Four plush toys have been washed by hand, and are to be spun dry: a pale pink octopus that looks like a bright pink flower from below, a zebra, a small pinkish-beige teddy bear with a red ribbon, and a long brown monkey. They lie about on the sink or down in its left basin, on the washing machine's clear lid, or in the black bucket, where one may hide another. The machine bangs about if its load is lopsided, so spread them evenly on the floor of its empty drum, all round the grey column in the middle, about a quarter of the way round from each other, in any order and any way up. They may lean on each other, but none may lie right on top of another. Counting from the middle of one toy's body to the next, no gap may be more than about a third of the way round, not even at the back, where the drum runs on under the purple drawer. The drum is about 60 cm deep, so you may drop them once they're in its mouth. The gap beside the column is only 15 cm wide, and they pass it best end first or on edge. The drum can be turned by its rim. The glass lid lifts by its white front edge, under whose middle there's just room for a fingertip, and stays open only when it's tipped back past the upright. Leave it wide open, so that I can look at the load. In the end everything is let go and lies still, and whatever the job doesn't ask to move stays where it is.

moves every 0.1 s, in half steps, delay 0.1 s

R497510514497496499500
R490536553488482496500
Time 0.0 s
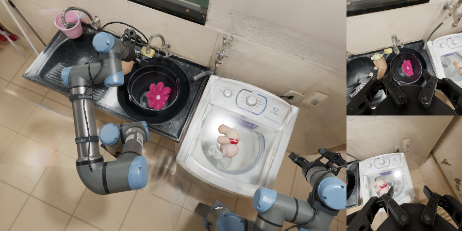C570 R630728286529586541581501441088 L453733411529588539581499441088

R474576611475464490500
R448620661462444485500
R415658691453430479500
R377688697448418475500
R410628627466446483500
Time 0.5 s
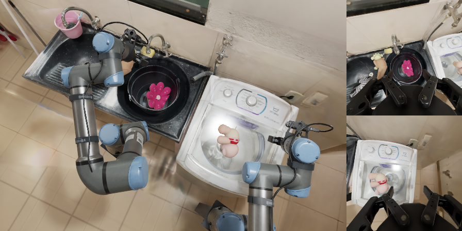C570 R616755319525593527596479483088 L453733411529588539581499441088

R389640611464440479500
R366660603463432476500
R374646591466438479500
R377640564469442480500
R373640549470442477500
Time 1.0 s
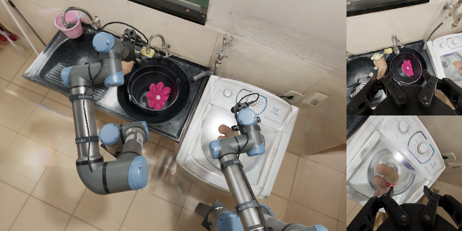C570 R592785340530594516589466531088 L453733411529588539581499441088

R337680550461426470500
R376636524471442475500
R422588509481462484500
R467540502491482493500
R492510501
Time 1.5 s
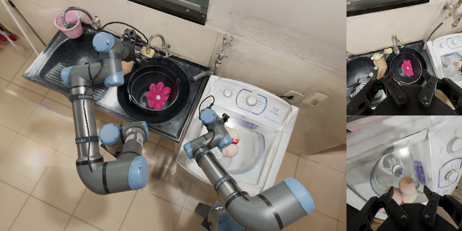C570 R566813346540591510562465570088 L453733411529588539581499441088

hold
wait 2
R505510502
R510522503503502501500
R514532503
R510522503
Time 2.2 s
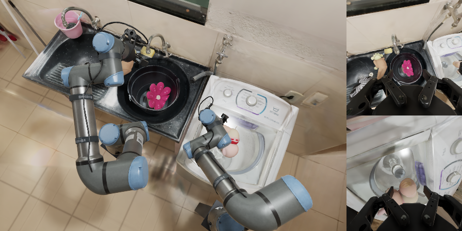C570 R568816347540591511562464570088 L453733411529588539581499441088

R510522503
R510524505
R514532503502500499500
R512526504
R513526501
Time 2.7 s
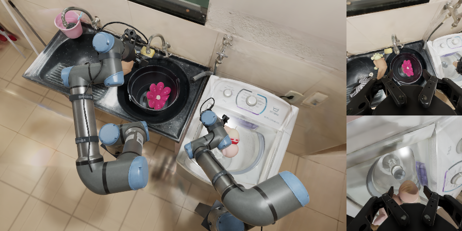C570 R570821347540591511562464569088 L453733411529588539581499441088

R512526504503500501500
R511524502
R507514502503500501460
R503504501500500500460
R502500499500500500460
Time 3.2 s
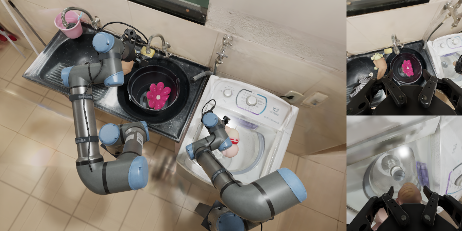C570 R572825348539591513563463569072 L453733411529588539581499441088

R500500500500500500460
R502500499500500500460
R502500499500500500460
R502500499500500500460
hold
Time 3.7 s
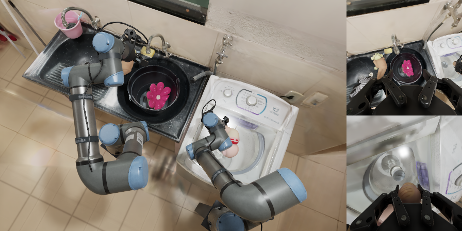C570 R572825348539591513563463569057 L453733411529588539581499441088

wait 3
R503474490
R508448482
R518418459500496506490
R527412442502492510490
R537410424503488514490
R541418418506486515490
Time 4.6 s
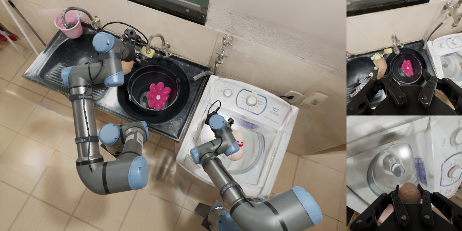C570 R576809338535593515562466571057 L453733411529588539581499441088

R545422412505484518490
R545424412505484518490
R544422413505484518490
R544422413505486518490
R543422411505484518490
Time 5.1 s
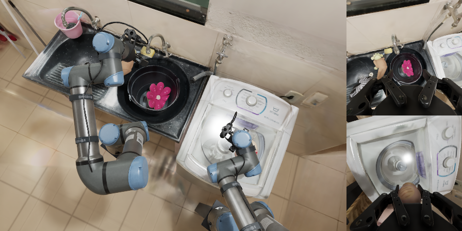C570 R587792318520596522557471577057 L453733411529588539581499441088

R545424410505484518490
R545424410505484518490
R545422412505486518490
R544420414505486518490
R544420413507484519490
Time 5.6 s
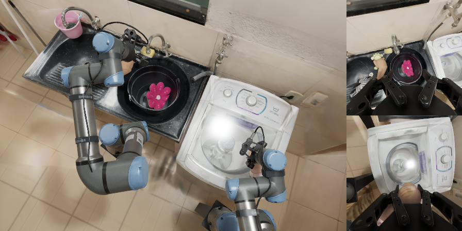C570 R597775298504597526551476583057 L453733411529588539581499441088

R544422413505484519490
R544420413505484518490
R544420413505486518490
R545420412506486517490
R545422412506486517490
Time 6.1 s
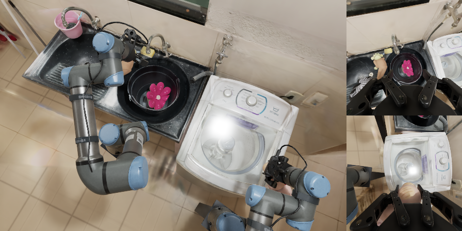C570 R607757278487595529544479587057 L453733411529588539581499441088

R546422414505484518490
R545422412505484518490
R545420412505484518490
R545422412505486518490
R546422414505484518490
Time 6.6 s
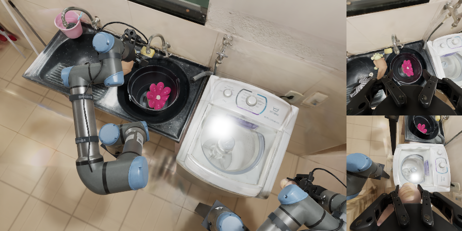C570 R617740258470591530536482592057 L453733411529588539581499441088

R546422414505486518490
R545422412506484517490
R543426417505486518490
R541432422504486516490
R532448443502490512490
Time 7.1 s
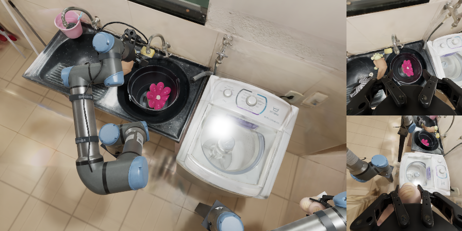C570 R627723239455585529528483595057 L453733411529588539581499441088

R524462456503492507490
R512482480
R505492492
hold
hold
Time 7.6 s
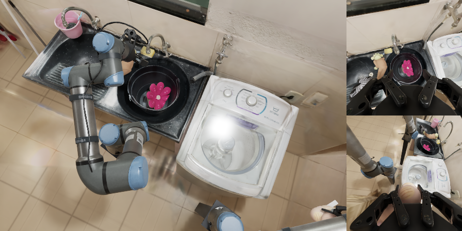C570 R629718233451583528525482595057 L454733411529588539581499441088

L503502501
L510506503501504502500
L521514505500510504500
L535522508500516506500
L549532511500520511500
L562538510502524512500
L578546508501528515500
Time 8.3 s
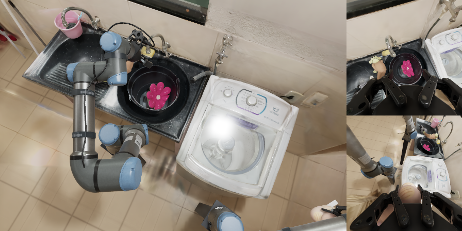C570 R629718233451583528525482595057 L462738413528589536573505432088

L593552503503532514500
L610560496504534516500
L624566482508538516500
L638572468511540517500
L648576451513542517500
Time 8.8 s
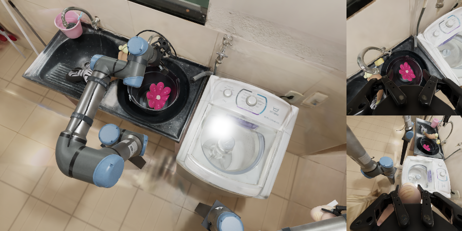C570 R629718233451583528525482595057 L487751411527591533550516415088

L657580433512542515500
L661582412514544514500
L661586389516546513500
L655588368520546512500
L644588346519544510500
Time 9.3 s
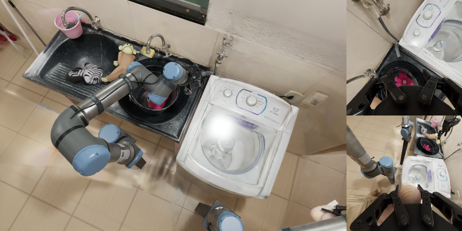C570 R629718233451583528525482595057 L522769390529589534516531406088

L629586328520544507500
L613584315519542505500
L594582305520542501500
L575578300519540499500
L552572302518538497500
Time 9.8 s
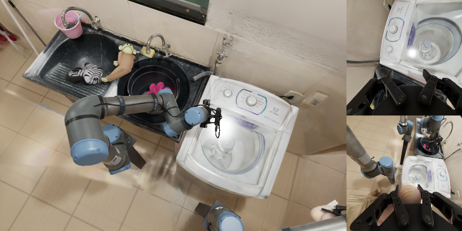C570 R629718233451583528525482595057 L547787349538585537485545412088

L534566309516536498500
L517562320516532496500
L504556333514530497500
L493548353511526496500
L489538376509522496500
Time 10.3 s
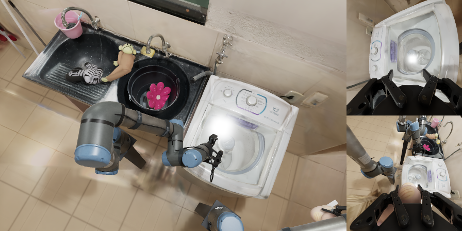C570 R629718233451583528525482595057 L551800310550579536465556425088

L485532401507516495500
L487524428506512498500
L490516457504508499500
L495508481
L498504494
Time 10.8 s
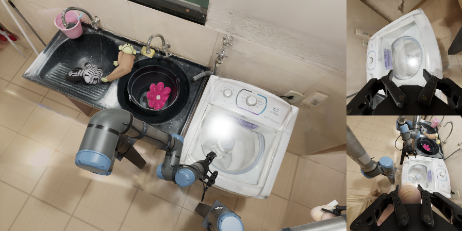C570 R629718233451583528525482595057 L549805295555577534460560430088

hold
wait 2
L506508493
L526528477504500494500
L550558453508500488500
L563590429512500482500
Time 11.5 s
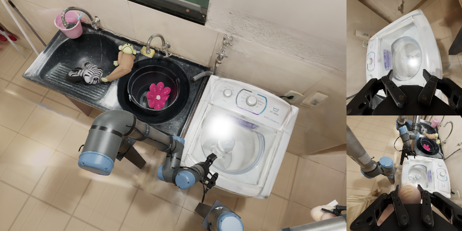C570 R629718233451583528525482595057 L553809291557574536462562432088

L559614413512500482500
L543630406512500480500
L526630413510500481500
L509614430509500484500
L500576455505500490500
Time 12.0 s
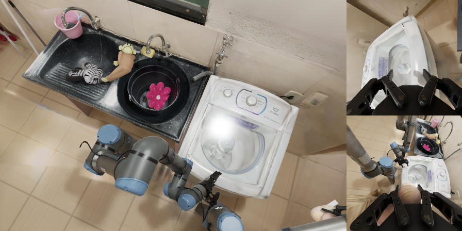C570 R629718233451583528525482595057 L562836272567562542471573438088

L498536479
L500508494
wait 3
L505508509
L508516516
L511524524501500497500
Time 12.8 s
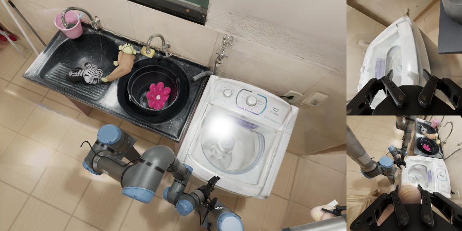C570 R629718233451583528525482595057 L562842271568560542473574438088

L510518520
L510518520
L510516520
L506512517
L504504509
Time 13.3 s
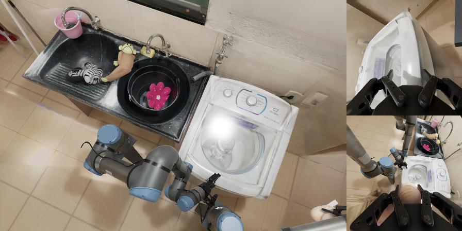C570 R629718233451583528525482595057 L564845274569559542474575439088

L502498512
L504496516
L504490516
L500500500500500500500
L500500500
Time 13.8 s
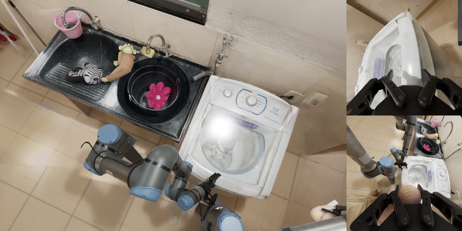C570 R629718233451583528525482595057 L564845276569559542474575439088

L498504490
L497500499
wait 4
L501496504501498502500
L500492506
L502492510
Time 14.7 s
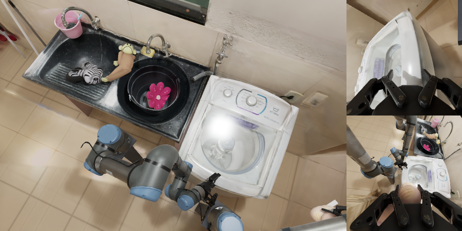C570 R629718233451583528525482595057 L564845275568560542473574439088

L504494509
L505492507
L501486504
L500478500
L500470500
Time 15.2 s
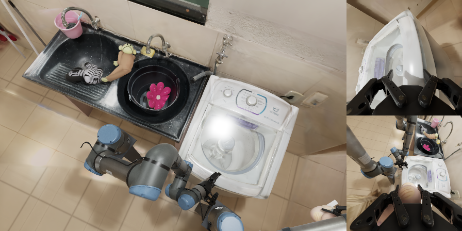C570 R629718233451583528525482595057 L564843275568560542473574439088

L499460498
L499454498503500497500
L499444498505500496500
L502438499507500495500
L500424500507500495500
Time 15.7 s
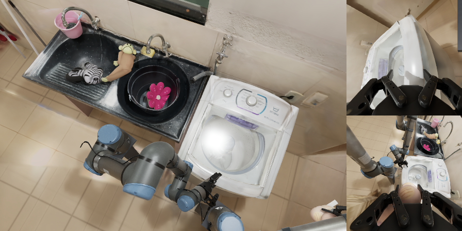C570 R629718233451583528525482595057 L563834274569558543473576440088

L500416500509500495500
L501400504510500492500
L504392505510500492500
L506382510508500493500
L508378516506500493500
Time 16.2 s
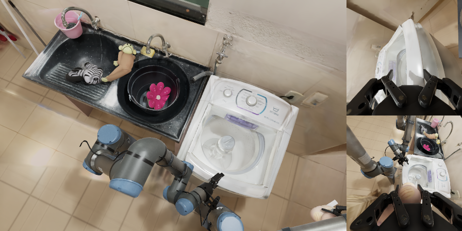C570 R629718233451583528525482595057 L563817273571553545475580445088

L500500500500500500500
L500500500500500500500
L495590493498500505500
L503520503
L501510502
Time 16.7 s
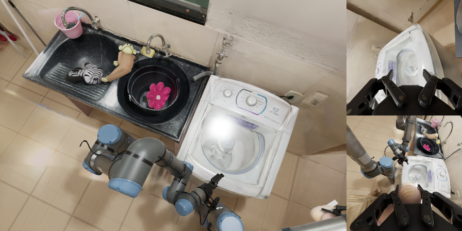C570 R629718233451583528525482595057 L562820272571554544474579445087

hold
hold
L499512498498498501500
L497524493
L496532489494498502500
L495532487
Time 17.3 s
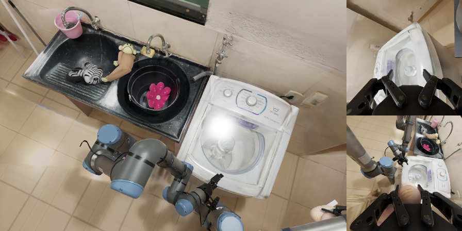C570 R629718233451583528525482595057 L562823272571555545474579444087

L496530489494498502500
L497532493
L499532496
L499534498496500501500
L499536498
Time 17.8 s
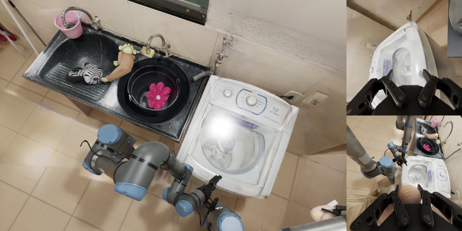C570 R629718233451583528525482595057 L561830270570557544474577442087

L501534497496498501500
L500536500
L502530499496498501500
L501532502
L503532503
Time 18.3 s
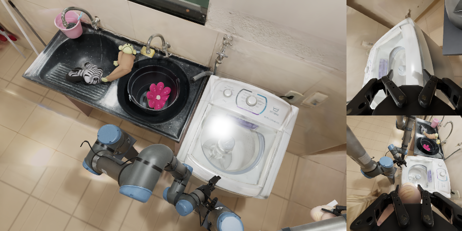C570 R629718233451583528525482595057 L562837270569559543473575439087

L502534506499498503500
L501528504
L503520507
L504516509
L508512514
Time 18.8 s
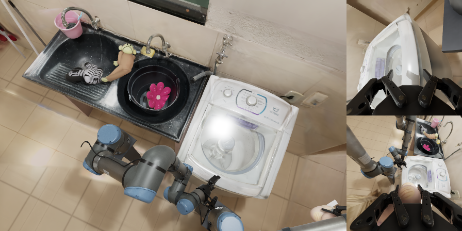C570 R629718233451583528525482595057 L562842272568560543473574439087

L508514514
L508512514
L505510513
L504506511
L504504511
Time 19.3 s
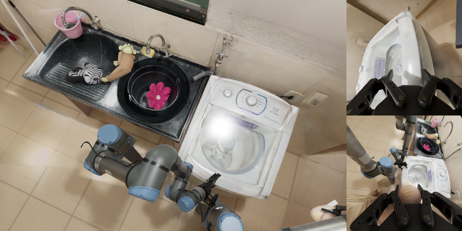C570 R629718233451583528525482595057 L564844274568560543473574439087

L504504509
L504502509
L502496506
L501488502
L499478496
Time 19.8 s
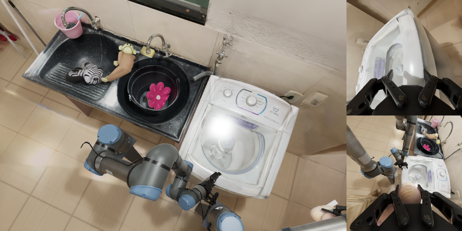C570 R629718233451583528525482595057 L564844276567560543473574439087

L499470496
L498460494501502497500
L498454494
L499442492502502495500
L500436494504500494500
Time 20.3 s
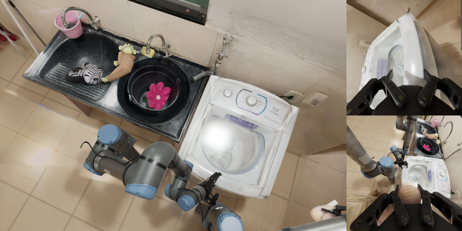C570 R629718233451583528525482595057 L563837275568560543472575440088

L500424494506500493500
L500416494509500495500
L500408496508500493500
L501408497508502493500
L503408501506502493500
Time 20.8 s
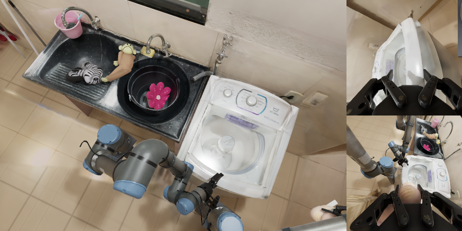C570 R629718233451583528525482595057 L563820273571554545475579444088

L502410506505502496500
L504410509
L505410513
L508412516
L509414518499500496500
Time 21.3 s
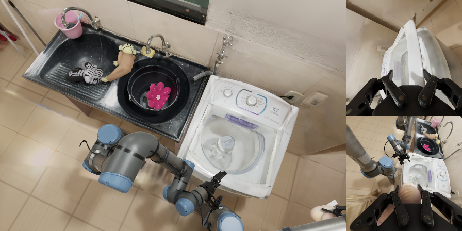C570 R629718233451583528525482595057 L564802275572552546475581446088

L511410524497502497500
L513406527
L516398535494502500500
L518392540494500500500
L522386552489502500500
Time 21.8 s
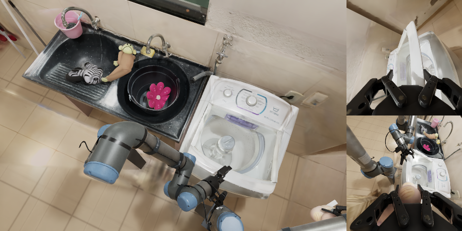C570 R629718233451583528525482595057 L566781281573554542475579444088

L523388555488502502500
L526392563484502504500
L530396566482500505500
L532400571480500503500
L533404575481500505500
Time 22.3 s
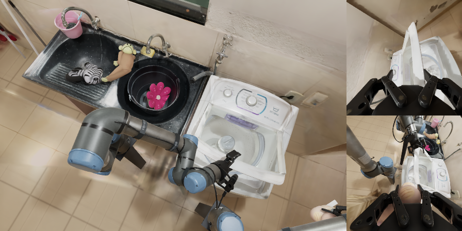C570 R629718233451583528525482595057 L572759294571561535471571435088

L533410581481502505500
L535414585482502505500
L537422591482502503500
L540428594482500505500
L530450572486500503492
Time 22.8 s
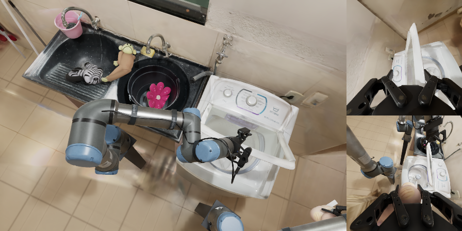C570 R629718233451583528525482595057 L581741312569568524467559426088

L519466549491500504492
L509484529494502502492
L510480531494500502500
L510482531494500500500
L511480530
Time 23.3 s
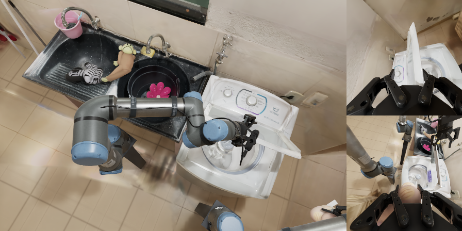C570 R629718233451583528525482595057 L584736321568571519466554423080

L511482530494500500500
L509486522
L509488522496500501489
L509490524496500501489
L511488530494500502489
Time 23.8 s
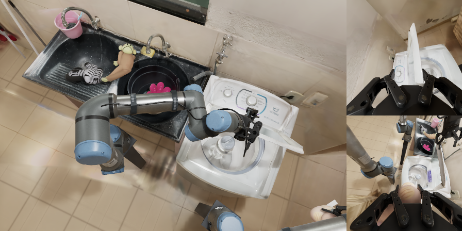C570 R629718233451583528525482595057 L586733326567572517465551421070

L511488530494500502500
L511488530494500502500
L512488532494500502500
L510488532494500502500
L507492525
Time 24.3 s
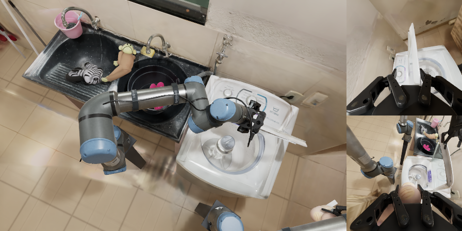C570 R629718233451583528525482595057 L589730332566574513464546419069

L507494525496500501488
L510494526494500502488
L512492532494500500488
L512492532494500500500
L511492530494500502500
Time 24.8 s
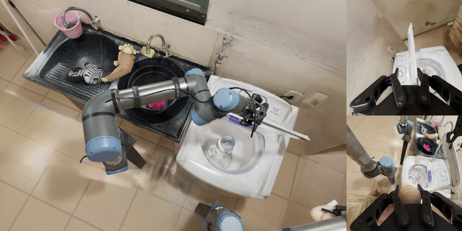C570 R629718233451583528525482595057 L591728338566574510464543417057

L513492534494500502500
L512492532494500502500
L509494524
L509496522494500502489
L509498524494500502489
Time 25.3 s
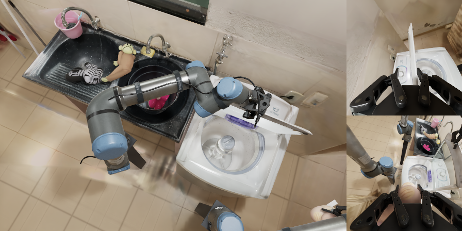C570 R629718233451583528525482595057 L593726344565576507463539416057

L513496534494500502489
L512496532494500502500
L512496532
L512496532494500502500
L513496534494500502500
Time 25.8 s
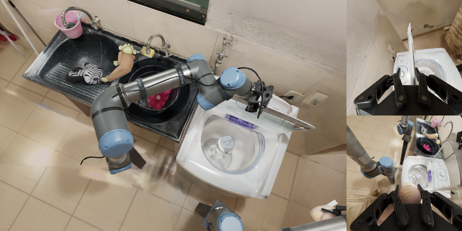C570 R629718233451583528525482595057 L596725350564577504463535414046

L509498524494500502500
L509500524494500502492
L511500524494500502492
L515498533494500500493
L514498531494500500500
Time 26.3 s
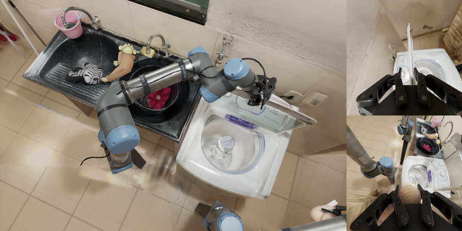C570 R629718233451583528525482595057 L598725356563578500462531413038

L512498532
L512500532494500502500
L512500532494502502500
L509500524
L509500522496500501500
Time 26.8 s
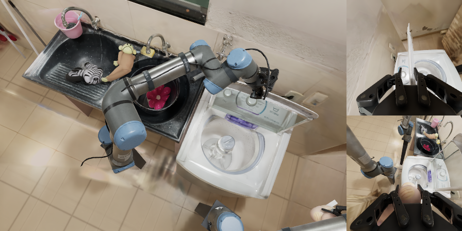C570 R629718233451583528525482595057 L601724363562578496461527412038

L511500524496500501500
L514500531494500502500
L514500531494500502500
L512502532494500502500
L512502532494500502500
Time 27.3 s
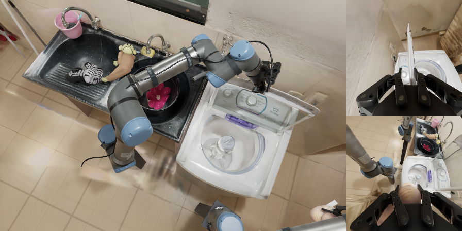C570 R629718233451583528525482595057 L604724369561579494461523411038

L514502531494500500500
L510500522
L511502524496500501500
L509502524496500501500
L514504531494500502500
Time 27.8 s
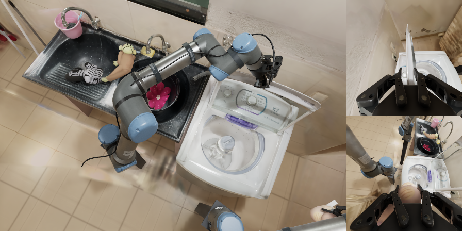C570 R629718233451583528525482595056 L606724375561579491461520410038

L511504530494500500500
L514504531494500502500
L512504532494500502500
L513504527
L512504525494500502500
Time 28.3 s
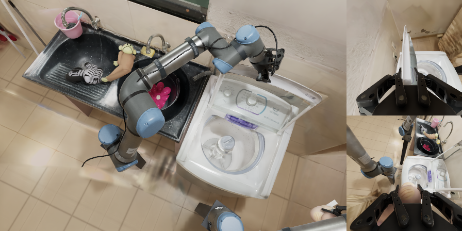C570 R629718233451583528525482595056 L609725382560579488461516409039

L513506527494500502500
L514508531494500500500
L513508529494502500500
L513508529
L510504522
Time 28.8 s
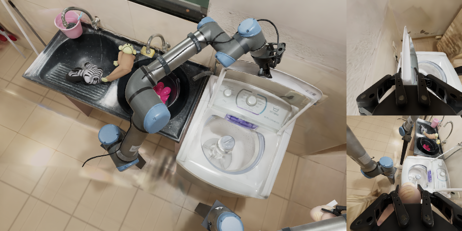C570 R629718233451583528525482595056 L612726388559579484460512409039

L509506522496500501500
L509506522494500502500
L513508529493500503500
L513510527
L513510527494500502500
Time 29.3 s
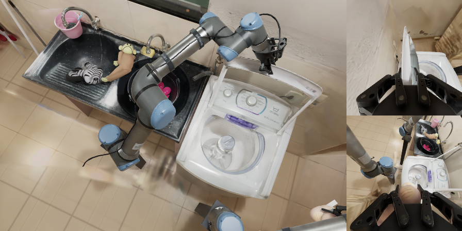C570 R629718233451583528525482595056 L614728394558579482460508409039

L512510525
L510508522494500500500
L498484516498500494507
L485462512498500490507
L476442511502500484515
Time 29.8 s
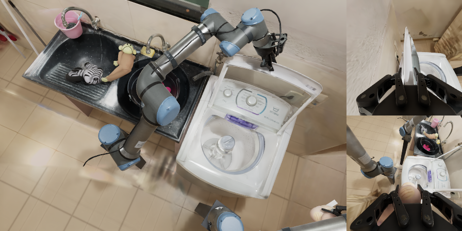C570 R629718233451583528525482595056 L615727398560578480460507409045

L476436509502500482510
L471438507502500484517
L465438505501500485509
L445438497501500487519
L431438492501500487511
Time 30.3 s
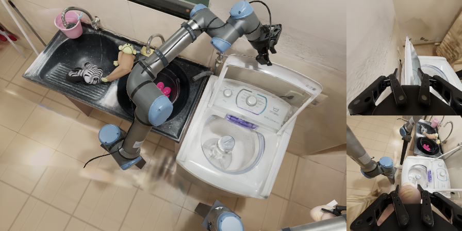C570 R629718233451583528525482595056 L608714400569570480461512409062

L422438487504500488520
L424440486504500488511
L440450489503500490514
L451460491502500493506
L477478496501500497505
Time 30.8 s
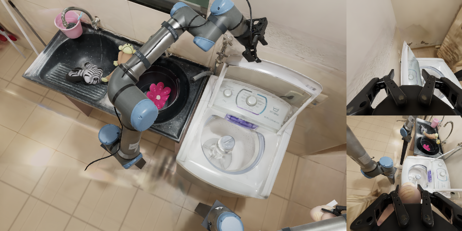C570 R629718233451583528525482595056 L593702397574565481462517409087

L489490498
hold
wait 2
L493502509498498501500
L471506535494490502500
L435512576489480504500
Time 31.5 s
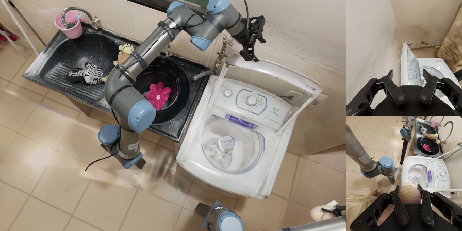C570 R629718233451583528525482595056 L591702399574565482464516408087

L396516615485470506500
L360522644479462506500
L326528659472452506500
L293534663466444507500
L265540659464440505500
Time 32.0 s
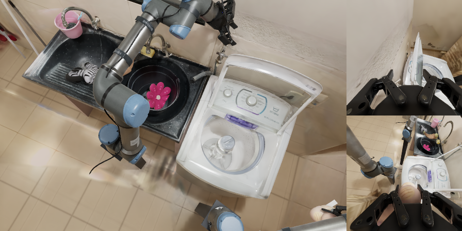C570 R629718233451583528525482595056 L559708430574567494494498400087

L244544643462436502500
L232548622461432498500
L226550597458430497500
L229552570459428492500
L239554545460428490500
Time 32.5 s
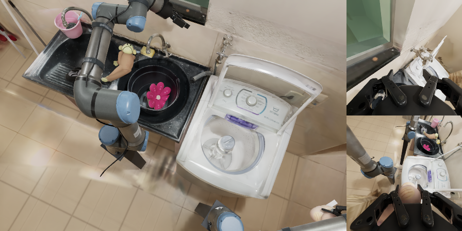C570 R629718233451583528525482595056 L499720457573567511543467416087

L255556521463430487500
L276554503464434484500
L303550488468440482500
L331546477472444483500
L360540475477452485500
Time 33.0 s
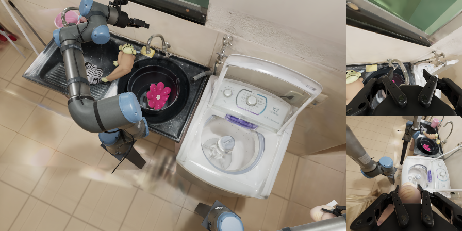C570 R629718233451583528525482595056 L450732458571564530570442458087

L389534474482460486500
L421526479487470488500
L452516486493482492500
L480506493497492497500
L495498498
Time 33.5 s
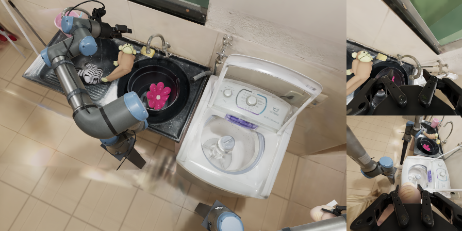C570 R629718233451583528525482595056 L433738454568562539572433480087

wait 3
L493510509
L470540533
L438588562501498497500
L409638586500496496500
L392680593500494494500
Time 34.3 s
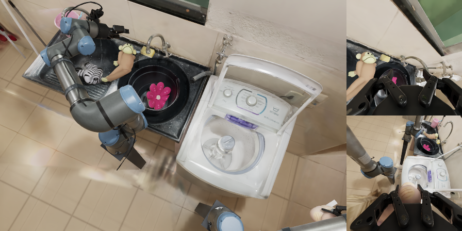C570 R629718233451583528525482595056 L425750463569561540571433480087

L386708587500494494500
L389728568499494492500
L401730549501494491500
L420720526502494493500
L440692510502494495500
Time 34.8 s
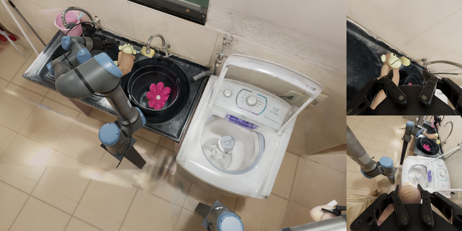C570 R629718233451583528525482595056 L401799477570557543568429483087

L459652499500496496500
L475596497
L490544495
L497512499
hold
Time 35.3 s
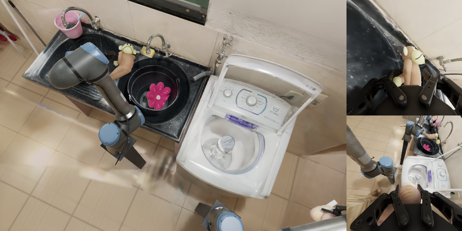C570 R629718233451583528525482595056 L396819477570556544567428484087

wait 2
L508506505
L515512511502498499500
L523516515
L525518514
L525518514
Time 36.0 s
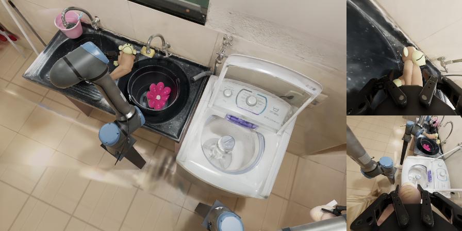C570 R629718233451583528525482595056 L399822479570555546567428484087

L525520516502498499500
L519514510
L519514510
L520514512
L517512511500500500460
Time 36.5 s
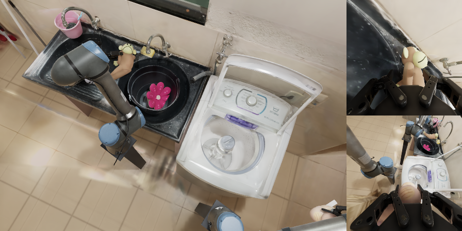C570 R629718233451583528525482595056 L403825482569555547567428484087

L508504505500500500460
L502500499500500500460
L504500499500500500460
L502500499500500500460
L502500499500500500460
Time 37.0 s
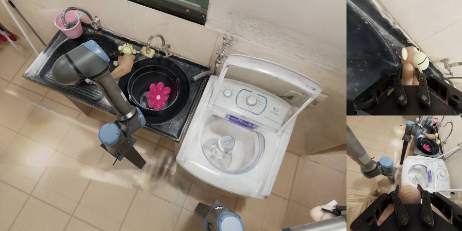C570 R629718233451583528525482595056 L404826483569554547567428484035

L502502499500500500465
L502502499500500500471
L502502499500500500473
L501502497500500500474
L501502497500500500474
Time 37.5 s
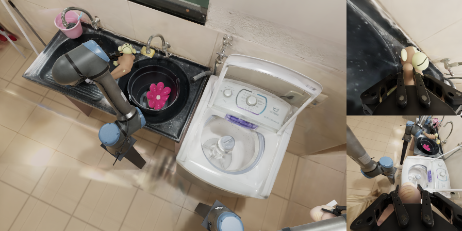C570 R629718233451583528525482595056 L404826483569554547568428484026

hold
hold
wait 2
L497472493498498501490
L494444485497496499490
L507412463492486501490
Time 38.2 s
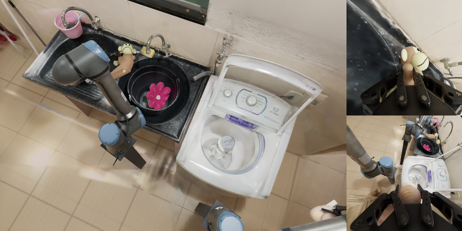C570 R629718233451583528525482595056 L404822482569555547568428485026

L519402443489476500490
L539404423484466502490
L548410417483462500490
L554418413481460501490
L556418412483460500490
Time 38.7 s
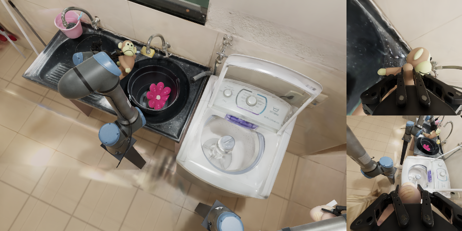C570 R629718233451583528525482595056 L412802466556561555568428511026

L554420413483460500490
L554420413483460500490
L554418413481460501490
L555420410481462501490
L558418411481462501490
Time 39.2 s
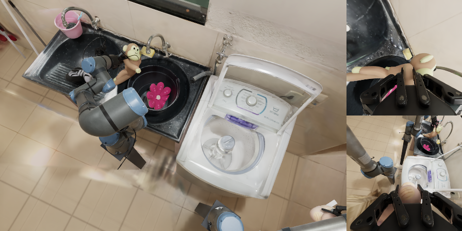C570 R629718233451583528525482595056 L424784446538570560560432542026

L557420409483460500490
L556420412483460500490
L554420411483460500490
L556418412480462499490
L557418409481460501490
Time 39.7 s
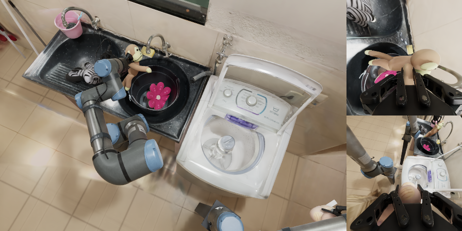C570 R629718233451583528525482595056 L437767425519579558543440568026

L557418409481460501490
L555418410483460500490
L555418410482462498490
L555418410483462500490
L557420409481460501490
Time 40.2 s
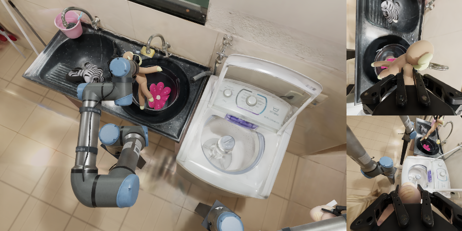C570 R629718233451583528525482595056 L449749405503588548519452586026

L555420410481460501490
L555424415482462498490
L550430419485466499490
L540446437487472501490
L530460454491480499490
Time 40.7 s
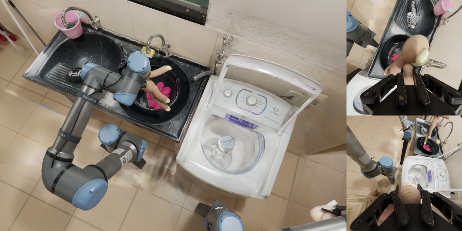C570 R629718233451583528525482595056 L461733386490593535494464593026

L514480480496490500490
L505490492
hold
hold
hold
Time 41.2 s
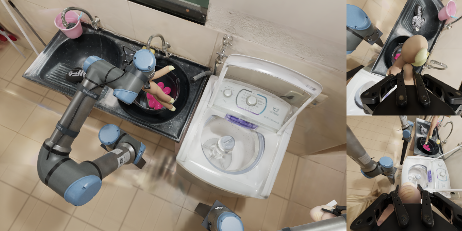C570 R629718233451583528525482595056 L462731383489594532490466594025

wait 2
L515500505500506500490
L555504515500520500490
L614512529499542503490
L679524530497562503490
L733542515498580505490
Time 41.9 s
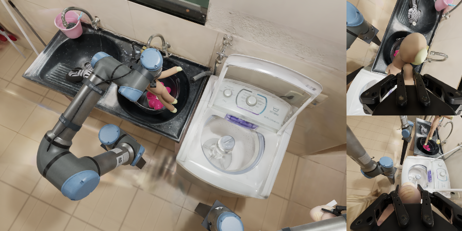C570 R629718233451583528525482595056 L479732387495594534510467594025

L778562481498590505490
L804586437500598506490
L699562445500564504490
L694576415501564504490
L703590381501568504490
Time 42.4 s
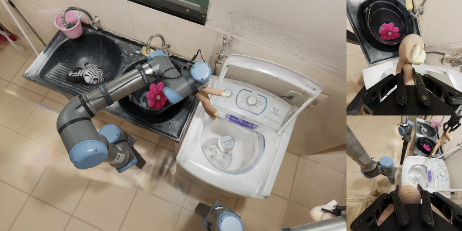C570 R629718233451583528525482595056 L531746379511594532561468572025

L682584387501560504490
L650584378501554504490
L630582371501550502490
L651602337501560504490
L589568391501538502490
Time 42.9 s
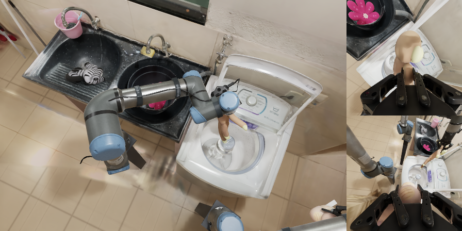C570 R629718233451583528525482595056 L571767347523594524589470534025

L538532449502518499490
L508510488
hold
hold
hold
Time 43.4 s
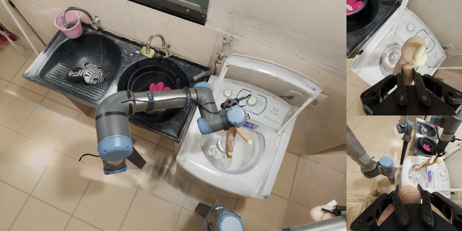C570 R629718233451583528525482595056 L576771341525594523591469527025

hold
hold
hold
hold
hold
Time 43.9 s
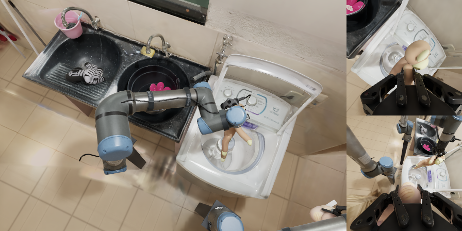C570 R629718233451583528525482595056 L576772341525594523591469526025

hold
hold
hold
hold
hold
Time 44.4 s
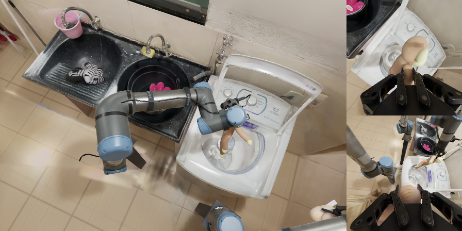C570 R629718233451583528525482595056 L576771341525594523591469526025

hold
hold
hold
hold
hold
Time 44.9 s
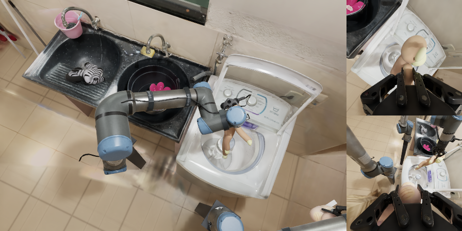C570 R629718233451583528525482595056 L576771341525594523591469526025

hold
hold
hold
hold
hold
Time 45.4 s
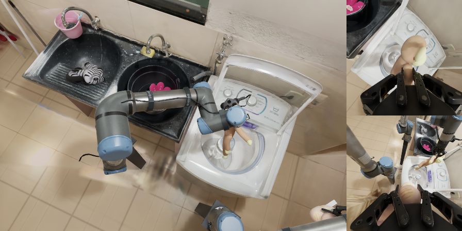C570 R629718233451583528525482595056 L576771341525594523591469526025

hold
L503512501
L513544506501506502490
L523592510501512502490
L529644515503520503490
L524678517503524503490
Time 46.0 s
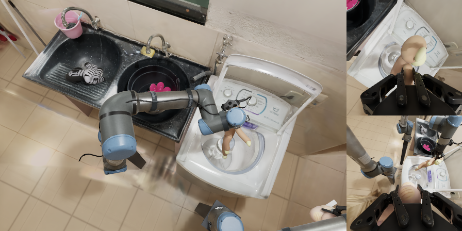C570 R629718233451583528525482595056 L579784342526594522593469520025

L515700516505528502490
L499708513503530503490
L484708508505532502490
L468696506505530502490
L458672501505528502490
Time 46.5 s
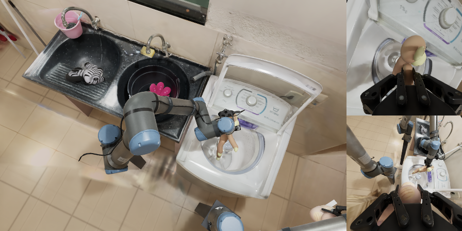C570 R629718233451583528525482595056 L579829345530593519595470497025

L454642498505522502490
L460606496503518501490
L473568496503512501490
L487532499
L496512500
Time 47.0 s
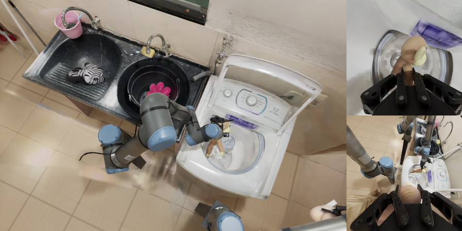C570 R629718233451583528525482595056 L572850344532593518594471483025

L497504499
L497504499
L499504498
hold
hold
hold
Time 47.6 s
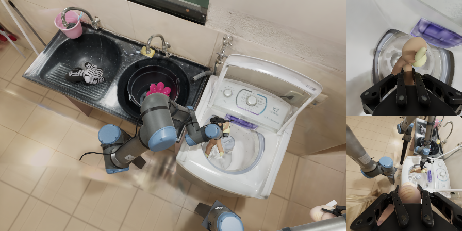C570 R629718233451583528525482595056 L571850344532593518594471483025

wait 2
L498510505500504500490
L495522510498508501490
L493530516497512499490
L493528516497512499490
L493528516498512501490
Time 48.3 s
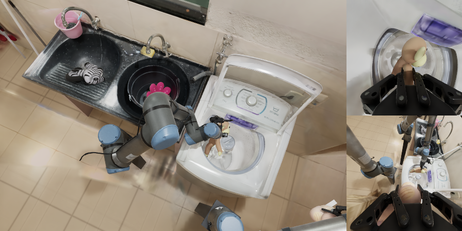C570 R629718233451583528525482595056 L570855346533593515593471478025

L494528517498512501490
L494530517498512501490
L495528519500514500490
L494528517498514501490
L494528517498514501490
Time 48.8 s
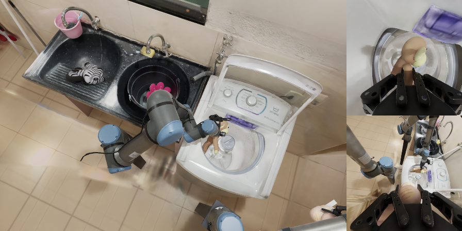C570 R629718233451583528525482595056 L569861349533594511590471469025

L496528517498512501490
L497524514500510500490
L500514511500506500525
L500504504500502500525
L499500503500500500525
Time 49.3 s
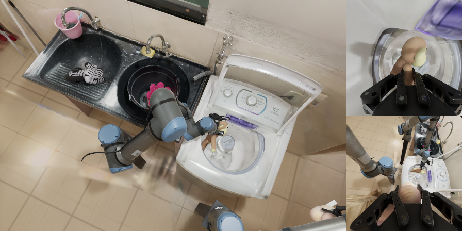C570 R629718233451583528525482595056 L569865352534594507588471463031

L499500503500500500519
L499500503500500500506
hold
hold
hold
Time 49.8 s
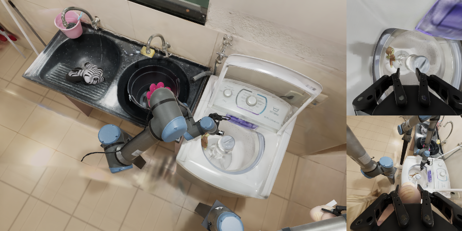C570 R629718233451583528525482595056 L569865352534594508588471463050

hold
hold
hold
hold
L504480488500490500500
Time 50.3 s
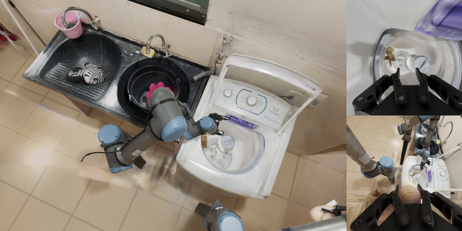C570 R629718233451583528525482595056 L569865352534594508588471463050

L506460476502482499500
L512430463504470499500
L514418458506464498500
L500398468504470499500
L486386480502480499500
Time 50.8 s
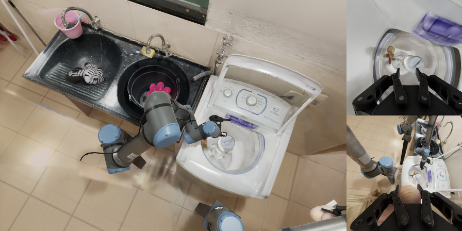C570 R629718233451583528525482595056 L570852345531593517594472482050

L468378495498490501513
L464378497498492501513
L460380501498496501521
L460380502501496502509
L460380502499496503515
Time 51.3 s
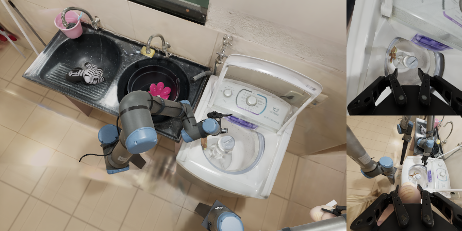C570 R629718233451583528525482595056 L562825345529594517595473487070

L460380502499496503508
L461378504498496501514
L461380504500496500507
L461380504500496500509
L460380502
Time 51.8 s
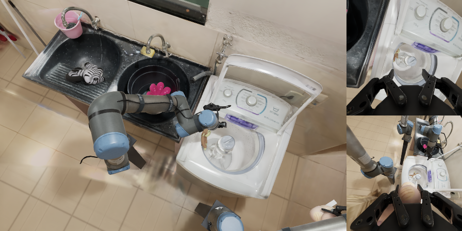C570 R629718233451583528525482595056 L553799345527595518596474490084

L461380504499496503500
L460378502
L461380504499496503500
L460378502
L460380502498496501500
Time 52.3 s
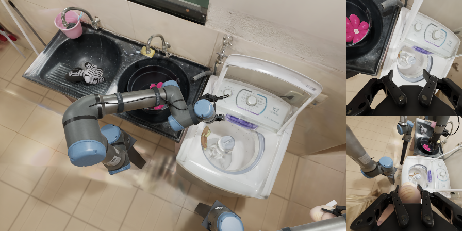C570 R629718233451583528525482595056 L544772346525595517597476493087

L460380502
L460380502498496501500
L460380502499496503500
L462388502
L465396503499496503500
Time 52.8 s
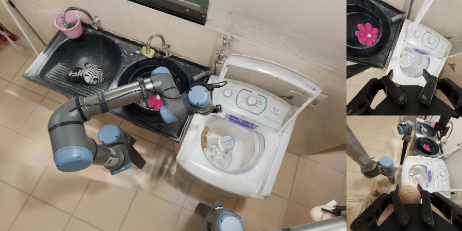C570 R629718233451583528525482595056 L535746347523596517597478496087

L473420502
L479438502
L489470500
L496484501
hold
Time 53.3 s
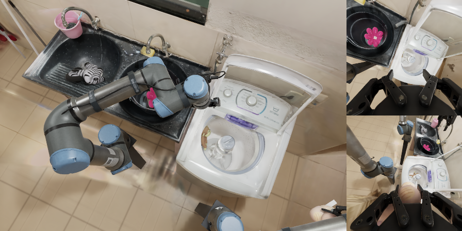C570 R629718233451583528525482595056 L530734347522596517598478497087

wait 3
L492504512501496502500
L469516548502488506500
L432532597505474513500
L390546639505462519500
L350556661506452526500
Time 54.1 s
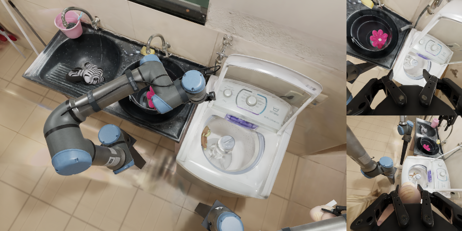C570 R629718233451583528525482595056 L521738361513597521598485509087

L311564667503446531500
L279568656503442535500
L256568630499440537500
L246566598495440538500
L251560561490442536500
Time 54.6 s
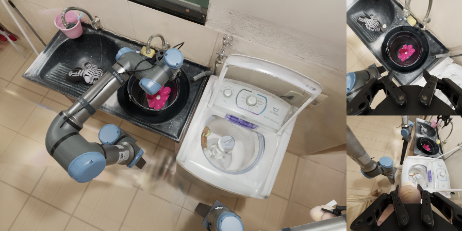C570 R629718233451583528525482595056 L472753394477595520585510551087

L267554530489446532500
L296544504489452528500
L332536485488460524500
L376526479490470519500
L424516482494482511500
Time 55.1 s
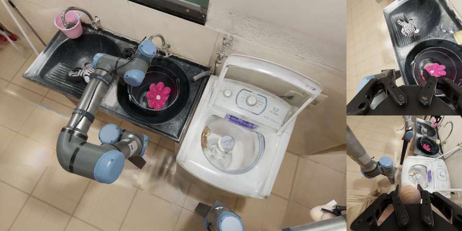C570 R629718233451583528525482595056 L428763395454589499558531575087

L467508491498492505500
L492502497
hold
hold
hold
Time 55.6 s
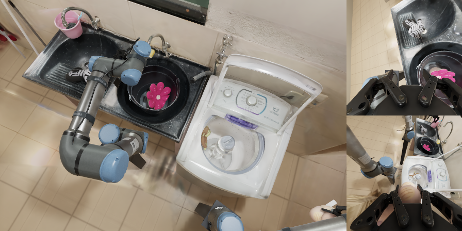C570 R629718233451583528525482595056 L424764394452588496554534577087

hold
L497502510
L489506538500498500500
L476514582498496501500
L457524623496494501500
L436540656496492501500
L409560676497490503500
L382582689495488504500
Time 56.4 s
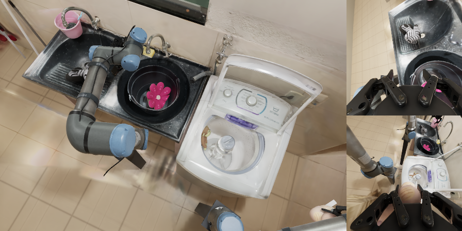C570 R629718233451583528525482595056 L414771422451587492550535579087

L355604686493488505500
L332624676493488503500
L314642653493488503500
L307652628493488503500
L309654595493490503500
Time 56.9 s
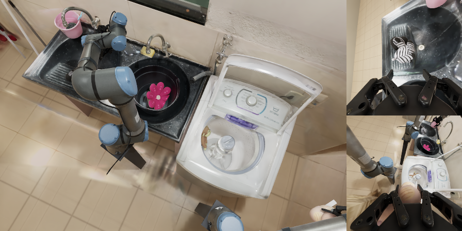C570 R629718233451583528525482595056 L377798460450585483542541581087

L325648567493490503500
L349630541493492503500
L385604523494494502500
L426566509
L467530502
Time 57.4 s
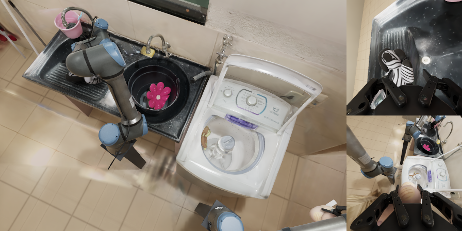C570 R629718233451583528525482595056 L346825470449583477536545581087

L489508500
hold
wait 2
L492510495
L486520492498502501500
L483524489
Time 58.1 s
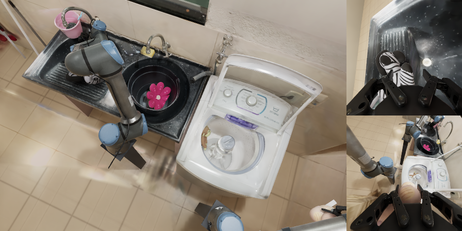C570 R629718233451583528525482595056 L343827469449583477537545581087

L482526492497504503500
L481526490
L481528490497504503500
L486518492
L486518492499504503500
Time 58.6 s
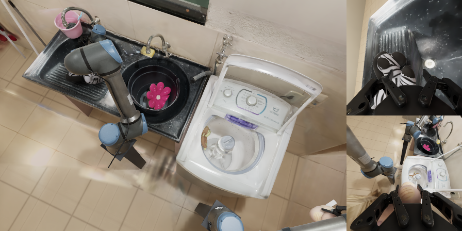C570 R629718233451583528525482595056 L340833467447581476538548579087

L484520491
L488518492499502503460
L494510496498502501460
L502502499500502500460
L503502501500502500460
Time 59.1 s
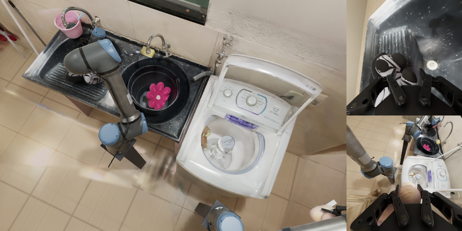C570 R629718233451583528525482595056 L337835466445581477539548579056

L502500499500500500460
L500498500500500500460
L502500499500500500463
L500500500500500500464
L500500500500500500465
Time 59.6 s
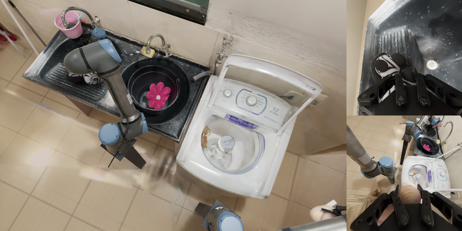C570 R629718233451583528525482595056 L338835466445581477539548579034

L500500500500500500466
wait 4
L506474493
L511448485
L529418465499502498490
L542410454499504498490
L561410440499506496490
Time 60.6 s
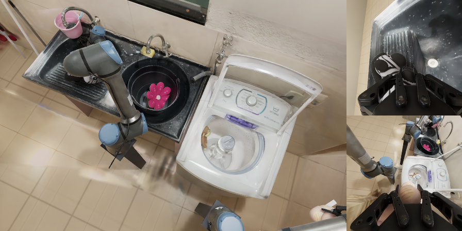C570 R629718233451583528525482595056 L342824461446581477540548578034

L568418437499508496490
L573424433499508496490
L573424433499508496490
L573424433499508496490
L572424432500508496490
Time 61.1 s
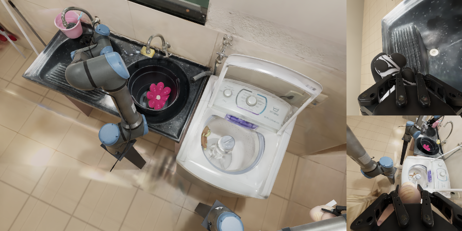C570 R629718233451583528525482595056 L358806446447582479546548575034

L572424432500508496490
L572424432499508496490
L573424433499508496490
L573424433499508498490
L575424433499508498490
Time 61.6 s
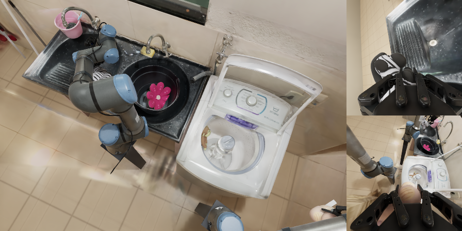C570 R629718233451583528525482595056 L374790431449584482552547571034

L575424433499508496490
L569430435499508496490
L564432439499508496490
L551448455499506498490
L538458466
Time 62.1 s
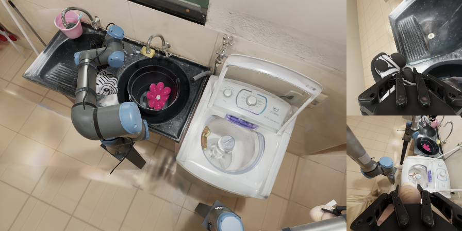C570 R629718233451583528525482595056 L389774417450585484557547567034

L518480485
L506490493
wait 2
L511498502502502499490
L540492504503506497490
L585484504504512494490
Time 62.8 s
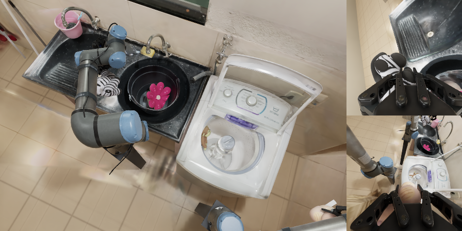C570 R629718233451583528525482595056 L394772415450585485559546567034

L628474498505516492490
L661466485507520491490
L686460465506522489490
L697454439506526489490
L698452413504526488490
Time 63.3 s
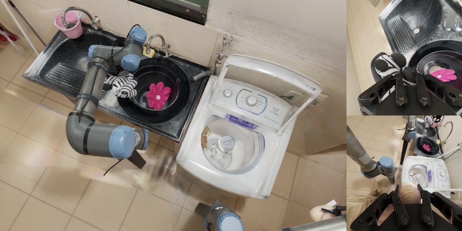C570 R629718233451583528525482595056 L429764410455589496572538558034

L686450388502526489490
L666450370499524487490
L641450360498522490490
L611454361498520490490
L583462376498516494490
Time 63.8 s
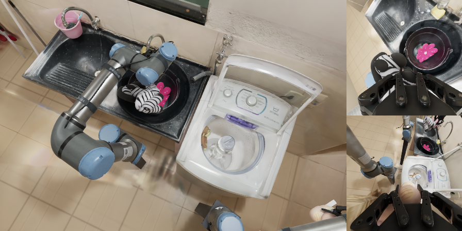C570 R629718233451583528525482595056 L465754381463593503584532544034

L554470400498512494490
L531480437499508498490
L513490472
L504496494
hold
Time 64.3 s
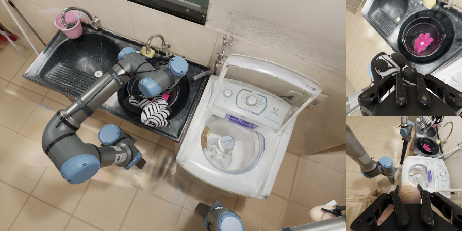C570 R629718233451583528525482595056 L472750368465594505587530538034

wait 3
L514502503499502498490
L553506510495512493490
L613512516490528485490
L677522520487544477490
L730532512484558470490
L775546495482570464490
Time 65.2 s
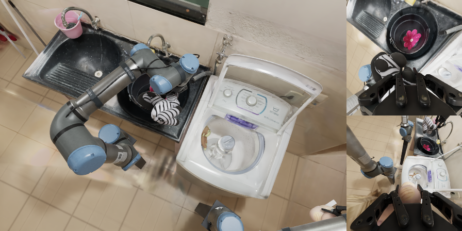C570 R629718233451583528525482595056 L500753371478598505597521515034

L807562468480580460490
L706546468488554475490
L715556445488558475490
L738568417488566468490
L714564422489560472490
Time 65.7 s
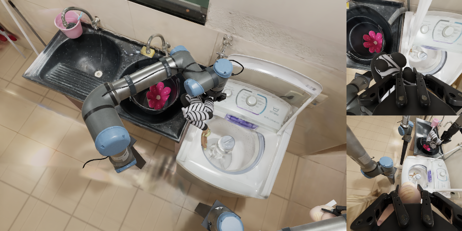C570 R629718233451583528525482595056 L557765362505600497593495463034

L697570400489560472490
L701580376490564469490
L681572385491558471490
L648574379493552475490
L637574370493552475490
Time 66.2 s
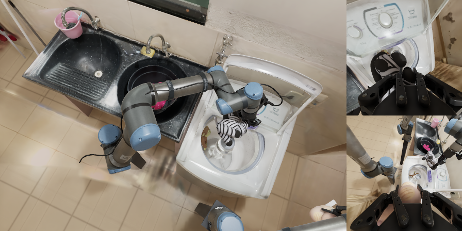C570 R629718233451583528525482595056 L596780340521597485566475430034

L662594331492564467490
L614576362494548474490
L566548410496530484490
L528522457498514494490
L506506487
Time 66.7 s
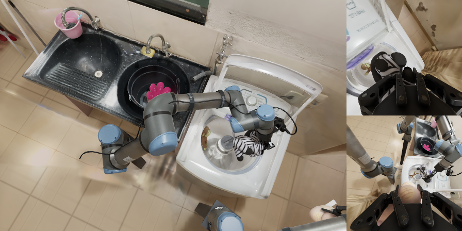C570 R629718233451583528525482595056 L620795314530591472534462414034

L500500496
hold
hold
L499502496
hold
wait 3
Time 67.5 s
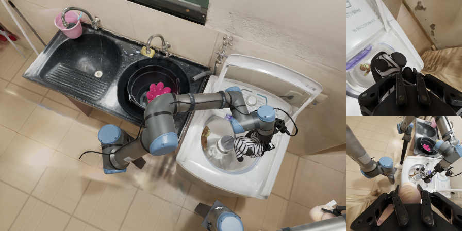C570 R629718233451583528525482595056 L620795313530591472533462414034

L504520500
L515574499501502497490
L522648496501504497490
L520714490500506496490
L507748484500506496490
L488758481500508496490
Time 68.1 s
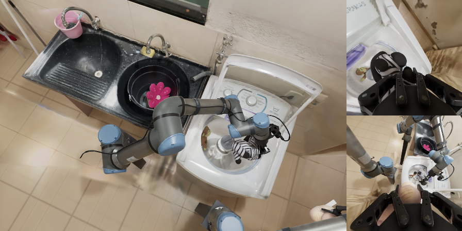C570 R629718233451583528525482595056 L624828312532590471529461413033

L473738480503508497490
L468694482501506497490
L473626487
L484558493
L495516498
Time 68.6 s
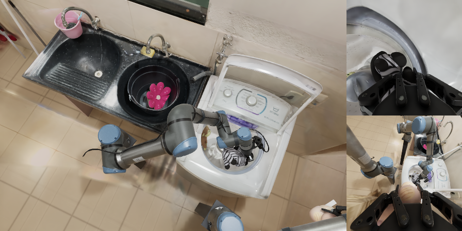C570 R629718233451583528525482595056 L619866308533590471525462411033

hold
hold
hold
L500500500500500500525
L500500500500500500525
L500500500500500500525
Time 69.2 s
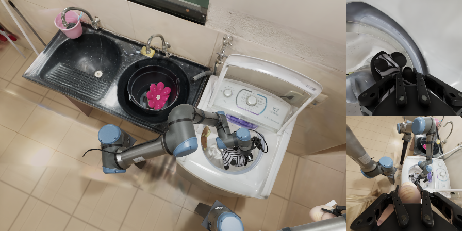C570 R629718233451583528525482595056 L618866308533590470525462411039

L500500500500500500519
L500500500500500500507
hold
hold
hold
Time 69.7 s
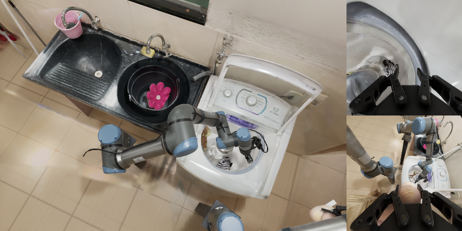C570 R629718233451583528525482595056 L618866308533590471525462411059

hold
hold
hold
hold
L501472508498502507500
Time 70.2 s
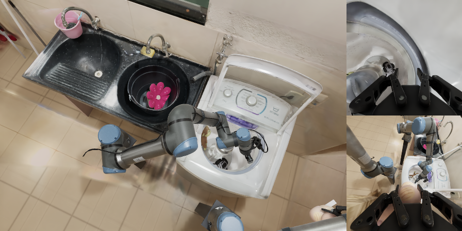C570 R629718233451583528525482595056 L618866308533590471525462411059

L501444515496502517500
L503398518497500514500
L502376516498498505500
L488364520505508496500
L476368526506518493500
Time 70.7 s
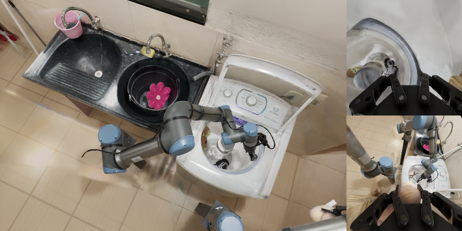C570 R629718233451583528525482595056 L618847311526591469527462411059

L462372536511530489510
L456376541512534487510
L450380543514540486516
L448380544516540485507
L447382542514540486512
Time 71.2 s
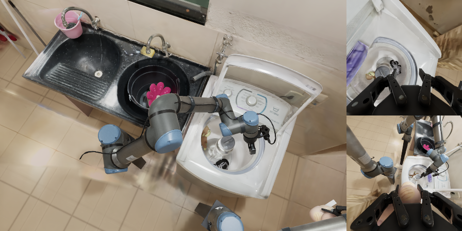C570 R629718233451583528525482595056 L608820319526592470498470405074

L446380542513540484506
L446382542513542484511
L447380542513542484506
L447382542514540486507
L447382542514540486500
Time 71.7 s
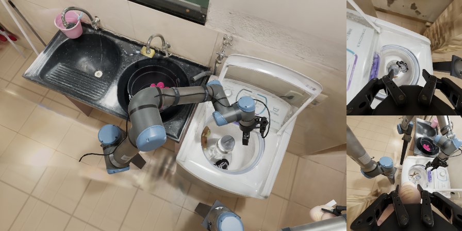C570 R629718233451583528525482595056 L596794327527592471465482408086

L446382542516540485500
L447382542516540485500
L447380542514540486500
L447380542514540486500
L446380542513540484500
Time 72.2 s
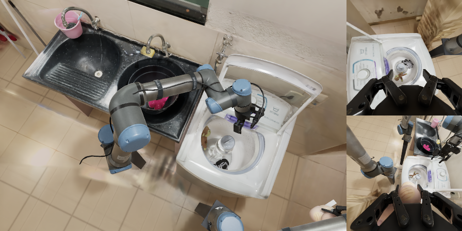C570 R629718233451583528525482595056 L585768336528592472436496423087

L447382542515540483500
L447380542513540484500
L447380540514542486500
L445380540514540486500
L447382540516540485500
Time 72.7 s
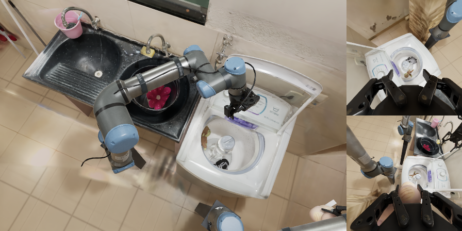C570 R629718233451583528525482595056 L573742345530592473416512448087

L449388539514538486500
L452394538512538487500
L462418530509528490500
L472438522508520493500
L485468510505508496500
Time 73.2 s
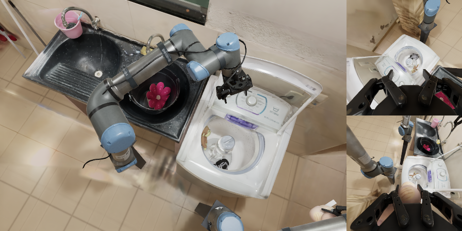C570 R629718233451583528525482595056 L564722352531591473407523471087

L491484505
L496496501
hold
hold
hold
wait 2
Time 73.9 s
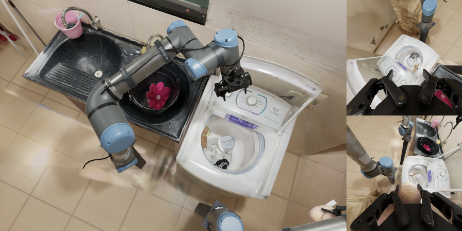C570 R629718233451583528525482595056 L563720353532591474407525473087

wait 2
L498506507498498501500
L490518525497488503500
L478536554494474507500
L463556581493458509500
L446574604490446512500
L428592620486434514500
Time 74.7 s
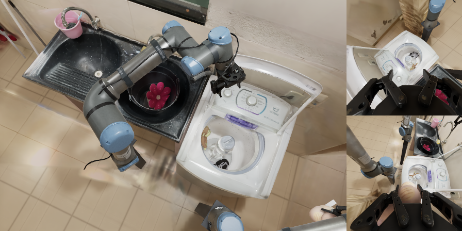C570 R629718233451583528525482595056 L557729365532592477414518452087

L409606631482424515500
L390620632480416516500
L373630628479410519500
L356638615477404518500
L344644601477400518500
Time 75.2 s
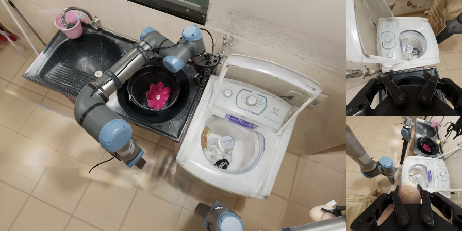C570 R629718233451583528525482595056 L532756394533593484461498408087

L334646581476400516500
L332646560476400516500
L334642536476402511500
L343634515476404511500
L356626498478410509500
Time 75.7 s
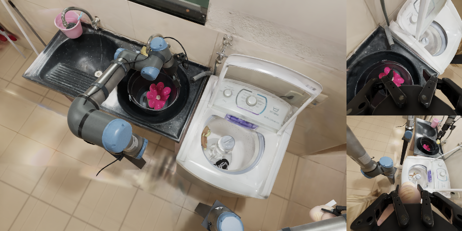C570 R629718233451583528525482595056 L494789406532594492538479410087

L372616485479416508500
L389604474481424507500
L409588469483434506500
L430570469487448505500
L449552474491460504500
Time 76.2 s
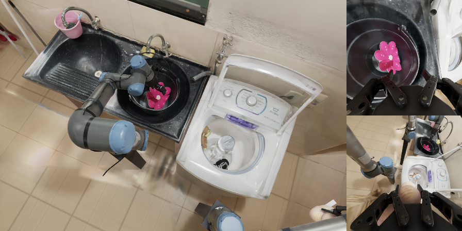C570 R629718233451583528525482595056 L470812401530595495581472449087

L471530485494476502500
L487512494498490501500
hold
hold
hold
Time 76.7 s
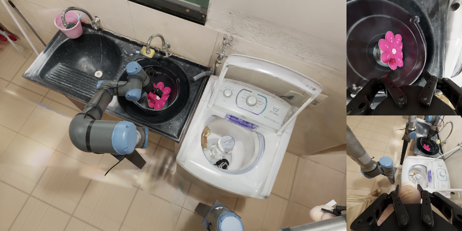C570 R629718233451583528525482595056 L467815399530595497586472458087

hold
L498504516499500498500
L485512555498500494500
L467528605498500488500
L445544641496500484500
L433560648497500482500
L429562632498500484500
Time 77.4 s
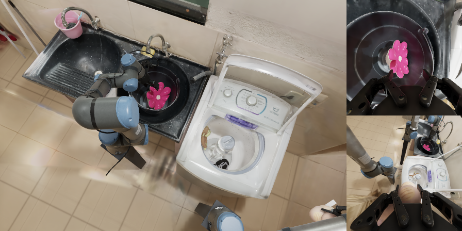C570 R629718233451583528525482595056 L458822421538592495584464459087

L448548588499500487500
L473524542
L494506511
hold
hold
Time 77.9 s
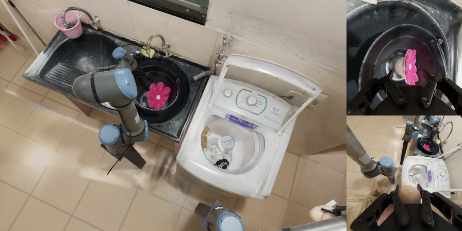C570 R629718233451583528525482595056 L452828432543590494581459459087

hold
L506510500500500500473
L510522498500500500473
L516532498500500500473
L514526497500500500489
L515526499
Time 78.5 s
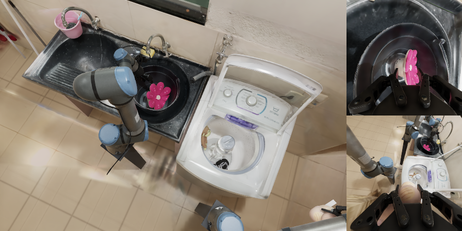C570 R629718233451583528525482595056 L453832432543590495581459459060

L514526497
L518532497
L516528496
L516530498
L516530496
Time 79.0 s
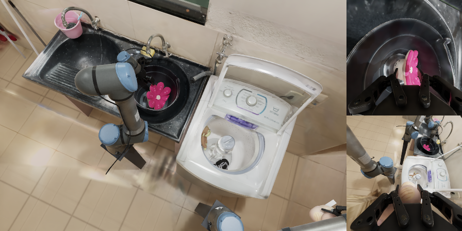C570 R629718233451583528525482595056 L456838432542590495582459459060

L518532497
L516528496
L516528498
L516530496
L518532497
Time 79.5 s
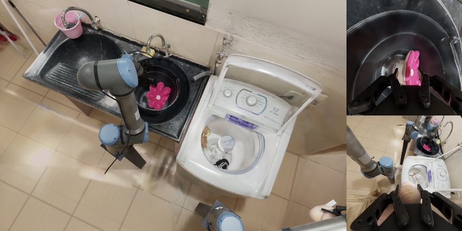C570 R629718233451583528525482595056 L460845432543590495582459459060

L516530496
L516528496499500498500
L516530496
L514528497
L510516498500500500460
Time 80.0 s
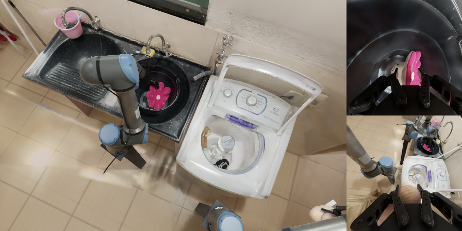C570 R629718233451583528525482595056 L463851432543590495581459459060

L504506499500500500460
L504500499500500500460
L501500497500500500460
L503500497500500500471
L503500497500500500475
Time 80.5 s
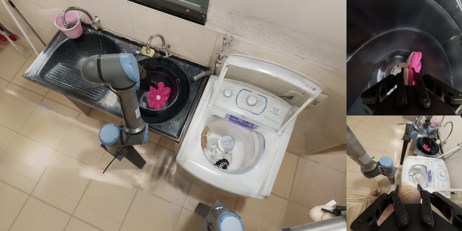C570 R629718233451583528525482595056 L463852432543590495581459459025

L502500499500500500475
L502500499500502500475
hold
hold
hold
hold
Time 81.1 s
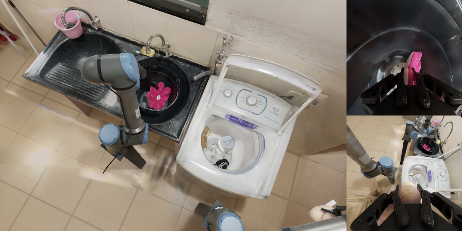C570 R629718233451583528525482595056 L463852432543590495581459458025

L489476504
L479452508
L462416517
L453402522
L445388525
L445388525
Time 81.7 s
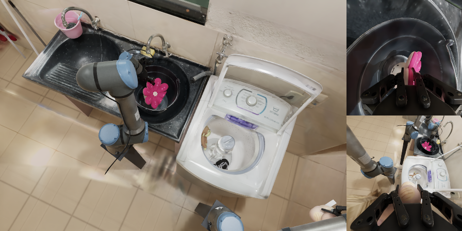C570 R629718233451583528525482595056 L456835434543590494581458458025

L447386523
L447386525
L447386525
L445386525
L452384514503496501490
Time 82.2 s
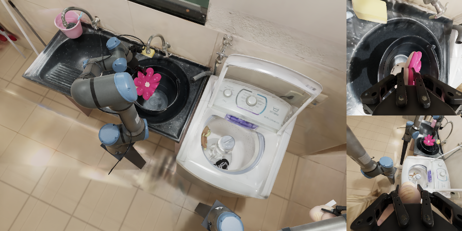C570 R629718233451583528525482595056 L444810439543590494581458458025

L458380508504496505490
L487386477509490513490
L511394457514486520490
L539410429518480523490
L546418424518480525490
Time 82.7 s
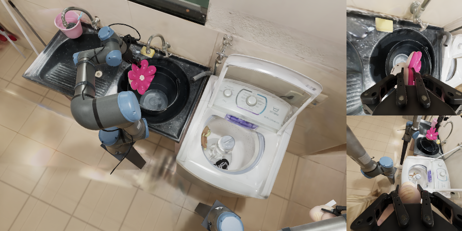C570 R629718233451583528525482595056 L442786434534594504588470462025

L552426418519480527490
L553424420519480527490
L555424419519480527490
L555424419519480527490
L554424417519480527490
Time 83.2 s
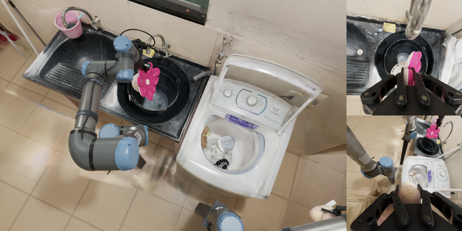C570 R629718233451583528525482595056 L455769415511597521597494474025

L553422420519480527490
L552422418519480527490
L553424420519482527490
L553422420518482525490
L553424420518480525490
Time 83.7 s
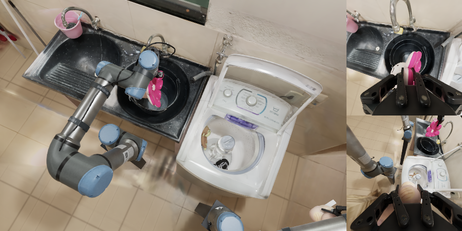C570 R629718233451583528525482595056 L466752397487593535598518490025

L552426422518480525490
L549432427518482523490
L539446444513486518490
L527460460509490513490
L512480480505494507490
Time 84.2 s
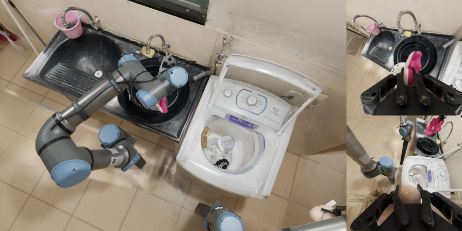C570 R629718233451583528525482595056 L476739382467584542594534505025

L505492492
hold
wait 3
L507500502
L527502504
L560506507499498503490
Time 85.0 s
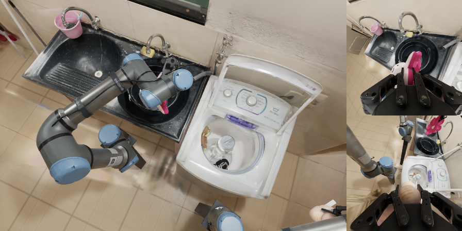C570 R629718233451583528525482595056 L478738381466584543594535507025

L593514507
L622526505500496504490
L647540499500496504490
L671556488500494506490
L685576474500494506490
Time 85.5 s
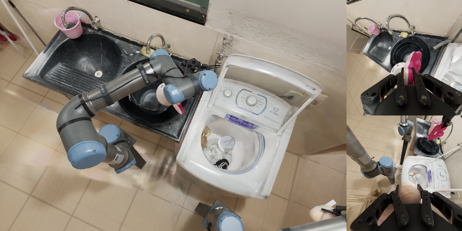C570 R629718233451583528525482595056 L506744381462583541592538509025

L693600456503494507490
L695620438504496509490
L688640419506496510490
L675654405508496510490
L656664393510494509490
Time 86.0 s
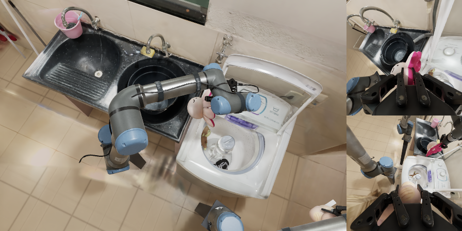C570 R629718233451583528525482595056 L548771367455579543589543514025

L634666386510496509490
L606662386510496509490
L581650394510498509490
L559628409511498506490
L540600431508500503490
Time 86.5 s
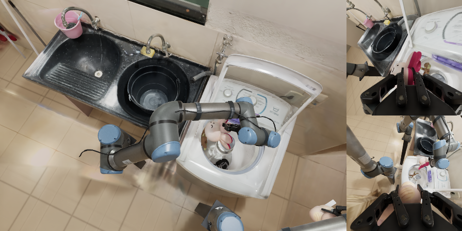C570 R629718233451583528525482595056 L572805343449572547586547520025

L522562457
L508528482
L502508495
hold
hold
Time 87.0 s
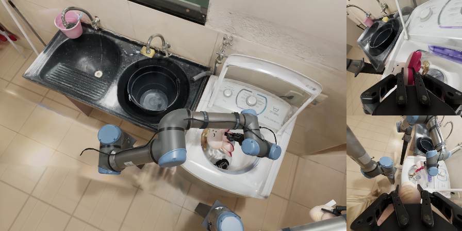C570 R629718233451583528525482595056 L574813337449571549586547521025

hold
L506538500
L517632500501500502490
L517746500
L501818497501502504490
L493716498
L480686497
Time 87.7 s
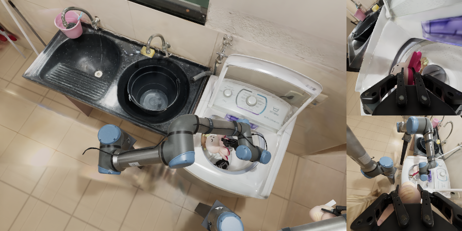C570 R629718233451583528525482595056 L576860337448570550585548521025

L482626498503502501490
L482608498
L494528500
hold
hold
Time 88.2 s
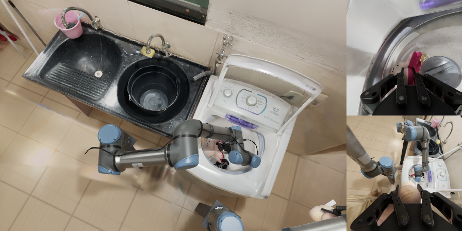C570 R629718233451583528525482595056 L573876337449569551585548521025

hold
hold
L500498500500500500525
L500498500500500500525
L500498500500500500525
L500500500500500500518
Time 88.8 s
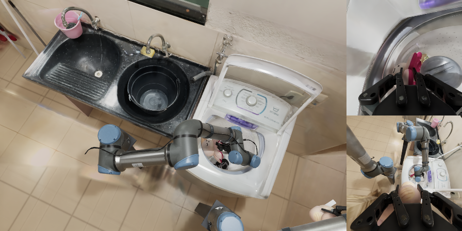C570 R629718233451583528525482595056 L573875337449569551585548521044

L500500500500500500506
hold
hold
hold
hold
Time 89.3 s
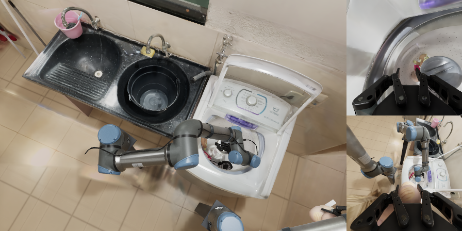C570 R629718233451583528525482595056 L573875337449569551585548521050

hold
hold
hold
L503472501497500499500
L503444503
L504404505493500498500
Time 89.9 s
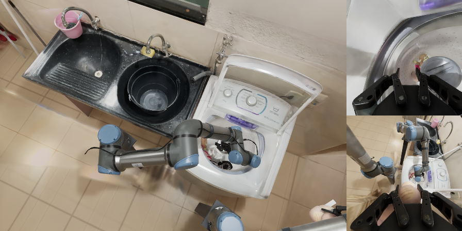C570 R629718233451583528525482595056 L574871337449570550585548520050

L504388505493500498500
L501376508493500498500
L500376511494498496500
L488376520495498493505
L481376524494498490505
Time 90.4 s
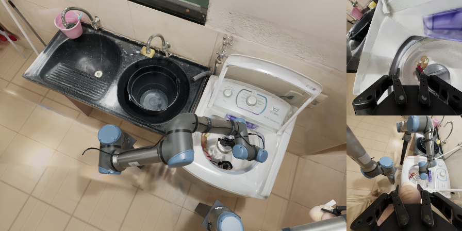C570 R629718233451583528525482595056 L574845339450573546586547518050

L472380528496498489513
L473380530495496487508
L471380530496496489514
L471380530495496487507
L471380530495498487512
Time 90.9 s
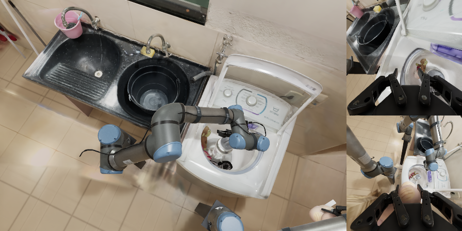C570 R629718233451583528525482595056 L567818345456579543590540519068

L471382530495498487507
L474380532496498489512
L471382530494496490506
L471380530493496488512
L471382530495496487506
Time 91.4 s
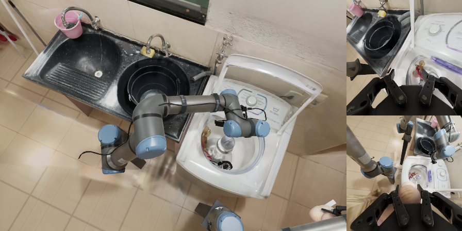C570 R629718233451583528525482595056 L561791352463585538593532519081

L471380530495498487507
L471382530496498489500
L471380530495498487500
L473380530495496487500
L471378530495496487500
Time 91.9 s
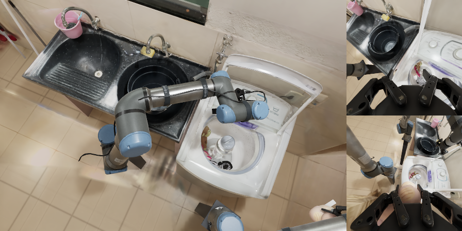C570 R629718233451583528525482595056 L554764359471589535595523520087

L474378532496496489500
L471380530496498489500
L473380530495498487500
L471380530495498487500
L474380532495496487500
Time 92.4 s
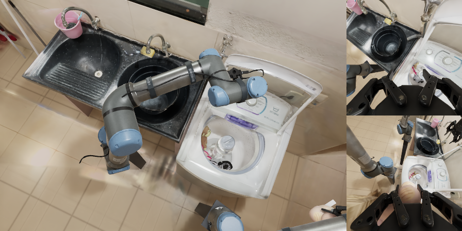C570 R629718233451583528525482595056 L548737366479593531597515521087

L471382530496496489500
L471382530495496487500
L472388528496498489500
L477394528496498489500
L482420520497498493500
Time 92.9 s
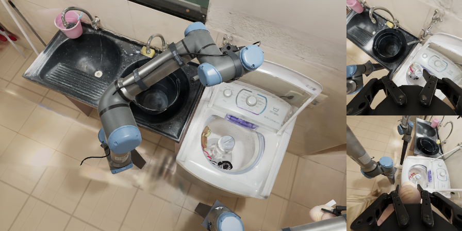C570 R629718233451583528525482595056 L542711372487595527597506523087

L489444517496498495500
L495476508
L500492504
L501504502
L503502501
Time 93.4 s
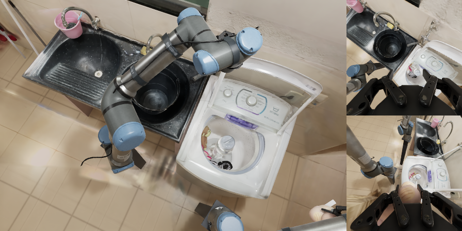C570 R629718233451583528525482595056 L540704374489596526597505524087

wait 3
R501504502498498501490
R504516511496490501490
R507534523491478504490
R508554538486466503490
R509568550482454503490
R507582564478444504490
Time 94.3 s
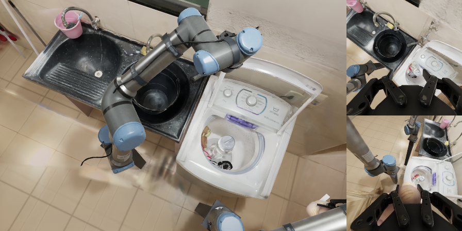C570 R631726239446583512507490599056 L540704374489596526597505524087

R505592575474436504490
R500600584471428503490
R495604592470422499490
R487606599469416497490
R478606605468414495490
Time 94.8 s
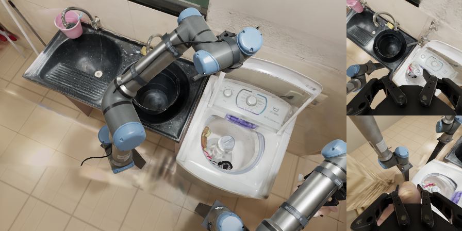C570 R630748258452580464453512587056 L540704374489596526597505524087

R468604607469410493490
R462602607470410490490
R454596608472410487490
R448588606473414487490
R442580600476418488490
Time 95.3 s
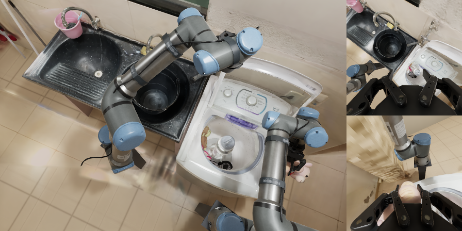C570 R621770282499569427411532532056 L540704374489596526597505524087

R438572590478424487490
R438562579482432488490
R441552570485440489490
R449542556488450490490
R460532541491462493490
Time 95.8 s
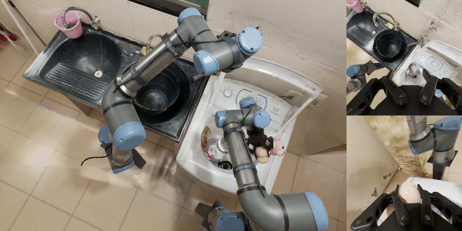C570 R608784299543557430411541480056 L540704374489596526597505524087

R475518525496478495490
R489508511499490498490
R497502503
hold
hold
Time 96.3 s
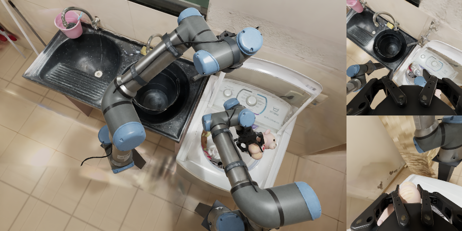C570 R605786303551554433415543470056 L540704374489596526597505524087

hold
R500512506
R501548519
R500598534499496498490
R502646544500494496490
R505682545500492496490
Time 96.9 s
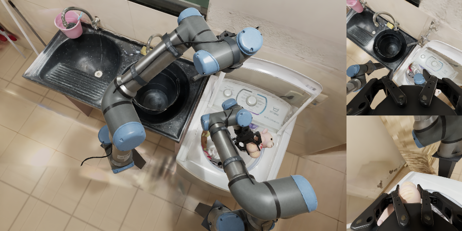C570 R605800308553554434416544469056 L540704374489596526597505524087

R508706538502492495490
R510714522500492496490
R515708505502492495490
R515692490501492497490
R516664479501492497490
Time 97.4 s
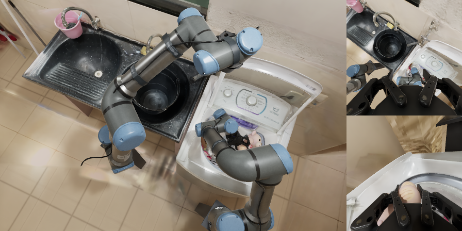C570 R608846312558554439419548465056 L540704374489596526597505524087

R513626478501494497490
R511578483
R505534492
R502508495
R501502497
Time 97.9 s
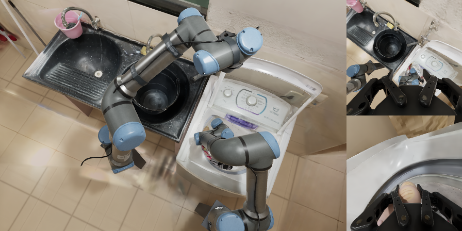C570 R609863309560553441421549463055 L540704374489596526597505524087

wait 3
R512490508494492500490
R524480519490484502490
R531478525488478502490
R530486523493478503490
R528492522493476503490
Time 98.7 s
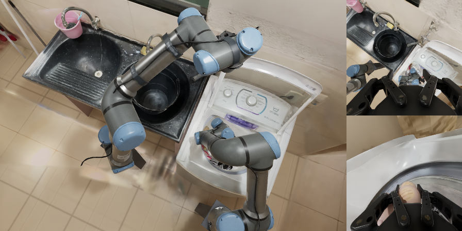C570 R614861313566551445425545452055 L540704374489596526597505524087

R522494517494482502490
R518498519494480502490
R519504521496478501490
R522508524494474502490
R515506518496482500490
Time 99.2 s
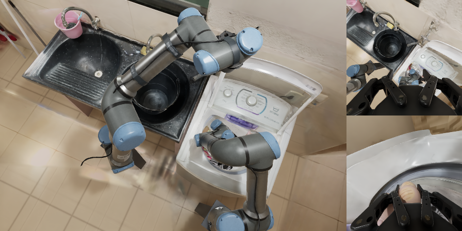C570 R619861317574550455434542438055 L540704374489596526597505524087

R513506518494482500490
R514508520494480500490
R519510527494474502490
R513508518496482501490
R512506519496480500490
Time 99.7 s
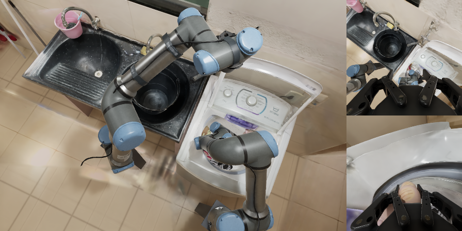C570 R623862322580549465445539426055 L540704374489596526597505524087

R510508522494480500490
R515510528494474500490
R510506520496482500490
R510506520496480500490
R507506525494480500490
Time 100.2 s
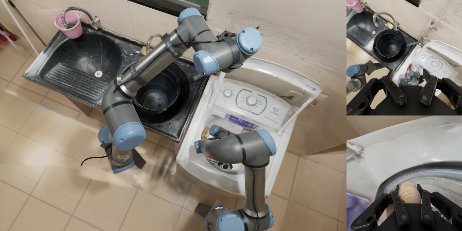C570 R625864327585547476456536418055 L540704374489596526597505524087

R511510530491474499490
R506508521495482498490
R506508521495480498490
R504508526496480500490
R506508528494478500490
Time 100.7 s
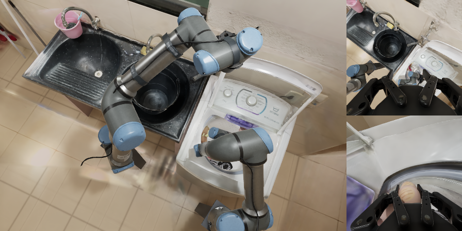C570 R627866333588546489471533410055 L540704374489596526597505524087

R504508526496478500490
R504508526495478498490
R502508527495478498490
R501508525495480498490
R501504513497488499490
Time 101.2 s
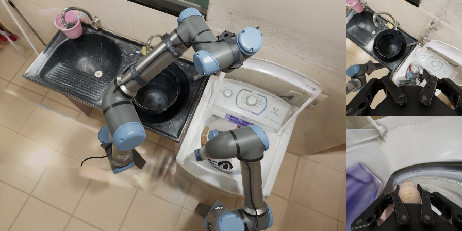C570 R628867339589545502487530405055 L540704374489596526597505524087

R500502504
R500500500500500500527
R498500501498500501527
R498500501500500500527
R498500501500500500521
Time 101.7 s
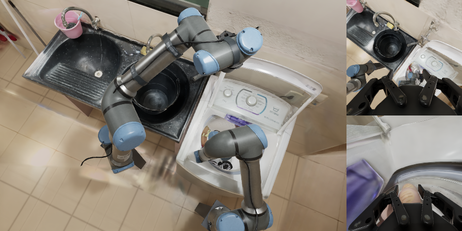C570 R628868339589545503489528405073 L540704374489596526597505524087

R498498501500500500509
R500500500
hold
hold
hold
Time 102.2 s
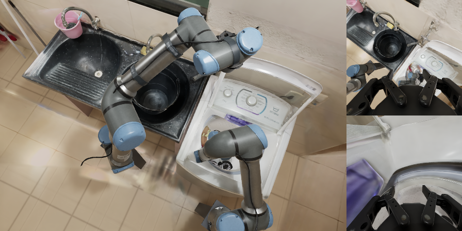C570 R628868340589545503489528405082 L540704374489596526597505524087

hold
hold
hold
R499496487503510501500
R497494475504518500500
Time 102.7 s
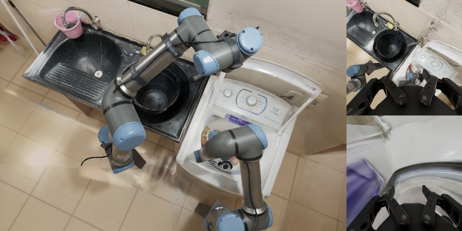C570 R628868339589545502488528405082 L540704374489596526597505524087

R497492480504518500500
R497492480504516500500
R494490479505520502500
R494488468507526502500
R495490476507520502500
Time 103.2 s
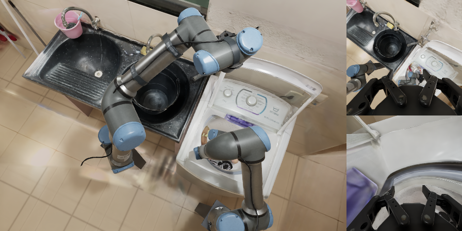C570 R627866333588546489472532409082 L540704374489596526597505524087

R495492476506518500500
R493490475507520502500
R490488469507526502500
R493490477505520502500
R491492478504520500500
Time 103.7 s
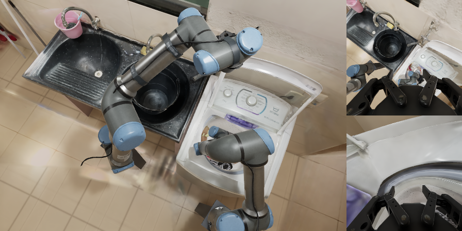C570 R625864327585547477458536417082 L540704374489596526597505524087

R489492476506522500500
R485488472508526499500
R488490479506520500500
R488490479504520500500
R485490478504522500500
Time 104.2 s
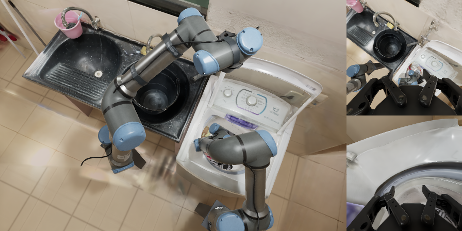C570 R622863322581548466445539426082 L540704374489596526597505524087

R481488473506526500500
R484492480506520498500
R485492482506520498500
R482492481506522498500
R478490476506526500500
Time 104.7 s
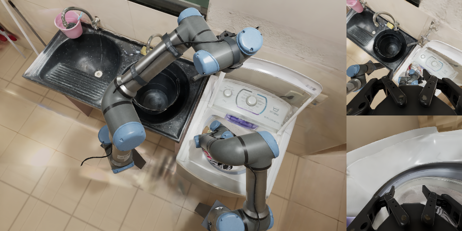C570 R618861317574549454434542438082 L540704374489596526597505524087

R483490483506520498500
R482490486506520498500
R479488484506520498500
R475486480506526498500
R481488484504520499500
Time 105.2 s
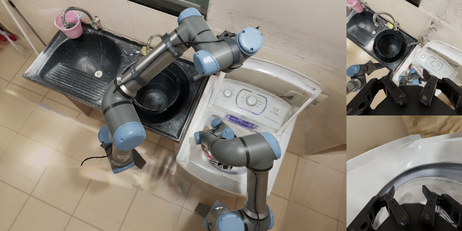C570 R613859312566550444425545452082 L540704374489596526597505524087

R479454484506522498500
R476420481506524500500
R476382481510520505500
R483376485510510509500
R488370485515500516506
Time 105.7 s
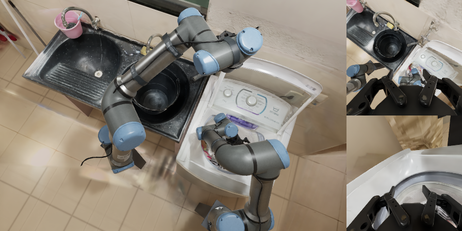C570 R609841309556555438418546466082 L540704374489596526597505524087

R487372483516498520506
R487372482519498523506
R487372483519498521500
R487372483521498520500
R487372482521496520500
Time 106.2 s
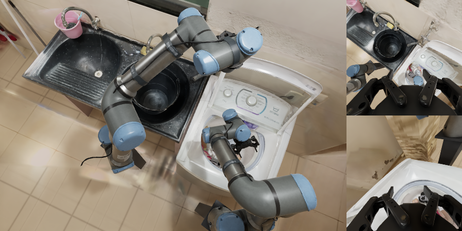C570 R606812305547571447412537471088 L540704374489596526597505524087

R487372482519496523500
R488372481519496523500
R487372483519496523500
R487370482521496520500
R485376484519496521500
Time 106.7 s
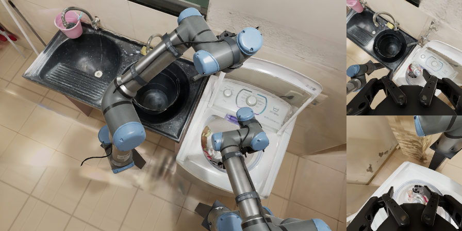C570 R603784301535585460407526473088 L540704374489596526597505524087

R488382485518498519500
R491408488515498516500
R494430490511498511500
R496466495507498506500
R499484498
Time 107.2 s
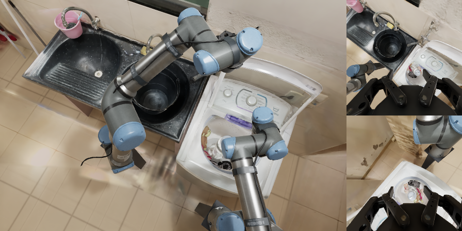C570 R600764299526592470405518474088 L540704374489596526597505524087

hold
hold
hold
hold
hold
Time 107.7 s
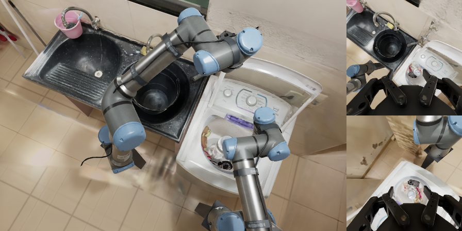C570 R600764299526592471405518474088 L540704374489596526597505524087

hold
hold
hold
hold
hold
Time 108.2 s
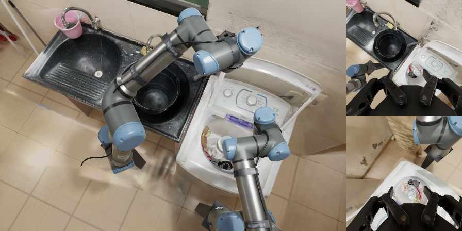C570 R601764299526592471405518474088 L540704374489596526597505524087

hold
hold
hold
hold
hold
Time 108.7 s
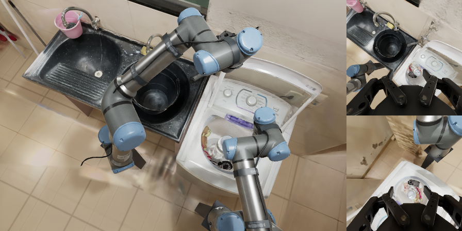C570 R601764299526592471405518474088 L540704374489596526597505524087

done
